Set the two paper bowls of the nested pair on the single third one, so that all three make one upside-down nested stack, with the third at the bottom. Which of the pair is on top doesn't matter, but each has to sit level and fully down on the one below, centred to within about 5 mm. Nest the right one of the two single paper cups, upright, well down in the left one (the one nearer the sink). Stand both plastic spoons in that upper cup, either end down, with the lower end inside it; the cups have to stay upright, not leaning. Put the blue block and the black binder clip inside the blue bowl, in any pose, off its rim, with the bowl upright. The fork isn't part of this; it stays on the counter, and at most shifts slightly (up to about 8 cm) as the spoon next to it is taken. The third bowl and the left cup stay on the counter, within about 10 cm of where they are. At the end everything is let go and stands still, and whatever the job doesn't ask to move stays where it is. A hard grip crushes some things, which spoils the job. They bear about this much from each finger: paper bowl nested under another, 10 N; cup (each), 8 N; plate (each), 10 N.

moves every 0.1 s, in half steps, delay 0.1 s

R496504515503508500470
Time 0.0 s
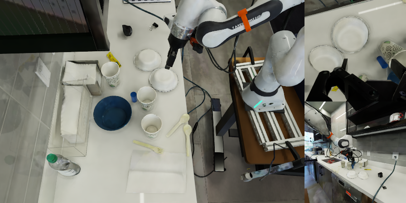C563 R518714405478597490480485403084e645614396

R494510528506516502470
R484522568515540504473
R479534602525558503483
R476544629529572504493
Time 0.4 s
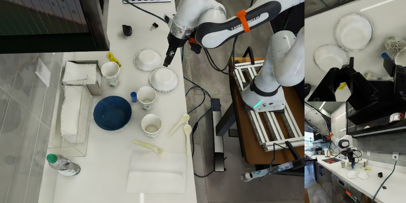C563 R516716412475597498465490407053e642614396

R471550640532578504500
R469550639531582505500
R466548634531582505500
R460544632530582507500
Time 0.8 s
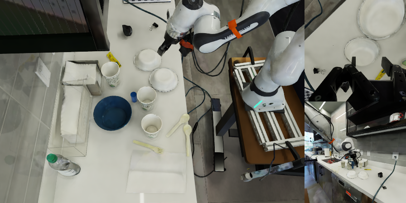C563 R514722430478595522435502424053e635614395

R456542634531584508500
R455542638531584508500
R455542641532586507500
R454540640532586507500
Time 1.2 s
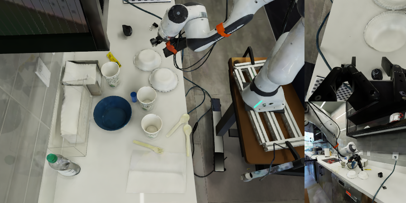C563 R510730452490588546407509464053e619617402

R453540637532586507500
R451544643532586507500
R449546649532584507500
R450548647534582505500
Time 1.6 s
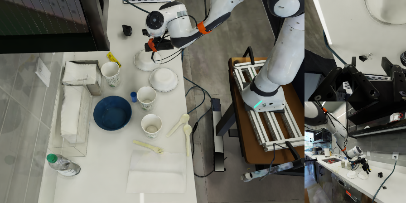C563 R507735472511580559401508508053e602625411

R450548642534582505500
R454540613530566503500
R460530585523550502500
R469518549516530499500
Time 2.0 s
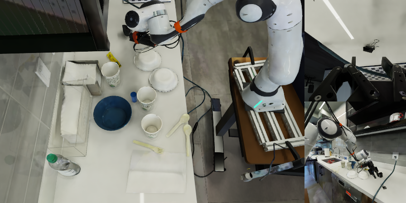C563 R502742490531572562409502542053e586638418

R479504522508518499500
R488494506506510499500
R494490498503506500500
R500492497
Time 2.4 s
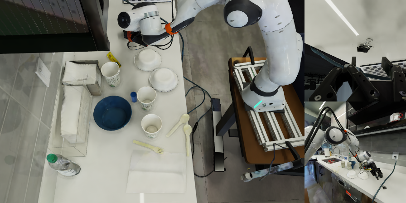C563 R499743493533570563412500547053e580644420

R502494497
R502498497
hold
hold
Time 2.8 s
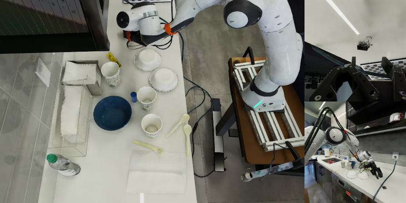C563 R500742493535570563413500548053e580644419

hold
hold
hold
hold
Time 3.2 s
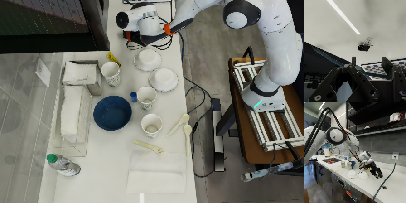C563 R500743493535570562413500549053e580644419

hold
R504506508500502500500
R510512517
R519530534500506500500
R526544549500510500500
R525552553499508502500
R519554551
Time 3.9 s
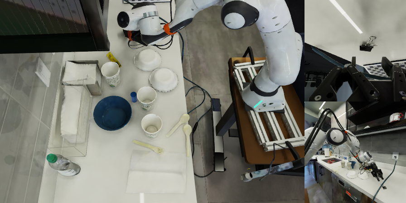C563 R503746497539569562415501552053e579646420

R515552546
R512548541
R508540536
R506534532
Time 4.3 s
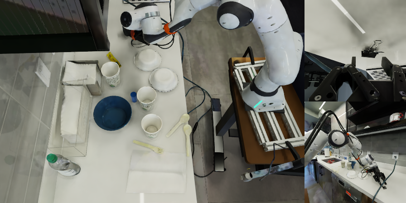C563 R507754504541569560416502555053e578649423

R502522521
R498514516
R494508511
R494504508
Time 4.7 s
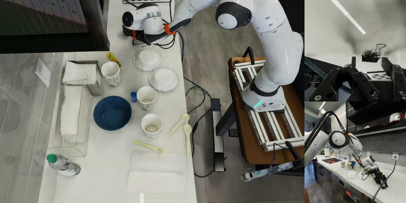C563 R509756506541569560417502555053e577650425

R494504508
R494504508
R497504508
R498502506
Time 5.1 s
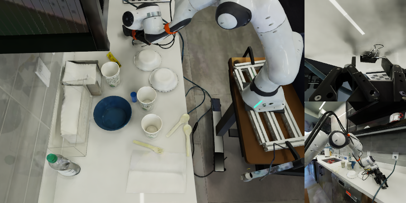C563 R508756506539570560416501554053e577650425

R502504501
R502504497
R502502494
R502500494
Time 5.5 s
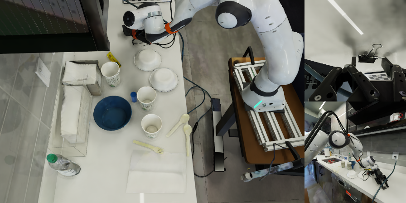C563 R507757507538570561415500553053e578651425

R502498497
R503496500
R502496501
R502496501
R503496500
R501496498
R501496498
R496484489
R490474480
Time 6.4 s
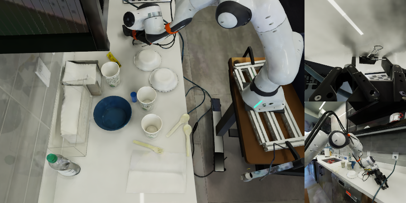C563 R507757507538570560415500553053e578650425

R477452458
R468432439
R469432437506504492495
R473442443510508487495
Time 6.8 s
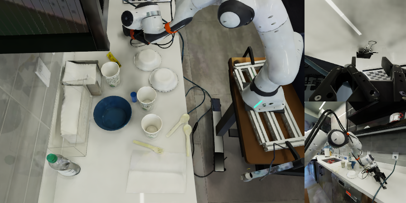C563 R504751503536570562415498552053e578648423

R481462456514510485500
R483480470516512485500
R486496485514510488500
R488506499509508492500
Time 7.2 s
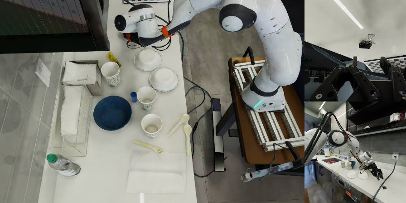C563 R501743495542564565416500554048e577648419

R491508506506506495500
R493504510506506495500
R492502507505504496500
R492500504504504495500
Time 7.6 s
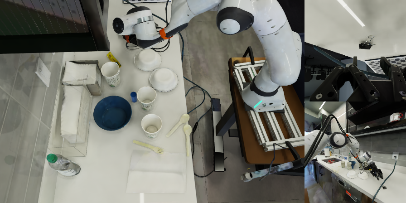C563 R501744495544562565417500556048e575650418

R490502500
R491502498
R494502498
hold
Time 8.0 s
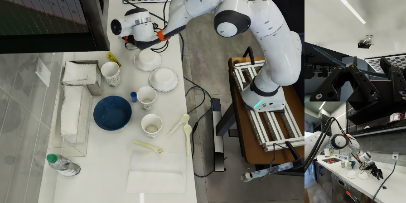C563 R500744495545560566417500556048e573652418

hold
R504500498
R504500498
R504500498
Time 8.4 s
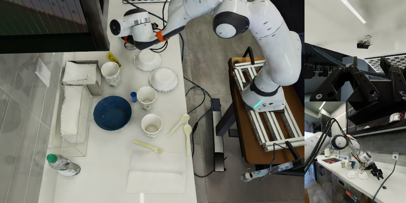C563 R500744496545560566418500557048e572653417

R504500498
hold
hold
hold
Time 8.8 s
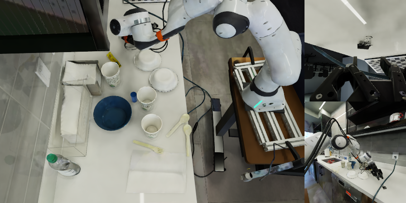C563 R500744496546560565418501557048e573653418

hold
R510508507494502505506
R515516516488506509506
R523530529485508514500
R526542542481508516500
R529548544486504512500
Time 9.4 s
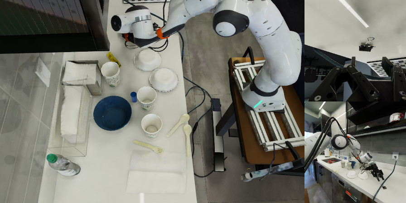C563 R502747498546565561420501560054e573653420

R530548540491500508500
R524546528495498506500
R520542517
R511530508
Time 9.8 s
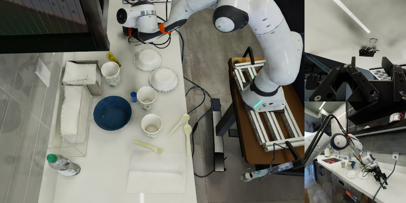C563 R507753505545569556421502562054e575653424

R505520504
R499512502
R497508500
R499506502
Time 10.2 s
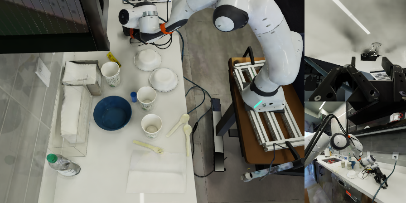C563 R507755505544570556421502561054e575653425

R502502504
R502500504
R502496504
R500494503
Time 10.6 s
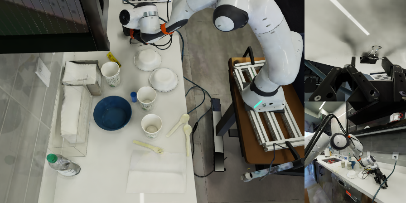C563 R507756505544570556421501561054e575653425

R502494501
R500496500
hold
hold
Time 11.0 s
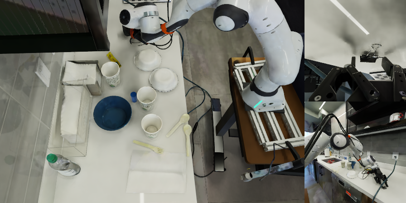C563 R507756506543570557421500561054e576653425

hold
hold
R498500499500500500460
R498500499500500500460
R498500499500500500460
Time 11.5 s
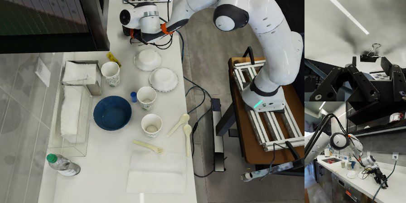C563 R508756506543570557420500561041e576653425

R498500499500500500460
R498500499500500500466
R498500499500500500466
R498500499500500500466
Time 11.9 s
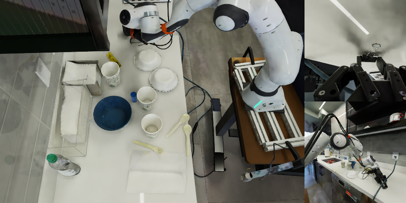C563 R507756505543570557420500561034e576652424

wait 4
R493488490
R486478482
R471450459
R459426437
R460412403495490496490
R466408375488480496490
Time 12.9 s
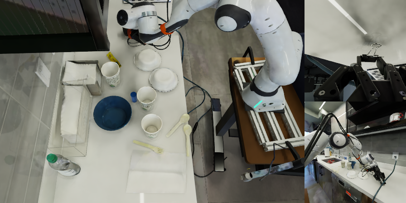C563 R503750500541570559419499559034e576650422

R480410349482468494490
R497412336476462492490
R507414329474456491490
R510418328473454493490
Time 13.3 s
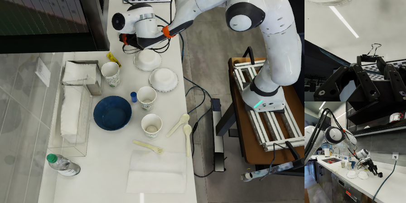C563 R494736479532573561410502545034e581641413

R501430327475452494490
R491442327474452495490
R476460328474450495490
R463474331474450495490
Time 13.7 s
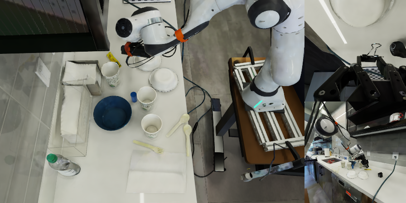C563 R491725452518579559402507521034e591630405

R452484333475450494490
R445488335475452494490
R441490334473452493490
R434490334473452493490
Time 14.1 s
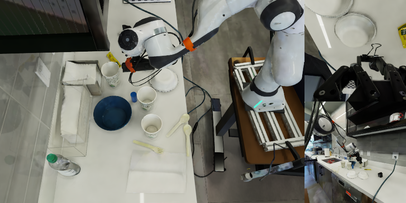C563 R483721422503585553401509491034e595627399

R424492337474452495490
R414498337474452495490
R402518340473452493490
R389536343473452493490
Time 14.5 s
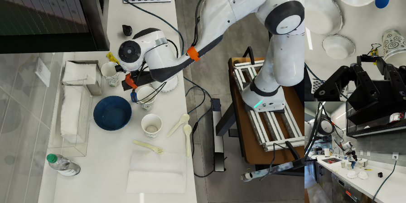C563 R476718400492589544406508468034e593628395

R378556350473452493490
R370568356473452493490
R371572365473454493490
R374572372476456492490
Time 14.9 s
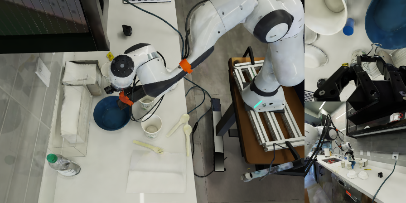C563 R460725374483594530419504442034e583637392

R395558400479466492490
R414546424482476494490
R441530456486486495490
R460518480491492496490
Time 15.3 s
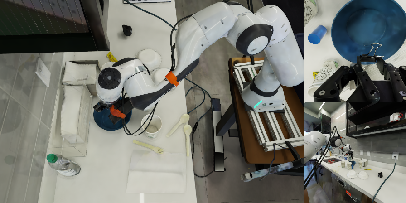C563 R449731361480596521428501430034e573647389

R476510492494496495490
R485508496494498495490
R490508497495500494490
R492510497495500494490
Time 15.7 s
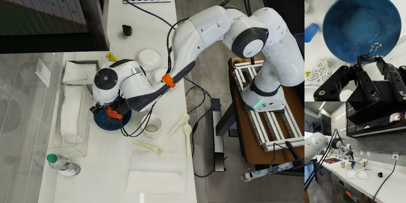C563 R447731360480596520429500429034e571650389

R493510500496500495490
R493506500
R494502501
R498498503
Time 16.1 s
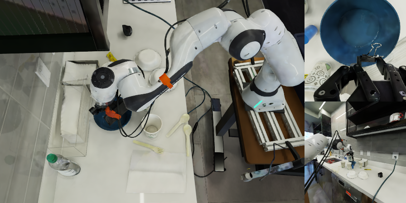C563 R446733360482597518430500429034e570652388

R500496503
R502496504
R502498504
R503498502
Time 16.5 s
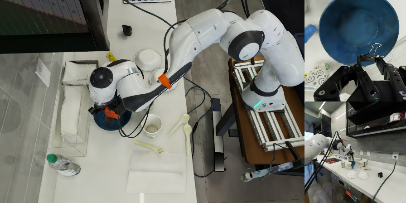C563 R445733360482597518430500429034e570652388

R503498502
R503498502
R503498502
R503498502
R504498501
R504498501
R510512507
R515526514
R519556521
R521578525
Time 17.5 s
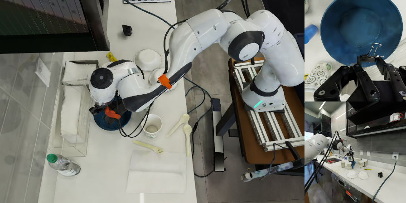C563 R446736361483597519430501429034e570652388

R517590520
R512594514
R506580505
R501570498
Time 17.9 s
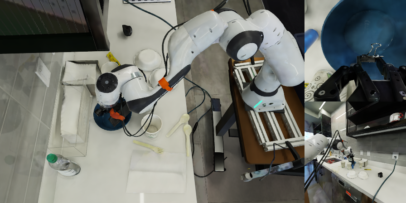C563 R449748364484597519430502429034e569653389

R496548495
R492528494
R491514496498502506514
R489508494500502507510
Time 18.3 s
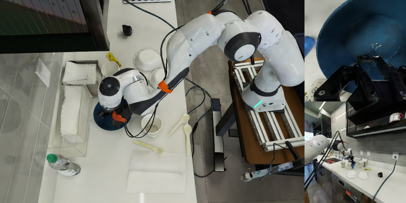C563 R450753364485597518430502429034e568654390

R491508496501502506510
R491508496
R492508497
R494508495
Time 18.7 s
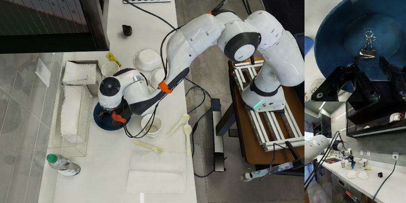C563 R449753364483597519429501429044e568654390

R496506495
R498504496
hold
hold
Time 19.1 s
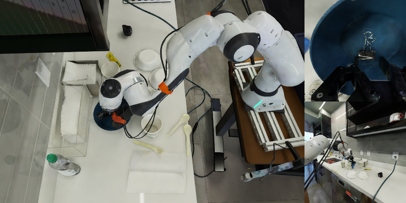C563 R449754364482597519429501429044e568655390

hold
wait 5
R499482502
R499468502
R503430502
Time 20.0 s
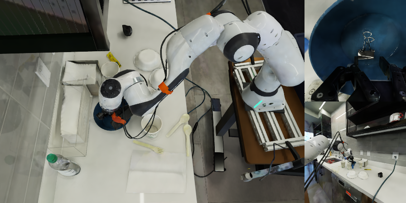C563 R448753363481597518429500429044e568654390

R511396506
R537392517498494493500
R561400528494490488500
R605432550489484482508
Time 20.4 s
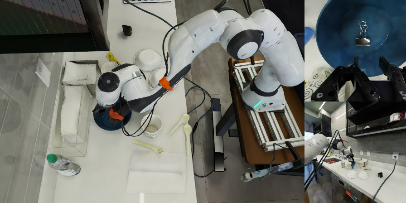C563 R447742364480596518429499429044e571651391

R642458570485478476508
R664476581485476474506
R671480585483474475500
R648484565486480482500
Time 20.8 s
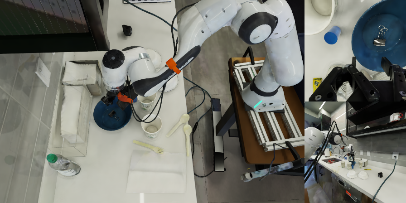C563 R460735373488599510436500423052e579640397

R621486545490484487500
R585490520495490494500
R556494504495492496500
R538496496496496499500
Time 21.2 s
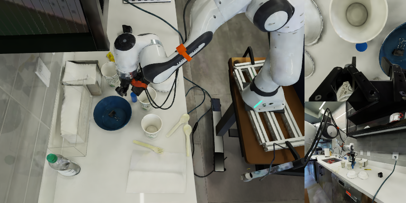C563 R473733381494600506441501419052e589631401

R526498495
R521498498
R520496500
R516494502
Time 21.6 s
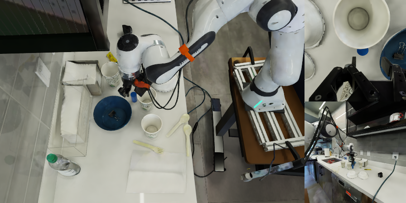C563 R476733380495600505442501418052e591630401

R512492504
R506494502
hold
hold
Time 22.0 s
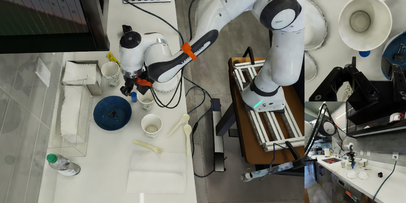C563 R478732381494600504443500418052e593628401

R496504499
R496504499
R496504499
R496504499
R496504499
R496504499
R496502499
R496502499
R497502498
R497502498
R497502498
R497500498
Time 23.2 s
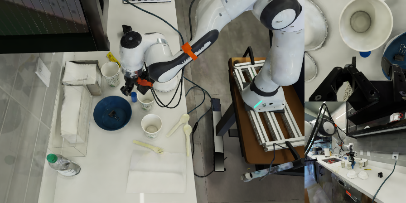C563 R478733381495600504443500418052e593628401

R497498498
R496498499
R496498499
hold
hold
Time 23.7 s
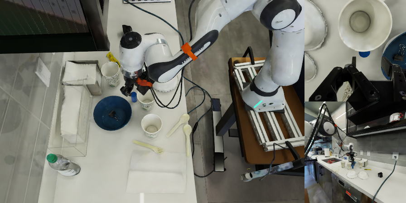C563 R477733381494600503443500418052e593628401

hold
hold
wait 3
R500506503493502492500
R501512506488504486500
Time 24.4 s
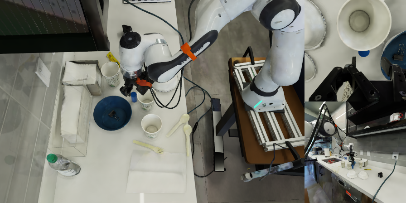C563 R477733380494600503442499418052e591629401

R498526509473508473500
R493536512460510460500
R488540513459510462500
R482542511461510466500
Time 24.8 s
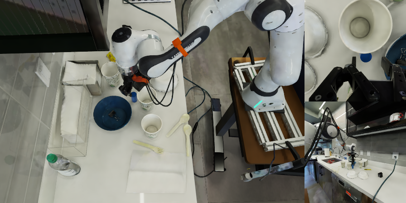C563 R478736382510599489439498421052e586634404

R486552502474506478500
R492556491482504487500
R499552484490500493500
R505542484494500498500
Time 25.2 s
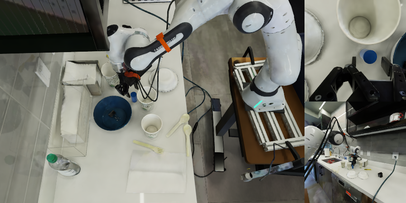C563 R477745383518596479436495423052e579642409

R502522487
R500506490
R500498493
R501496496
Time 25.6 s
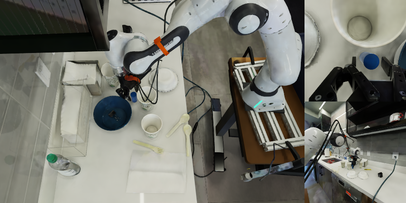C563 R477749382519596478437495423052e577644409

R501496496
R502496497
R504496495
R506498499
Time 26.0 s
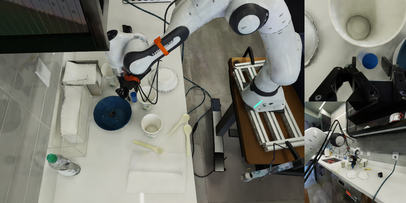C563 R476749381519596478436494423052e577644409

R507498500
R508498503
R508496503
R506494505
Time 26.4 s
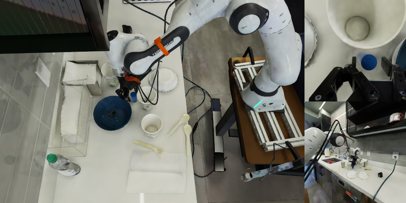C563 R477749381518596477436494423052e577644409

R503494502
R502496501
hold
hold
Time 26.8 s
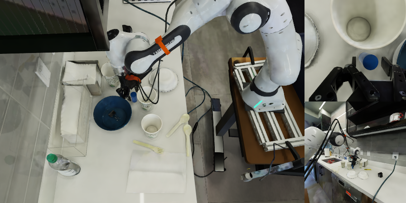C563 R477748381518596477436494423052e578643409

hold
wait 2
R498502499500500500460
R498502499500500500460
R498502499500500500460
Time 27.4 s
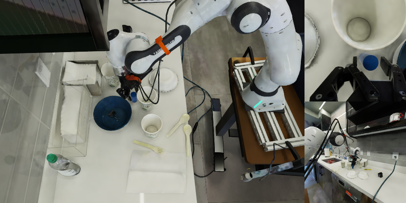C563 R478748381518596477436494423039e578643409

R498502499500500500461
R498502499500500500469
R498502499500500500470
R498502499500500500470
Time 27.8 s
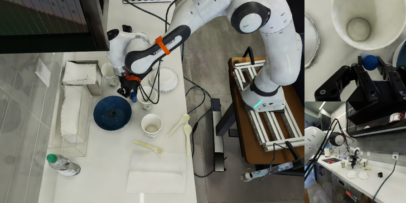C563 R477748381518596477436494423030e578643409

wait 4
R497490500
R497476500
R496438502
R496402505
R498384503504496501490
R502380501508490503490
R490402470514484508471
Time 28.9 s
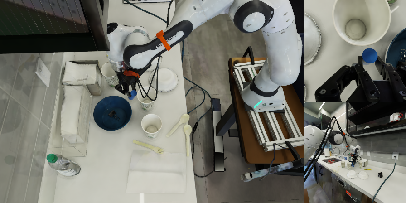C563 R475736381516596478437492423020e580640407

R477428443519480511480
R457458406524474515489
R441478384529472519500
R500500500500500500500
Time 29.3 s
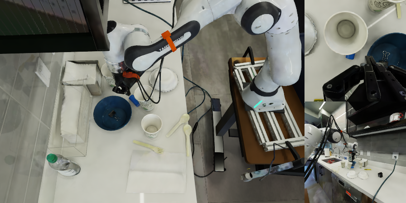C563 R472727371511598485446493416000e582638403

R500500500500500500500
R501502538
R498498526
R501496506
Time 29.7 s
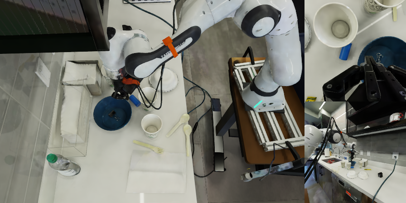C563 R471727368510599486448493415000e581638401

R502496501
R502496501
R504504511496508499540
R507512520491518498540
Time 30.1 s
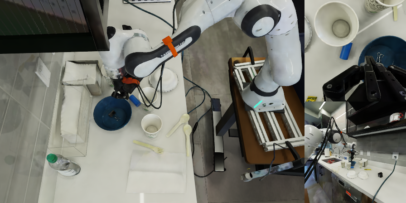C563 R471727368510598486447493415003e581638402

R511526538485532496540
R517534555481542496539
R523542567475552494530
R528546573472560491521
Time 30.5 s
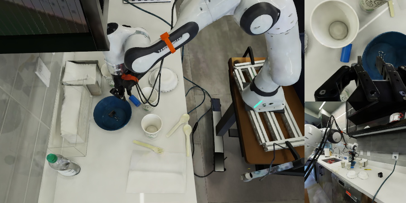C563 R471732373508596473434485426040e582638406

R530542567472560491512
R530536560474556491500
R531536553477556491500
R530538547477556491500
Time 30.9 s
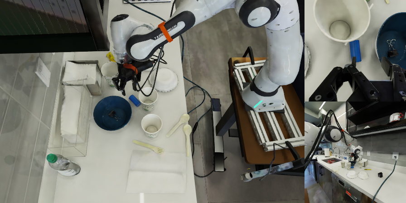C563 R473740383501590456416477451052e585637412

R527544527483544492500
R523548509489530494500
R515552486496516495500
R508552469498508496500
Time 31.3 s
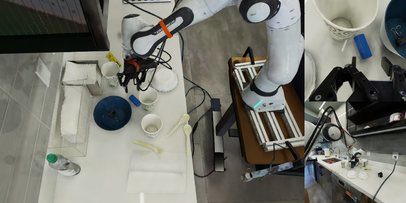C563 R476748386495586450408476468052e586637415

R500548463500506497500
R495544464
R493530475
R494516485
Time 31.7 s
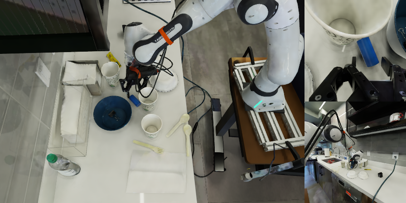C563 R477754382495586450408477469052e584638414

R493506492
R494500495
R494500495
R495500494
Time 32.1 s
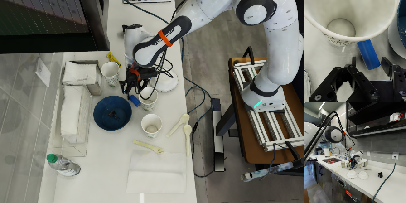C563 R477755382495586450408477470052e584638414

R495500494
R494500495
R494500498
R496500499
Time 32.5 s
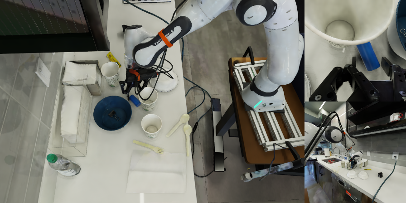C563 R477755381495586450407477471052e583638414

hold
hold
hold
hold
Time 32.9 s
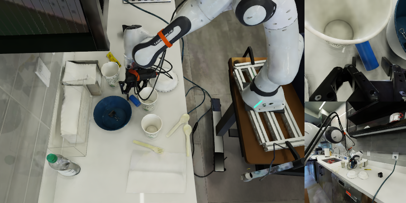C563 R476755381495586450407477471052e583639414

hold
hold
R502500501500498500460
R502500501500498500460
R502500501500498500460
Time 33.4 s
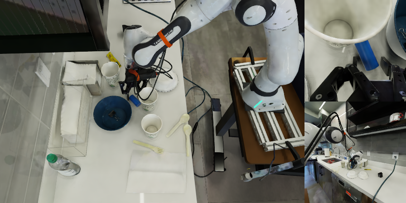C563 R476755381495586450407477471039e583639414

R502500501500498500461
R503500500500498500470
R503500500500498500470
R503500500500498500470
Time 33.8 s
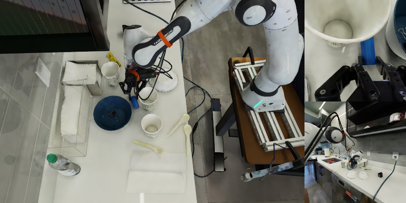C563 R476755381494586450407477471030e583639414

hold
hold
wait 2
R502484507
R503470512
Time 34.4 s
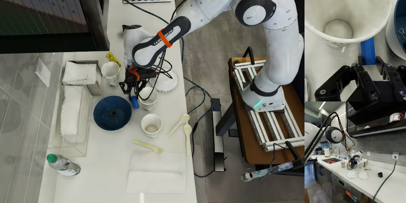C563 R476755381495586450407477470030e583639414

R501434523
R502402534
R487374510514500501490
R475358484529498501490
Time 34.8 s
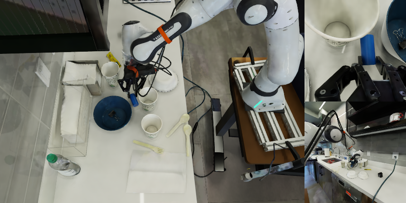C563 R475746383495586449408476469030e585637412

R452370434543496502490
R431390394553494502490
R418436375553494502490
R410476376550494503490
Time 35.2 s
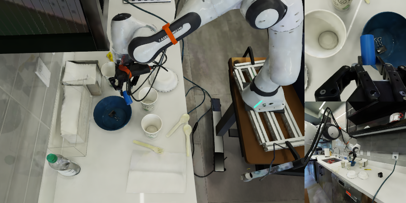C563 R468729372496594466410482461030e586634405

R420512413539498501490
R426532448529500501490
R445532487517504500490
R458520509509506502490
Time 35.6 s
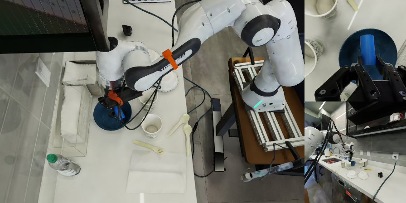C563 R460728355496599484412489454030e579640394

R472504517506506502490
R481494516504504501490
R488492509
R491494506
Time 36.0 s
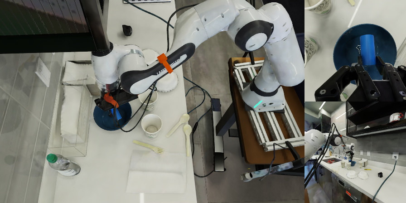C563 R457730356496599486412490454030e575644393

R493498502
R497502500
R498504499
hold
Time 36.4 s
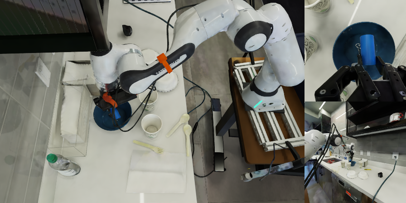C563 R456729357496599488411490455030e575645393

hold
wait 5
R498512506
R494524511
R492548514
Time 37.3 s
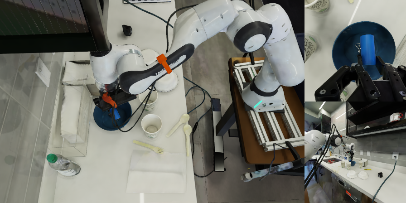C563 R456730357496599488411491455030e574646393

R489570512
R487580508
R488584503
R493574500
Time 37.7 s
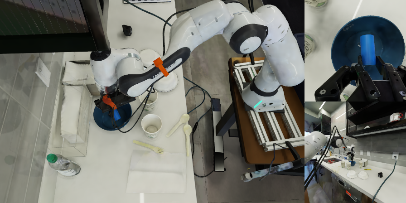C563 R455738359497599488410492456030e572648393

R496562499498498506490
R498538499498496506490
R500518500499496504490
R503508502499496504515
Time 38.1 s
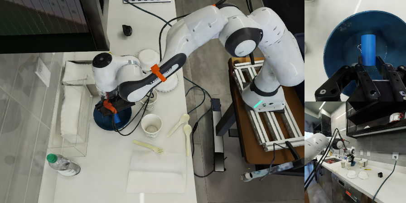C563 R454747359497599488410492457029e570651393

R503508502500496503515
R503508502500496503515
R503508502499496504508
R502506501
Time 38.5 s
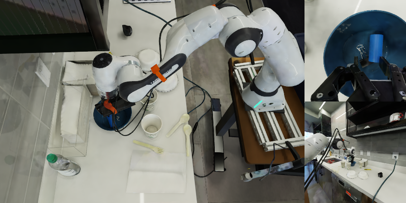C563 R454747359496599488411491456044e570651393

R503502502
R504498501
R506492502
R506490502
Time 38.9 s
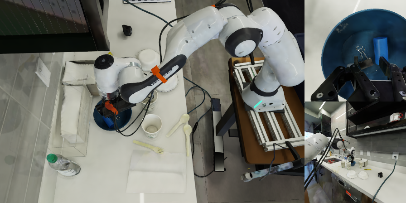C563 R454749359495599488411490455044e570651393

R505492504
R503494502
hold
hold
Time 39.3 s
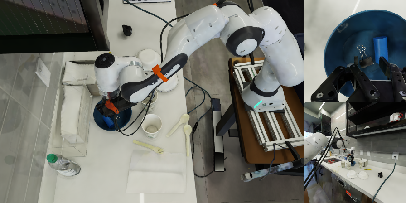C563 R454748359495599488411490455044e571650393

hold
R500502497
R498502496
R498500496
R498500496
R498500496
R498500496
R498500496
R498500496
R498500496
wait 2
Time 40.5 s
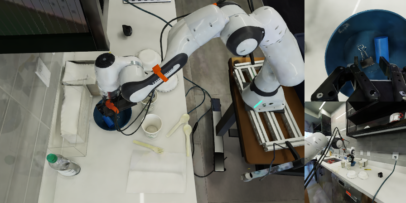C563 R455748359495599488411490455044e571650393

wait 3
R497484500
R497468500
R498436499501500498460
R503408500501500498460
R518418513502500497460
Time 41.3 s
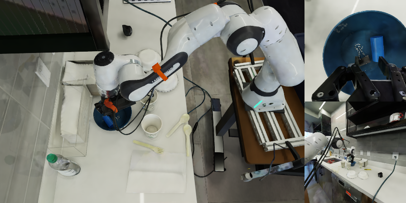C563 R453742359494599487411488455031e572649393

R531440528502500497469
R550472550502480491479
R566496569502458484489
R589510598501436478500
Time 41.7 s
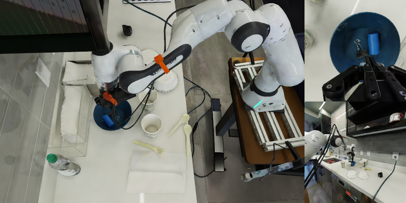C563 R456735363496599486415490448000e574645396

R605512620498422476500
R617510631498416476500
R623508636499412474500
R625510630498414476500
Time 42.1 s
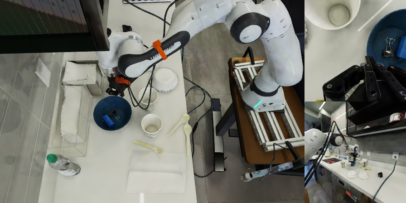C563 R469738382513598486443496418000e576643403

R623514626499416477500
R619524625504418478500
R616534629505418479500
R595530603506434482500
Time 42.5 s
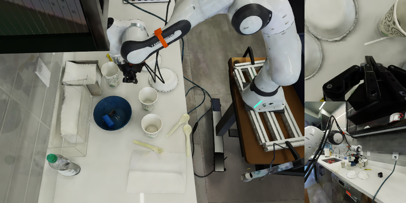C563 R482741399526596491476497403000e579641408

R578522580505450486500
R551506548506468492500
R536494529508482496500
R524486518510490497500
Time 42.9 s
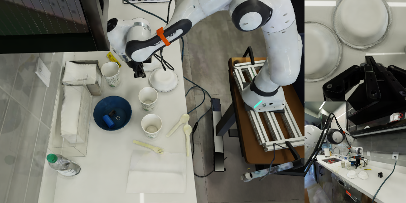C563 R490746409533594496500496400000e580641411

R521486515511494498500
R518486516511496498500
R520490517511496498500
R515490514508498499500
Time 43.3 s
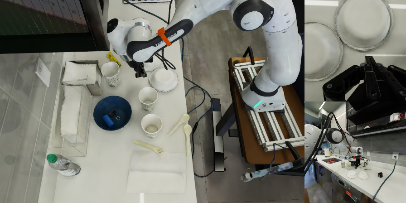C563 R491746409534594498503497400000e581640411

R511494508506500499500
R506496505
hold
hold
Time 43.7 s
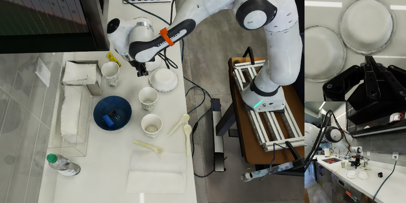C563 R493744410534594501504500400000e583638410

R497502500
R497502500
R496502502
R496502502
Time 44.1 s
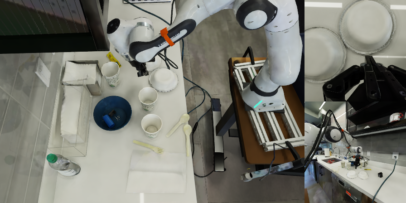C563 R493744411534594501503500400000e583638410

R497502500
R496502499
R496502499
R497502498
R497516498501500506500
R498530496499500512500
R502552497499500522500
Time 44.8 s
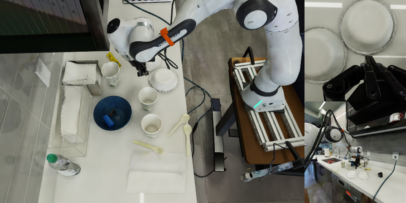C563 R493745411533594501503500400000e583638410

R511566498499500529500
R540552500499500529500
R566528502500500527500
R585504503500500527500
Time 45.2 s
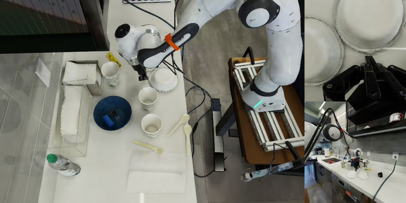C563 R494756410521598501503500400000e587634410

R596488501500500527500
R604482497498500526500
R608484495498498526500
R598486495498498523500
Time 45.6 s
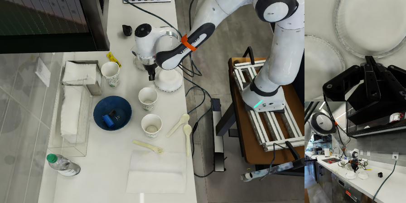C563 R505756411509600501502501400000e598626408

R590486497497498520500
R570486497499498514500
R554486498500498510500
R532488497500498507500
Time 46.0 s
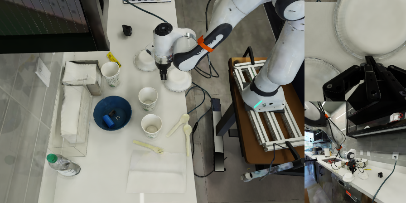C563 R516756412503600501502501400000e608620404

R516490495498498506500
R509474494496498505500
R508460496496498505500
R513444500494500505500
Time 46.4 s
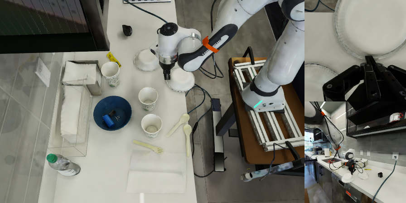C563 R518755411502600502502502400000e612619402

R523432502491500506500
R541428508472510514500
R555428513453518523500
R571436525441524529500
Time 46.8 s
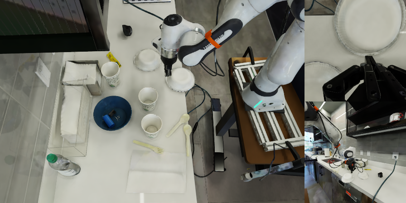C563 R519747411497600492498492400000e618617399

R581444535436528532500
R581460535435530534524
R576472529434530536524
R574490528433532537521
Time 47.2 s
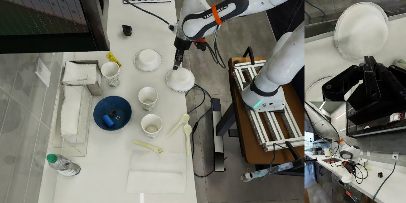C563 R530741416480590462485458410008e630615398

R574502528429534539511
R570518530427536541500
R565530536425538541500
R554546538425538541500
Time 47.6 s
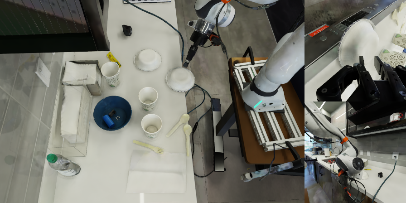C563 R543742420457565437482426436024e632615403

R546562542426540540500
R539578544424540538500
R534588548425540537500
R523582547440532530500
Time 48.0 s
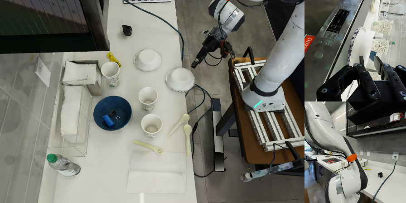C563 R554748422432522430490403479024e618624425

R514576545454526525500
R499554534472514517500
R490532527486508512500
R483512522497504508500
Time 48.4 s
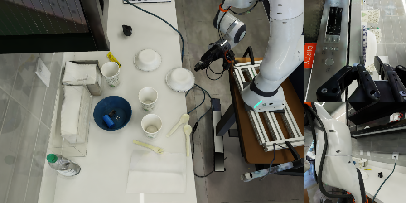C563 R558757425424503435497400499024e607638444

R481500519501502506500
R484496518502504504500
R486496515502504504500
R490496513
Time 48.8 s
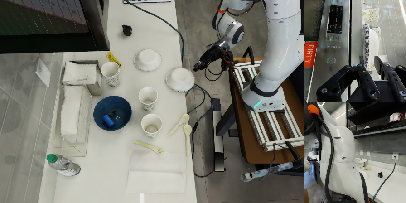C563 R557758427424501435499400500024e606641446

R494498508
R498498506
hold
hold
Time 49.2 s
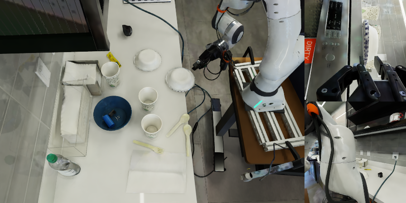C563 R556758428423501436500400499024e606641446

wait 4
R494502488
R487502480
R480502470
R475504464
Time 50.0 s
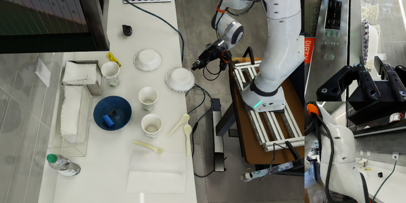C563 R555757427423500436501400500024e606641446

R474506461
R476508462
R478510466504498495500
R480510470504498495500
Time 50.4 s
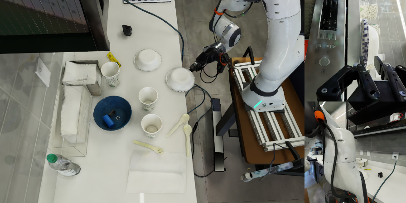C563 R550757423423497436502400501024e604641446

R489510477505498494500
R496510482505498494500
R501510488505498494500
R503510490505498494500
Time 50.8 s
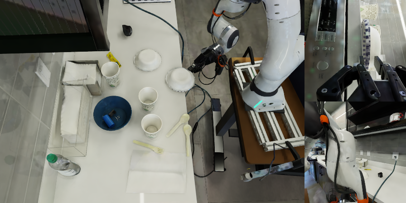C563 R548757421423497436502400502024e603641445

R502508491505498494500
R502508491505498494500
R502506491
R500502493
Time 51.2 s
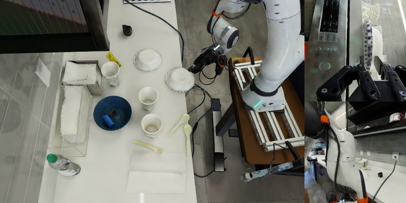C563 R548758421423499436500400500024e603641444

hold
hold
R502498504
R502500504
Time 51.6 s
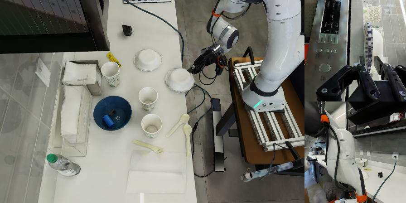C563 R548758420424501435500400499024e603640443

hold
hold
hold
hold
R500500500499500502483
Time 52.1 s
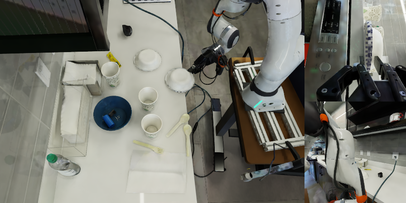C563 R549758420423501436499400499024e603640443

R500500500499500502483
R500500500499500502486
hold
hold
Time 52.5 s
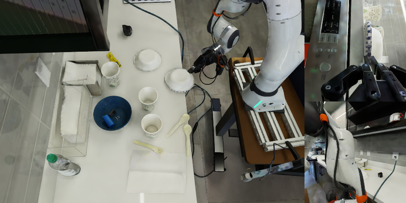C563 R549758420423501436499400499007e603640443

hold
hold
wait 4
R500484500
R499468502
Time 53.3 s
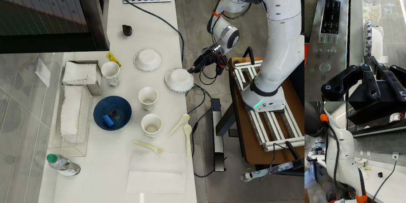C563 R549758420423501436500400500007e603640443

R491438508
R485412514501502498500
R455398534505506494500
R430392550508510489500
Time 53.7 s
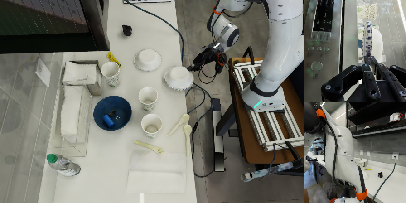C563 R547752422423499436501400501007e605637440

R404406566512514487500
R389424569515514484500
R381442573513514482500
R376456577513514482500
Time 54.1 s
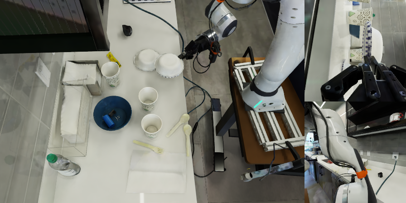C563 R531738433419505442496400497007e611627429

R376466580513516480500
R376474583513518480500
R401480566509512484500
R424484553506508489500
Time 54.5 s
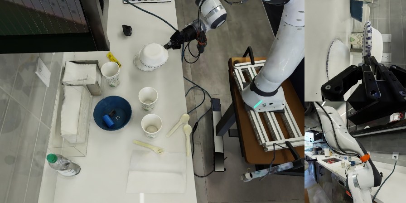C563 R515734444416513448489401493007e611625425

R455492534503504492500
R476504522502504494500
R488510513502504494500
R491514508
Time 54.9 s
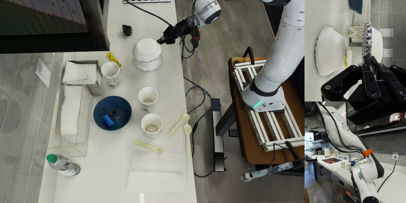C563 R508731448415516450487401492007e610625424

R491512508
R491510508
R491506506
R493504502
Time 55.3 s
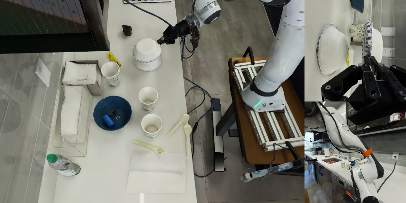C563 R508732449415517451485402491007e610625424

R496502502
hold
hold
hold
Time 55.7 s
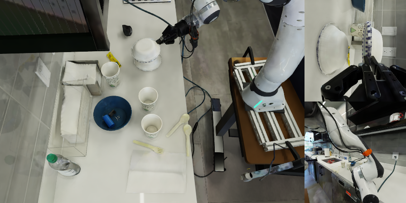C563 R507732449415518451484402491007e609625424

hold
R500512500505500494500
R499522502510500487500
R496536499514498478500
R495544496517498470500
R498540493515496474507
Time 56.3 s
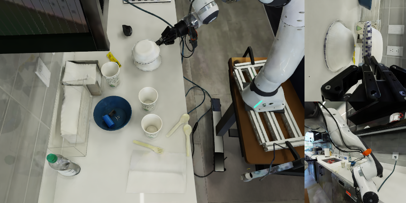C563 R506738450416528454475404486007e608625423

R502534491513494480507
R508526493508494489517
R512526497505494494512
R514522498502496497521
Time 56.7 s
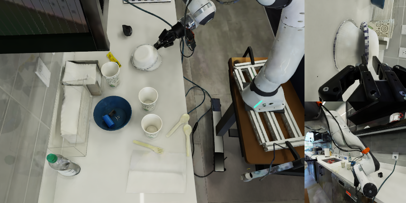C563 R505742450418536455468407482025e607625422

R512522497502494497512
R511518498502494497525
R510516500503494500516
R510514500503494500527
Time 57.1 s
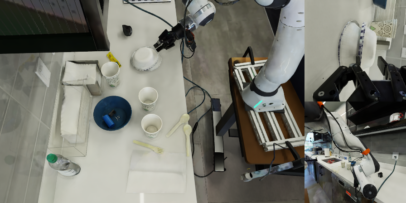C563 R505744449419537455467407483045e606626423

R510514500504494501520
R510510500504494501530
R510506500504494501520
R510504500504496501518
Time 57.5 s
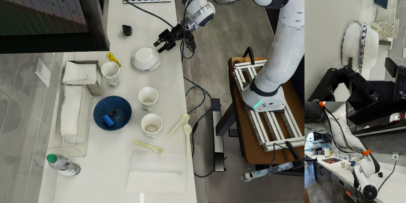C563 R505745449419537455467407483069e605627423

R510504500504496501511
R510504500504496501500
R510504500
R510502500
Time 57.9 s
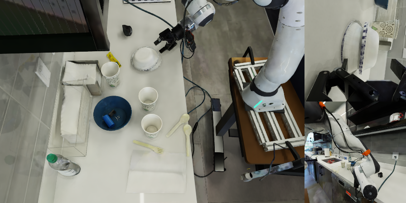C563 R506746449419538454467407482084e605627423

R507502500
R506500499
R504500498
hold
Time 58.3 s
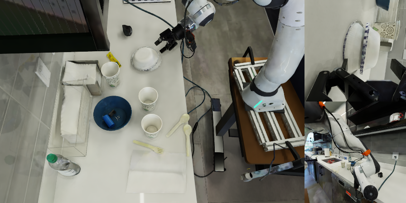C563 R507746449420538454467408481084e606627423

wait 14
R512492507
R525488513
R532474517502500494500
R538460516504502488500
R518430499513506470500
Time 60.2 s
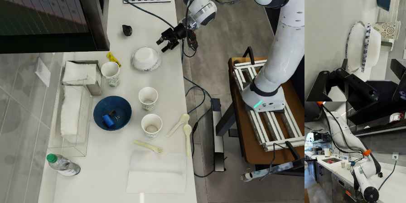C563 R510745452421540454466408480084e608625421

R499406482520510453500
R469404465524512443460
R447410454526514442460
R428440449527516440460
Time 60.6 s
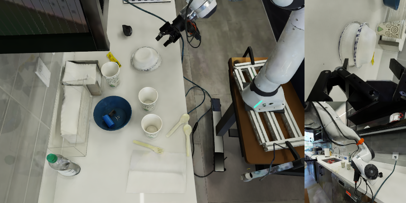C563 R509736451430560460447420473075e616620414

R436470465522514454460
R423490476521514455460
R432500492517514463460
R418508494519516457460
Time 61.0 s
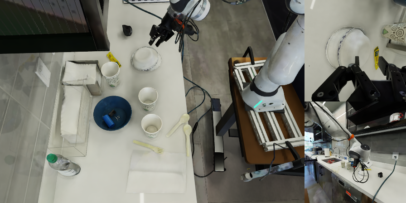C563 R501728442450582472425443466031e618617406

R419510495516514465469
R399512485519514457479
R410514488516514465489
R393528480517514460500
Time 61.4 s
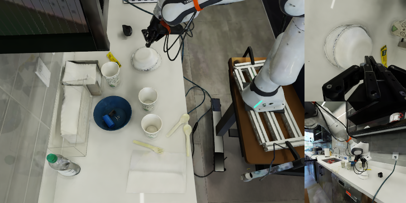C563 R494728441465592483415461465001e613619406

R377542474518514456500
R369566475521514448500
R362586475523516445500
R386602485520512453500
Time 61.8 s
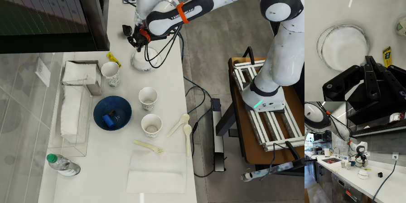C563 R480733435490599494406488467000e596628407

R411612496517510463500
R445608507513506472500
R469596512511504476500
R492562511508504483500
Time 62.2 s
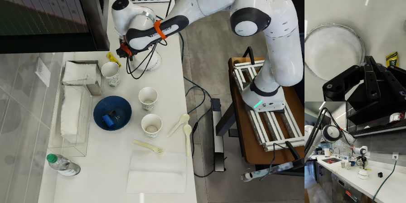C563 R473749435507600501405507469000e580640407

R504534508504502491500
R516514505504502495500
R526502502
R533502499
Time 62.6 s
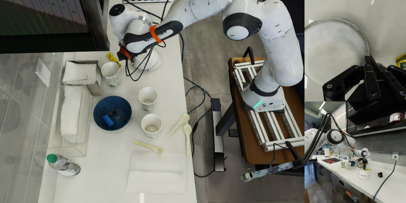C563 R474753438510599502405510471000e577644408

R538500496
R528498493
R516498489
R504488488
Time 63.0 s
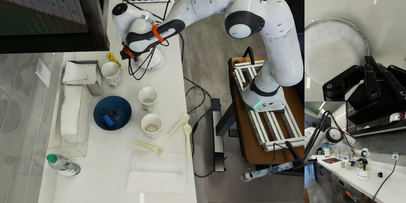C563 R479753439512599502405512472000e578642408

R495480486
R486458485
R481438481
R480438480
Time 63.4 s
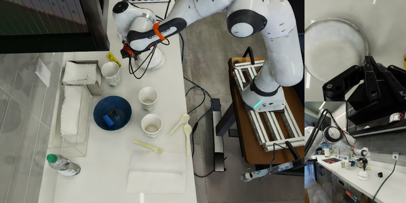C563 R478750439511599502405511472000e580641408

R481444479
R484466481
R489486482
R492498484
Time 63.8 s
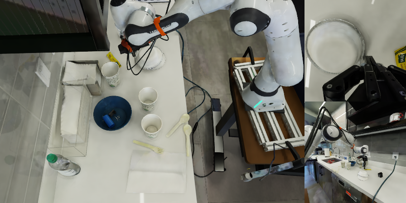C563 R477742439510599502405510471000e581639407

R494502485
R492502484
R492502484
R492502487
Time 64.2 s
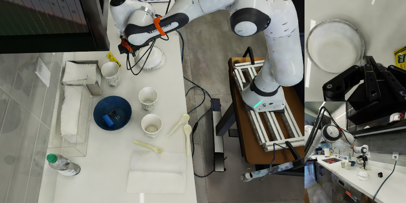C563 R477742438510599502405511471000e581639407

R492502494
R493504500
R495504504
R496506505
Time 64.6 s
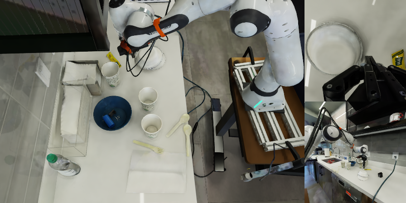C563 R476741436511599503405511470000e581639406

R498504503
hold
hold
hold
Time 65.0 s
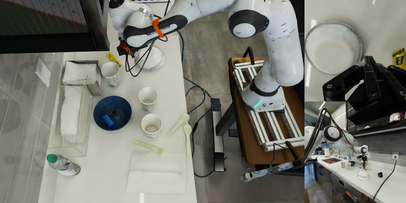C563 R476742437511599503405511471000e580640406

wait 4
R512490501
R522480504
R552466511
R581454515500502503500
R615458520499506504500
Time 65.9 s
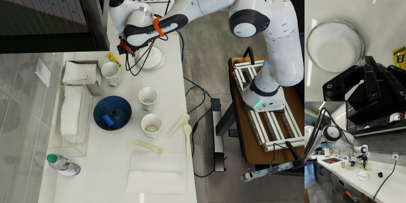C563 R477741438511599504405512472000e582638406

R638466522498508506500
R648480525497510508500
R652492523497510510500
R635510516497506510500
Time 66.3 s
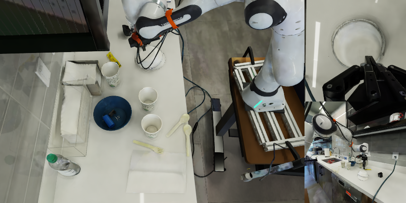C563 R495736444512599503403512478000e594629406

R617524510497504510500
R589532501498500509500
R567534497498496509500
R542522497500494507500
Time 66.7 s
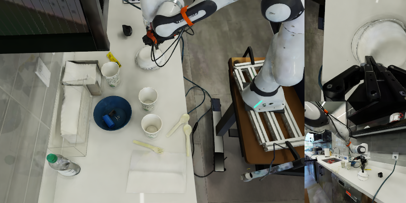C563 R508739447510599502402511481000e602623406

R525510496500494507500
R517500498500496507500
R511494498500496507500
R510494500500496507500
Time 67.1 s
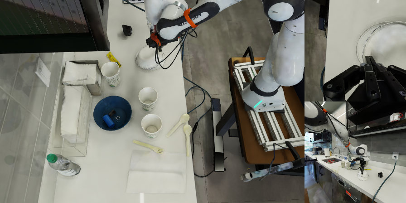C563 R511742446510599502402511481000e604622406

R508494499500496507500
R508494499499496504500
R507496498
R504498498
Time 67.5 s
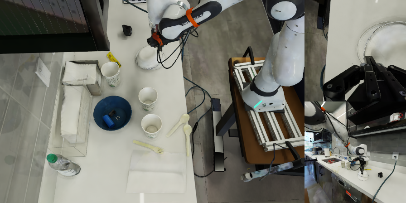C563 R512742446508600502402508480000e606622406

hold
hold
R496502499
R497502500
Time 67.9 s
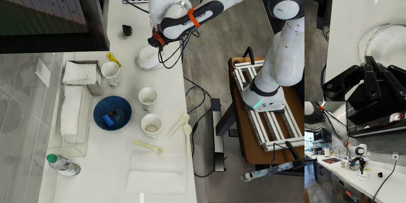C563 R513741446508600501403508479000e607621406

R496502502
R496502502
R496502502
R496502502
R496502502
R498514503
R500526503
R502536504
R505542504
R510538503
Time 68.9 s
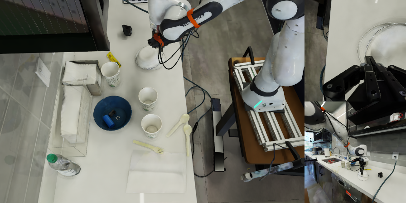C563 R513744446508600502403508479000e606622406

R513532502
R516526502
R518522503
R518522503
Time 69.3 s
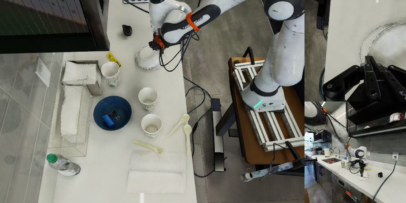C563 R514748447508600502403508479000e605622407

R518522503
R518522503
R518520503
R513516502
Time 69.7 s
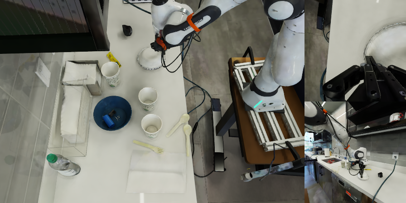C563 R517751447508600502403508479000e605622407

R509510502
R506494502
R506478502
R510448503
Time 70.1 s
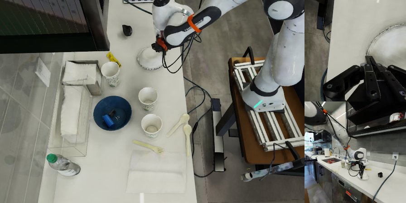C563 R517752447508600501403508479000e606622407

R512420504
R518414503
R519418501
R519444501
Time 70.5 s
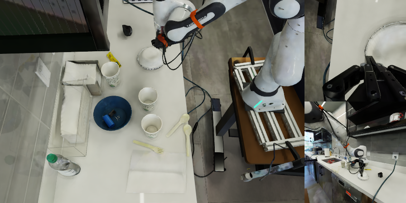C563 R517744448507600502402507479000e609621406

R517468500
R514486501
R513494500
R513496500
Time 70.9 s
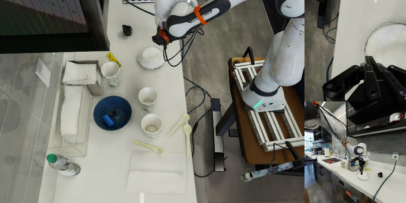C563 R518739448506600502402506479000e612619406

R510494500
R506494499
R501494498
R500494497
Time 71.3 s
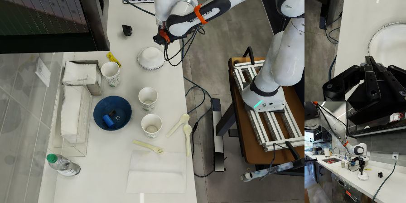C563 R519739448508600501403508479000e613619406

R498496496
R498498496
hold
hold
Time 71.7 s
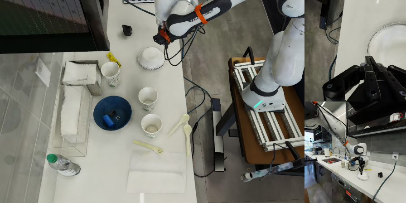C563 R519738448508600501403508479000e613619405

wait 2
R496518502
R493534500
R487560500
R482584501
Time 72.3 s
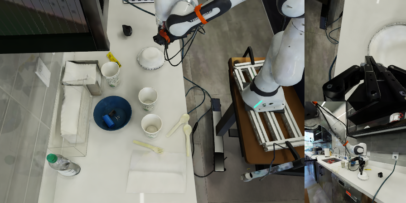C563 R520740447509600501403509479000e611620406

R480588500
R483582500
R488562499
R494544498498502506500
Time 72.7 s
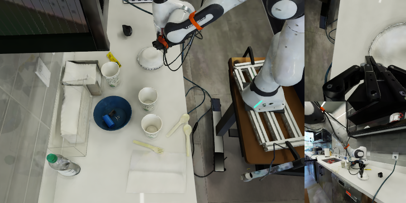C563 R519750448510599502403511478000e606622407

R497532498498502506500
R500528497498502506500
R500522497498502506500
R498520499498502506500
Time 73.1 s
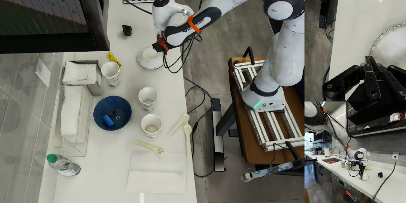C563 R519753448510599503403510478000e604622407

R496504499498502506500
R497488500498502506500
R498454499498502506500
R501422498498502506500
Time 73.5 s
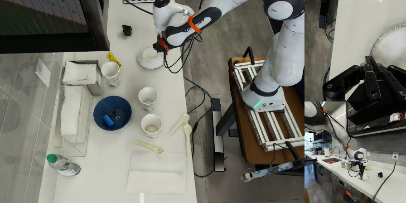C563 R519752448509600503403510478000e606622407

R505416496
R508420496
R508450496
R507478498
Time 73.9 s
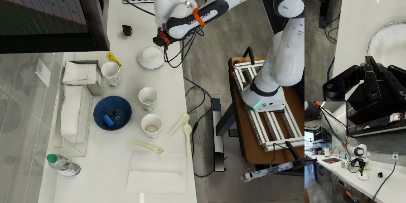C563 R519740448507600502403507479000e611619406

R506496499
R503506500
R503508500
R503506500
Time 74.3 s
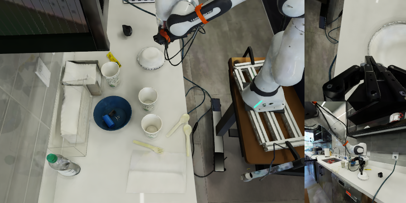C563 R520739448507600502403508479000e613619405

R502506501
hold
hold
R496502502
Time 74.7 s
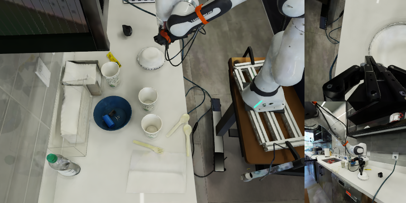C563 R520739448508600502403508479000e613619405

R496502502
R496500502
R496500502
R496500502
R496500502
R496500502
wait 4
R496512499
R493524500
R485550496
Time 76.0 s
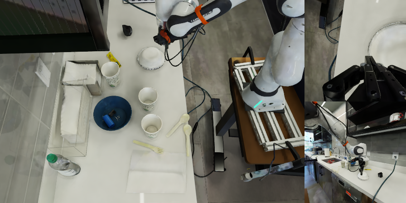C563 R519740448507600502403507479000e612619406

R479570495
R483574492
R487570490
R492550491
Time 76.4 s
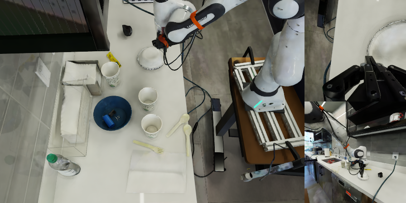C563 R518750449508600503403508478000e607621407

R497532490
R500518490
R503512490496504502500
R503506490496504502500
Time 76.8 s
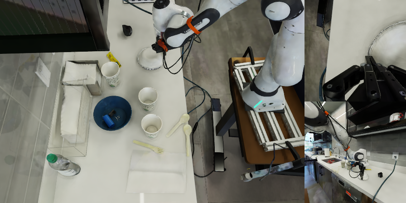C563 R517755449508600504403509478000e603623407

R503504490496504502500
R503504490496504502500
R503504490496504502500
R503504490496504502500
R503502490
R503502490
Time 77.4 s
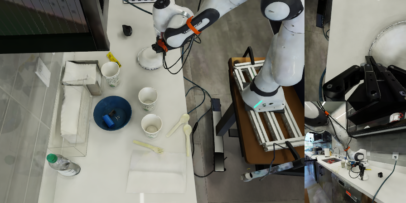C563 R517755449508600503403508479000e603623407

R503502490
R504502491
R503502492
R503502492
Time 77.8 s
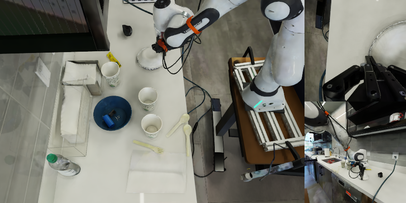C563 R517755449507600502402507480000e603623407

R505502494
R504502495
R504502498
hold
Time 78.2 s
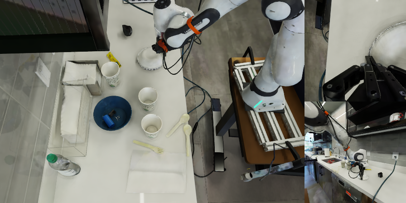C563 R517755448507600502402507479000e604623407

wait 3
R504488501
R506474502
R508438499
R509402494
R500384463499498504500
R490376433498498509500
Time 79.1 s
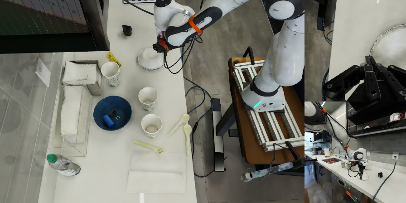C563 R519751446508600501403508479000e607621406

R481388391499498512526
R477402363499500514526
R474418347499500514523
R475426342498502516513
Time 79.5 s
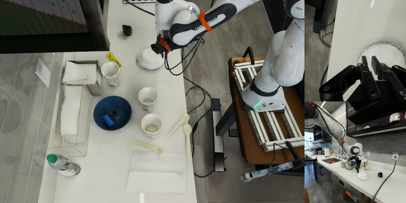C563 R515738430502600499403502476017e617617402

R474432344498502516500
R469436347499502519500
R465442349497502520500
R462448347497504520500
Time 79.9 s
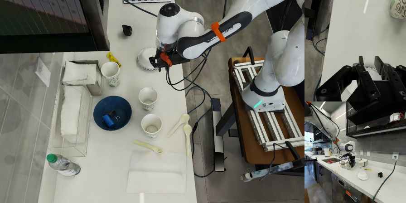C563 R512730405496600498404495473026e623616398

R463456355497504518500
R463462365497504518500
R467468401496504515500
R471472431498504513500
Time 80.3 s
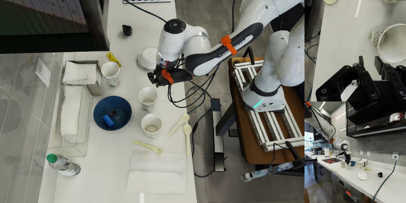C563 R508727379488599496405487472026e625615394

R475476467498506509500
R478480489500506507500
R480480497501506506500
R480480500501506506500
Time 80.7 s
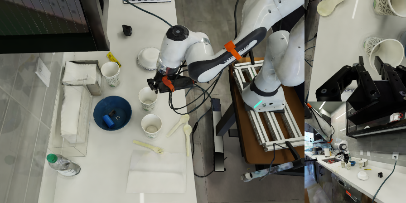C563 R508726375486599495405485472026e625615394

R480480500499504504500
R480480500501504506500
R483482500
R487484500
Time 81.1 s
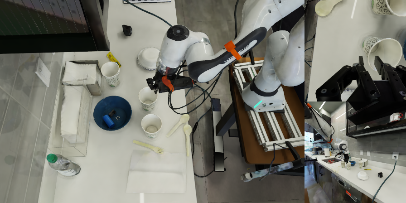C563 R507725375485599495405484473026e625615394

R490488503
R495494506
R498498506
R502500504
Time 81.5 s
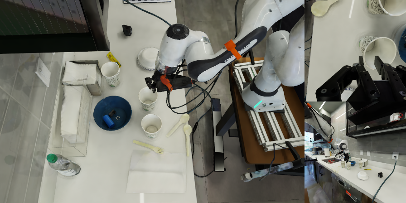C563 R505724375483598495405482474026e625615394

hold
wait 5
R502516501
R500532500
R498552499
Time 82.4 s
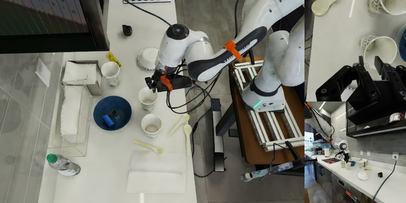C563 R505724375483599496405483474026e625615394

R494572498
R490576497
R488574496
R490552497
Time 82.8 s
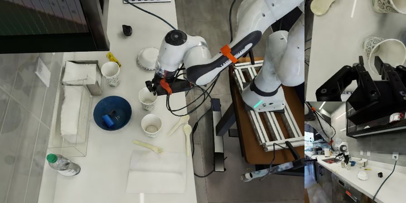C563 R506732375485599496405485474026e622616393

R490530497
R491514498
R491506498
R493506500
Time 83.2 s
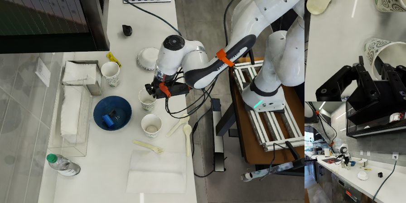C563 R505736375486599496405485474026e618617393

R493506500
R496506499
R498508499
R500506500
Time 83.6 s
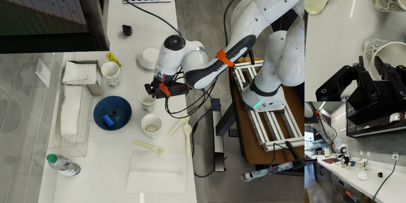C563 R504736375484599496405483474026e618617393

hold
hold
hold
hold
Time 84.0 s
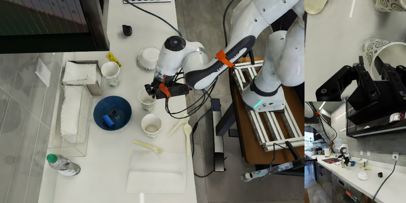C563 R504737375483599496405483474026e618617393

R500498500500500500481
R500498500500500500481
R500498500500500500484
R500498500500500500494
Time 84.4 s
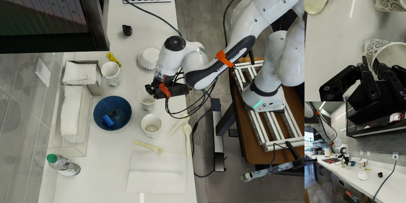C563 R504737375483599496405483474006e618617393

hold
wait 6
R497498500497500508500
R493498500495500516500
R493498500492500524500
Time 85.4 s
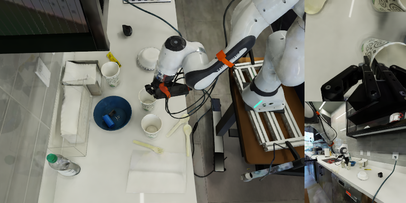C563 R503737375481598496405481474006e618617393

R498500499491500528500
R504496498490500527500
R506492499490498527500
R506488499491498526500
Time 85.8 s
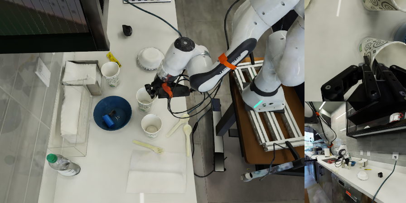C563 R500737374468594492409467476006e619617393

R506486499492498524500
R504484498493498522500
R502480494493498522500
R502464494496498515500
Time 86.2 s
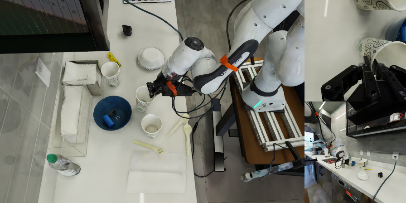C563 R499735374455588488414453478006e621616393

R505448496498498506500
R508418499500498497500
R512394501503498490500
R515362504504500481500
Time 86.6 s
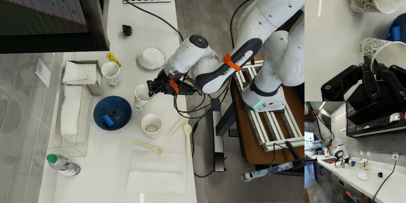C563 R498728373453587488416452477006e626615393

R518340506506500475500
R522354477506500475500
R525376449505502476500
R531430408504502481500
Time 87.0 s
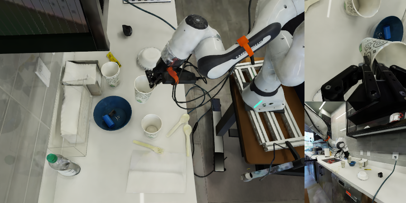C563 R500708371462592490412460476006e636614393

R530472383505500484500
R529500370504500485500
R527510363502500487500
R518510389501500488500
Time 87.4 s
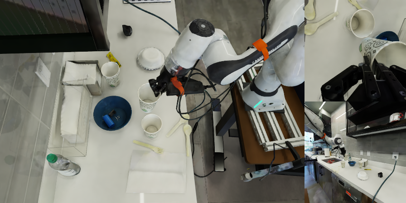C563 R506701352467594492409467475006e638614391

R510508413501500488500
R501504451500500490500
R495502476499500492500
R494502491499500494500
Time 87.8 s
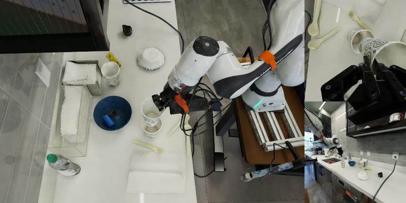C563 R508702342470595493408469475006e636614389

R496502495499500494500
R496500495
R496500495
R496500495
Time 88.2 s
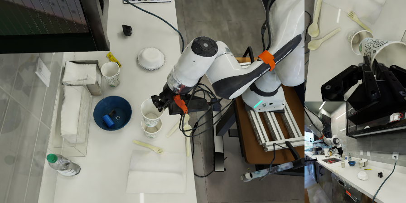C563 R507702342470595493408470475006e635614389

R498502496
R500502497
hold
hold
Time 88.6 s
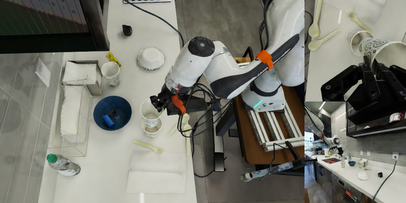C563 R507702341472596493408471475006e634614389

hold
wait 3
R500514500
R500528500
R498552499
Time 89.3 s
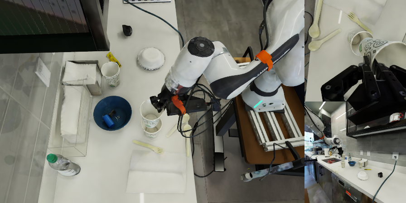C563 R507703341473596493407472475006e632615389

R496574499
R492584497
R492586497
R494576495
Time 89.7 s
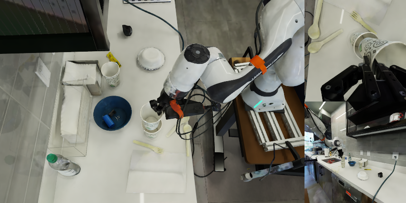C563 R507713341474596493407473475006e629615389

R495564496
R498552496
R498544496
R500530497
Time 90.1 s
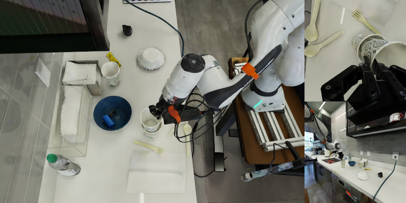C563 R506721341474596493407473475006e625616389

R500518497
R500510497499500504520
R500504497499500504520
R500504497498500506516
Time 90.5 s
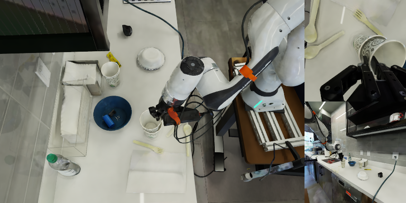C563 R506723341474596493407473475014e623616389

R501504498499500504507
R503504502
R501502506
R500498507
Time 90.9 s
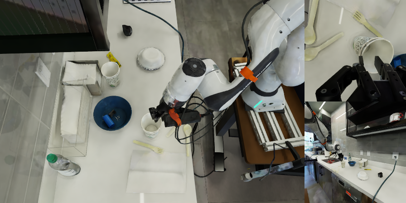C563 R506724340473596492408472475026e623616388

R498496506
R500496503
R502496501
R503496500
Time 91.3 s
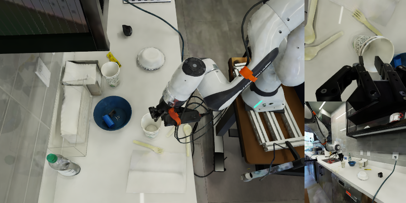C563 R506724341472596493408471475026e623616388

R502496501
hold
hold
hold
hold
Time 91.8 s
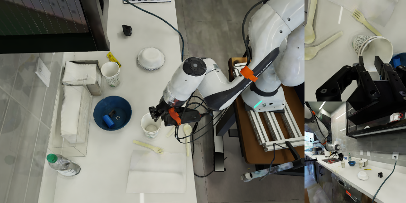C563 R506724341472596493408471475026e624616388

hold
R502486501
R502468501
R507458498
R513454492
R528474483509506494508
R540496473517510490508
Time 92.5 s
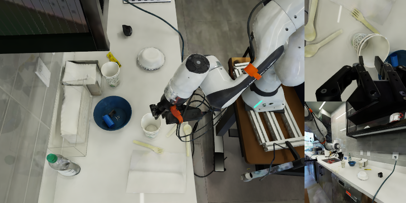C563 R507719342471595494408470475027e627615388

R568526456536524485506
R587544443553534479500
R597558430564540478500
R594566420567544477500
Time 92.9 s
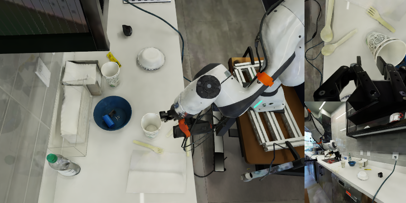C563 R522723337480595522403484482034e625616385

R584580418562542476500
R574596418559542477500
R550592430545534479500
R528584441536528482500
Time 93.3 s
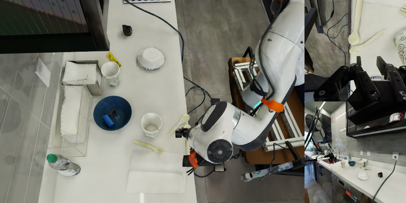C563 R538732329495584554400495498034e610622377

R507560458520518487500
R494534471510512490500e446546455
R490516480505506494500
R495504484504502495500
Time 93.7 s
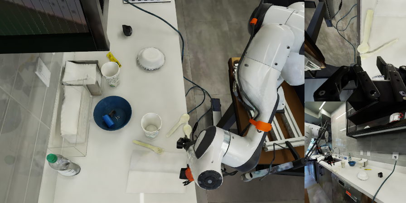C563 R539739326502579561400499505034e598629371

R500502483
R505504484
R504508485499500494500
R504512488499502494500
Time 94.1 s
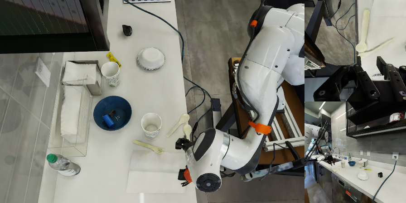C563 R538738324502578562400498505034e598630369

R504510495499502494500
R501506498
R502504497
R504502498
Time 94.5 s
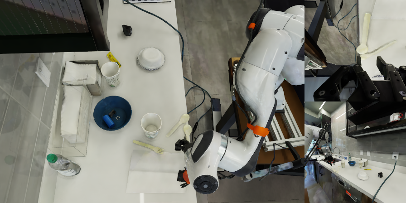C563 R538740324504579562400500507034e597631368

R504500498
R504500498
R504500498
R504500498
R504500498
R504500498
R504500498
R504512501
R505524506
R505550514500498500500
R506576522
R500500500500500500500
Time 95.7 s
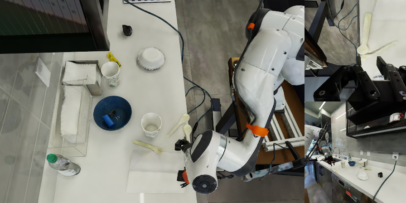C563 R539740324505578562400501507034e597631368

R500500500
R498494496
R500494497
R500500500489498502500
R499504502480498503500
R498514509459496505500
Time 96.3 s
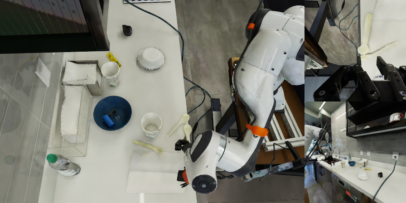C563 R539740323506579561400502507034e597631369

R498520523444496508500
R495526541454496508500
R496530552468498509500
R502544544484498508500
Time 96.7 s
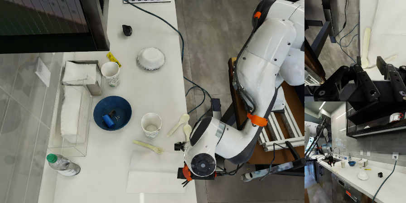C563 R538745321505591542400503505034e601626374

R506558529491498506500
R505556521494498505500e504498498
R494550518495500506500e499502494
R487534518497502508500
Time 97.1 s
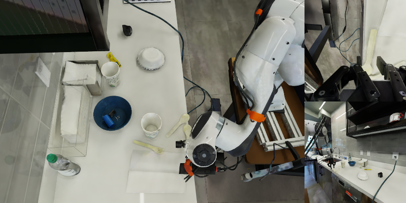C563 R540754324504592538400503504034e602625375

R488518513497502508500
R486506512497502508500
R486502512498502509500
R488500513498502509500
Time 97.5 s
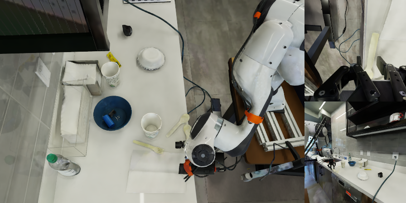C563 R540756324505593538400503504034e601626374

R488500513500502507500
R489500514500500507500
R492498514
R496496509
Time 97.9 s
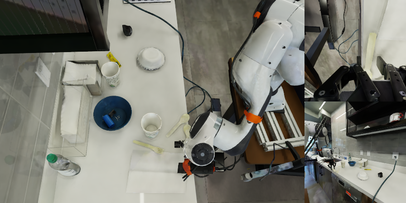C563 R539757325503593537400501505034e601626374

R500492507
R499492504
R500494503
hold
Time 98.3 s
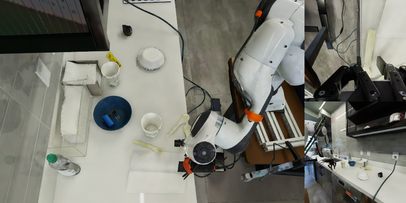C563 R539756326501593537400499505034e602625375

hold
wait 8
R500506497
R500508497
R500508497498500499466
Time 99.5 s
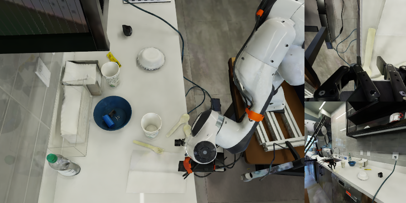C563 R539756326501593537400499505034e603625375

R500508497498500499466
R498508499500500497469
R501506498501500498479
R501506498501500498488
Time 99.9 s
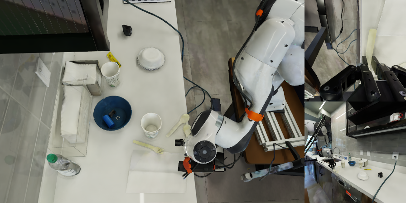C563 R539756326501593537400499505012e603625375

R501506498501500498488
R501506498501500498488
R501506498
R501506498
R501506498
R501506498
R501490496
R502472494
R494432491494500498490
R486392489488500499490
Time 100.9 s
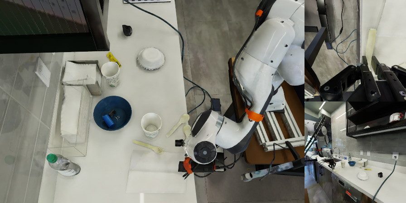C563 R539755325501593537400499504012e604624376

R461348496464502501490
R445316504444502501490
R425302514429500505490
R410302521424500508490
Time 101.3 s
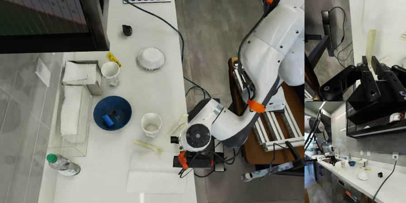C563 R530736322504599515400503505012e611620381

R398320524420500510490
R389338519417500511490
R377376511423500510490
R370408508428498509490
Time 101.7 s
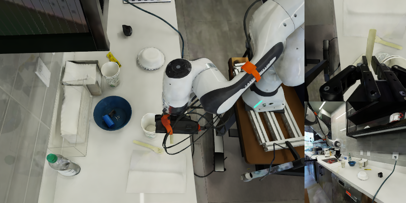C563 R513712327500597475400501506012e619617388

R388446499445498507490
R409472492458498503490
R443484483473498503490
R468484479483498502490
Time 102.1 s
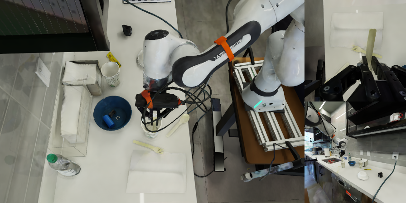C563 R499709329498589454400501505012e613618390

R484476481490498503490
R494470485492500504490
R498468486492500504490
R500470487493500502490
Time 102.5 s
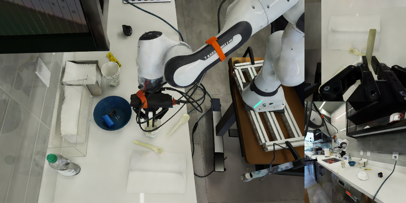C563 R497709328499588452400501504012e610619390

R502474491
R504482495
R507488500
R508496503
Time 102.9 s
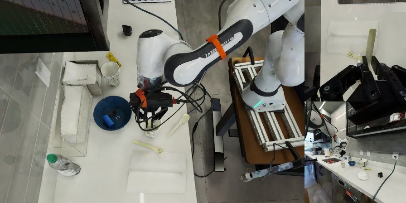C563 R496706326497586449400499505012e610619390

R508500506
R506502505
R505504504
R504504501
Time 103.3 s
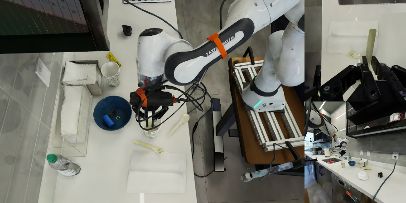C563 R497705327498586449400500504012e611619390

R504504501
R503502500
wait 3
R501512508492500501490
R502522514484500501490
R500550527469502502490
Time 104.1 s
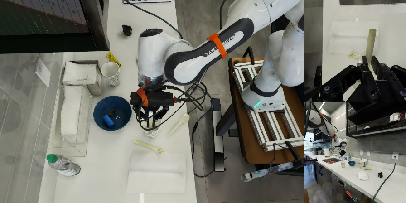C563 R498706327499585448400501504012e611619390

R496570542456502505490
R492582544464504505490
R489588542475504504490
R485586526488502503490
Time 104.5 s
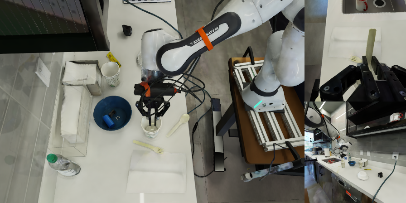C563 R500716333498572431400501504012e609620392

R484580511492502504490
R484570505
R484562505
R484542505
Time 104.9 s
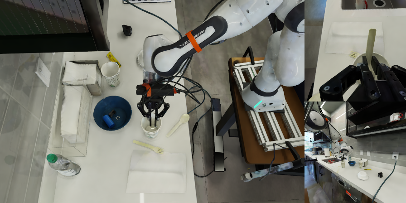C563 R500726334497569428400500504012e605621393

R485526504
R483514502499502502516
R483510502499502502516
R485510504500502500516
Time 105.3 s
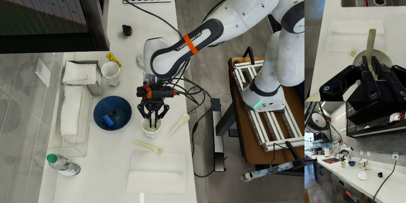C563 R500728334497569428400500504021e603622393

R485510504500502500507
R486510502
R487506498
R488504496
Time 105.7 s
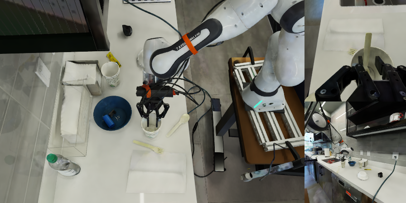C563 R499729335497569428400500505028e603622393

R491500496
R494498498
hold
hold
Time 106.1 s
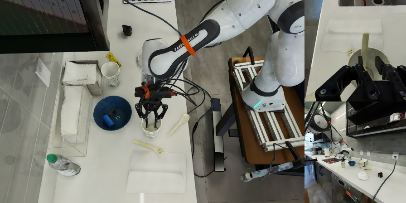C563 R497729334496569427400500505028e602623393

hold
R504500501
R504500501
R504500501
R504500501
R504500501
R504500501
R504500501
R504500501
R504500501
R504500501
R504500501
R504500501
R504488505504500501500
R506474509507500500500
R509440519516500499500
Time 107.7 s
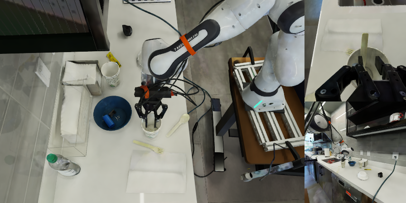C563 R498729335497569428400500504028e602623393

R512410524521502498500
R534398525530516493500
R558398523537530487500
R574432515536536485506
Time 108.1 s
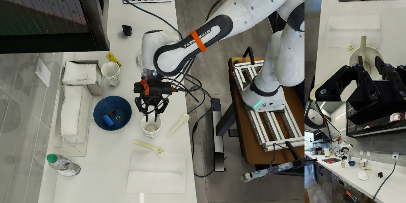C563 R499718339496579439401502510028e611619393

R582468511535536486506
R589518514538544486500
R595556520545552483500
R590584519550556483500
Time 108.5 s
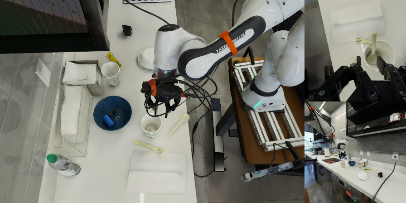C563 R510715340494589455404507528034e623616391

R584594518551558481500
R569598514550558483500
R558602513549558484500
R536584509538546489500
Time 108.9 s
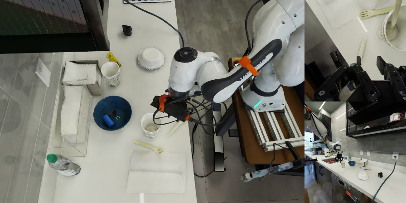C563 R523729343496599485417506556034e628615389

R519568501526536492500
R501540498511522496500
R492520497504512498500
R486504495
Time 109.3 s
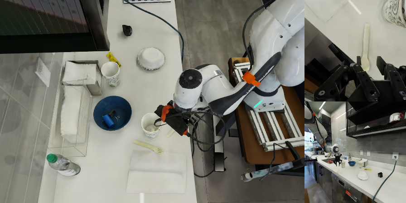C563 R529739345500600500429500570034e624616387

R485496494
R484496491
R484496491
R486496492
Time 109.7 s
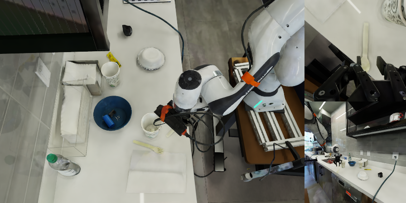C563 R528740345500600501430499571034e623616387

R490500493
R495502496
R500502497
R500502500
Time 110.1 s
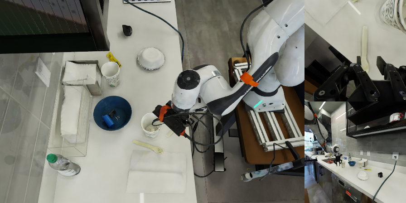C563 R527740344500600500430500571034e622616387

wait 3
R500512500
R500526500
R500554500
R500580500500498500500
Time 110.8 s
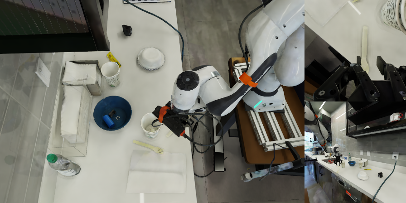C563 R526742344499600500429499571034e619617388

R503586500
R504584501
R504568501
R503554502
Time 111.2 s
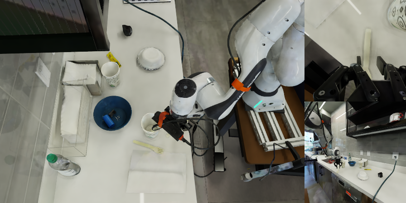C563 R526752343500600500428500570034e612619388

R505534504
R507518500
R507506500
R507500500
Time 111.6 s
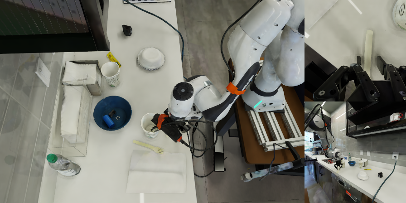C563 R526758343501600500429501570034e608620387

R506500502
R508500503
R506498505
R506498505
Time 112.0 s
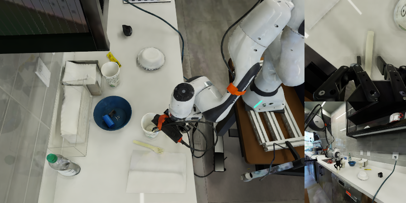C563 R526758343500600500428500570034e608620386

R505496504
R505496504
R503496502
R502496501
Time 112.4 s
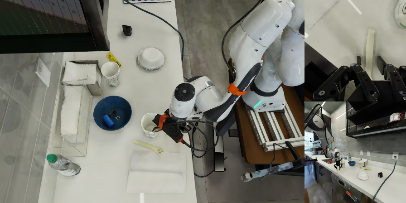C563 R527758344500600500428500570034e609620386

hold
hold
hold
hold
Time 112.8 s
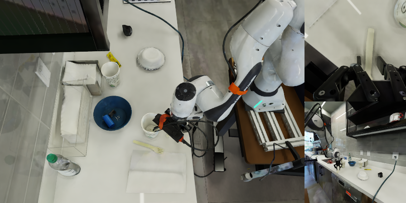C563 R527757344499600500428499570034e609620386

hold
R500500500498502499466
R500500500498502499466
R500500500498502499469
R500500500498500499479
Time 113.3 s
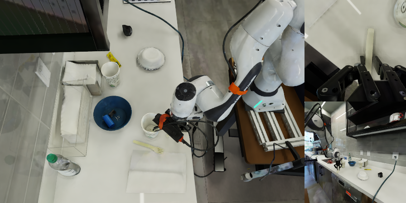C563 R527757344499600500429499570012e609620386

R500500500498500499488
R500500500498500499488
R500500500498498499488
hold
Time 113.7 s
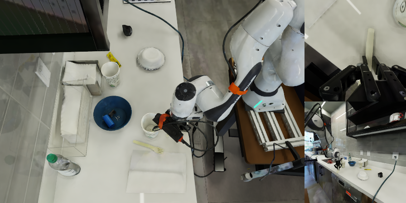C563 R527757344499600500430499571012e609620386

hold
hold
hold
R497488498
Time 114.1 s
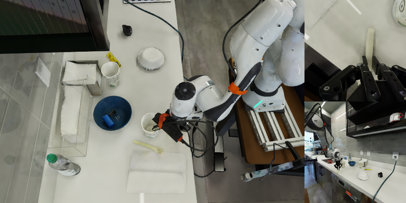C563 R527757344500600500430500572012e610620386

R495474496
R492440487496494502490
R490410480495492504490
R487378458479482512490
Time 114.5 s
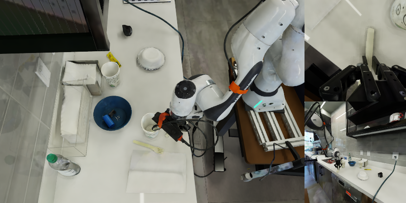C563 R526754343499600498430500571012e612619387

R486358438465470521490
R482348427453462527490
R478348426448458534490
R461354431445458537490
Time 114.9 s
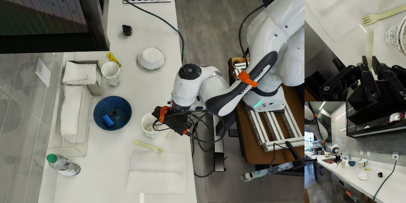C563 R522734333491597477421507561012e623616388

R448360436445458537490
R427378451445458537490
R405392460444458536490
R394430481450460530490
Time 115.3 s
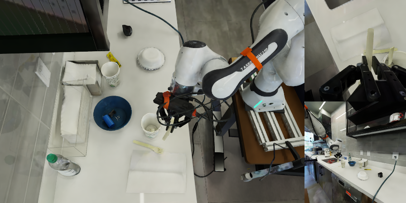C563 R513710324479580444409505541012e630615390

R383462500454462525490
R396494505466470519490
R411512506475476514490
R440518498485484506490
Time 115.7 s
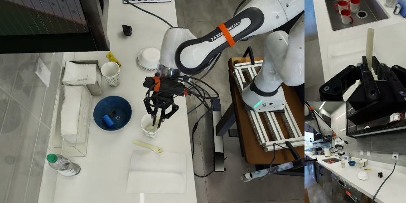C563 R501704327479565427404500528012e623616392

R464512488492488501490
R479506485496492499490
R488502486497494500490
R491502488498494499490
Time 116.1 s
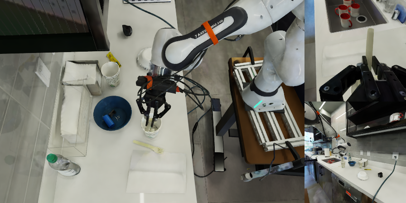C563 R496705327480562424403499524012e616617391

R493504490498494499490
R493508492
R494508495
R496508499
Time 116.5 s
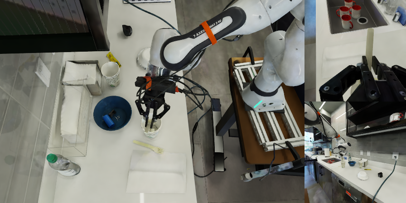C563 R495706325482561423403500522012e615618391

R499504502
hold
R502498504
R502498504
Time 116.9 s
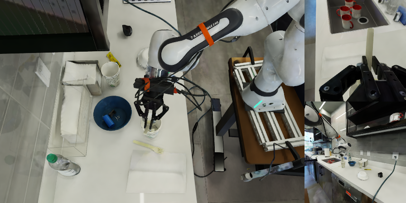C563 R495706325482561423402500522012e614618391

R505498504
R505500504
R505500504
R503500502
R504500501
R504500501
R506512509492500501490
R508524516482500504490
R510550527464502508490
R509574539450502510490
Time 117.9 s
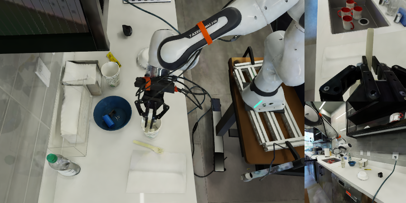C563 R496708327483555419402499520012e612619392

R504590538458504509490
R497594535471504506490
R494578518483504502490
R492560504489504502490
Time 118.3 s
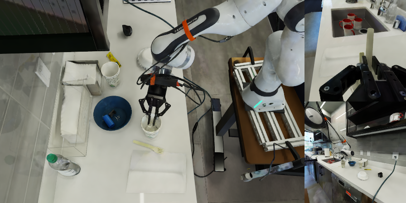C563 R498721333481540410402500520012e606621393

R492536497493504502490
R491518496496504502490
R490506497496504502516
R490502497496506502516
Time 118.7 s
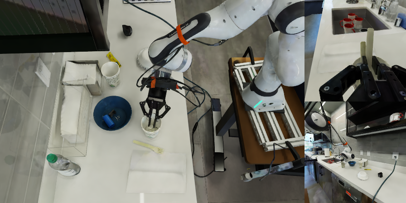C563 R498725333482539410402500520012e602623394

R490500497497506500516
R490502497497506500507
R493504500
R496506499
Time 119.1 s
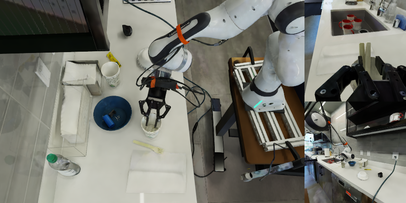C563 R497724333480537409402499521028e602623394

R498508499
R498508499
R500506500
hold
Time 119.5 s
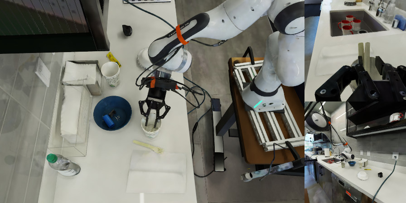C563 R497725333479536409402500522028e601623393

hold
hold
hold
hold
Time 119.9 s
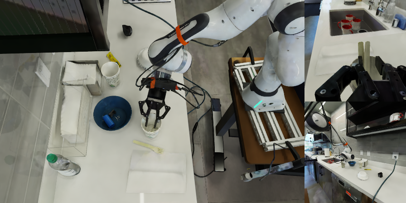C563 R497726333479537410403500522028e601623393

hold
R502484504503500500500
R502470507506500499500
R505436516515500496500
R510404527522498494500
R515382534544498488540
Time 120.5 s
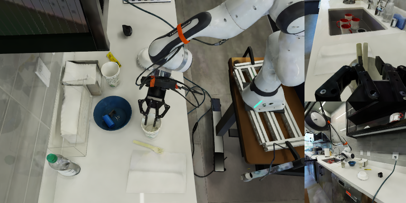C563 R496723334479540411403499523028e604622394

R517372538561500485540
R516390529558502486540
R514412518548504489540
R513454510530502493534
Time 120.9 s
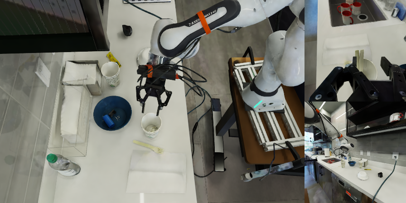C563 R497706339483562424402498521055e617617394

R508490509518502493524
R504508508509502494515
R501512508505502494506
R501512506505500494500
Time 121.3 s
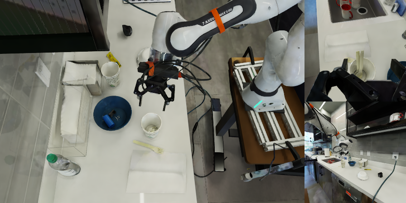C563 R498701340482568429402498522084e622616394

R502510504505500494500
R502506504504500495500
hold
hold
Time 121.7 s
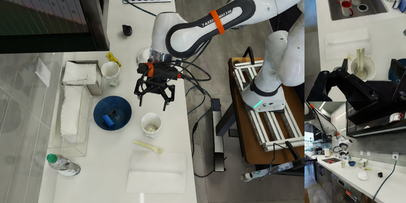C563 R499703341484570431403499522084e622616394

R500496497
R498496496
R497496498
R498498499
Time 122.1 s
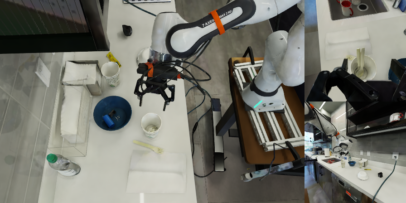C563 R499702341484570431403500523084e622616394

hold
hold
hold
hold
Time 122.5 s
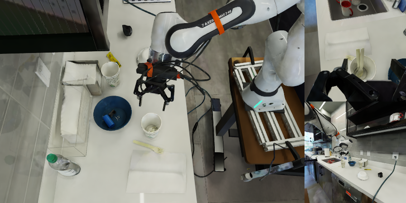C563 R498702340484570431403500522084e621616394

hold
hold
hold
hold
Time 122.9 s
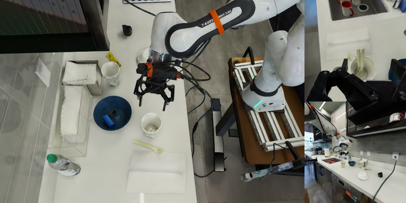C563 R499702340484570431402500522084e621616394

hold
hold
hold
hold
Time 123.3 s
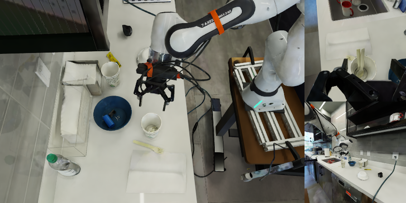C563 R499702340484570431402500522084e621616394

hold
hold
hold
hold
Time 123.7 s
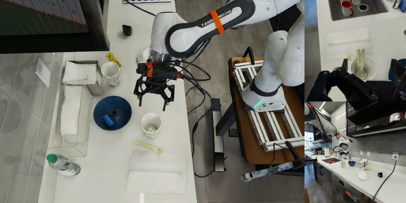C563 R499702340484570431402500522084e621616394

done
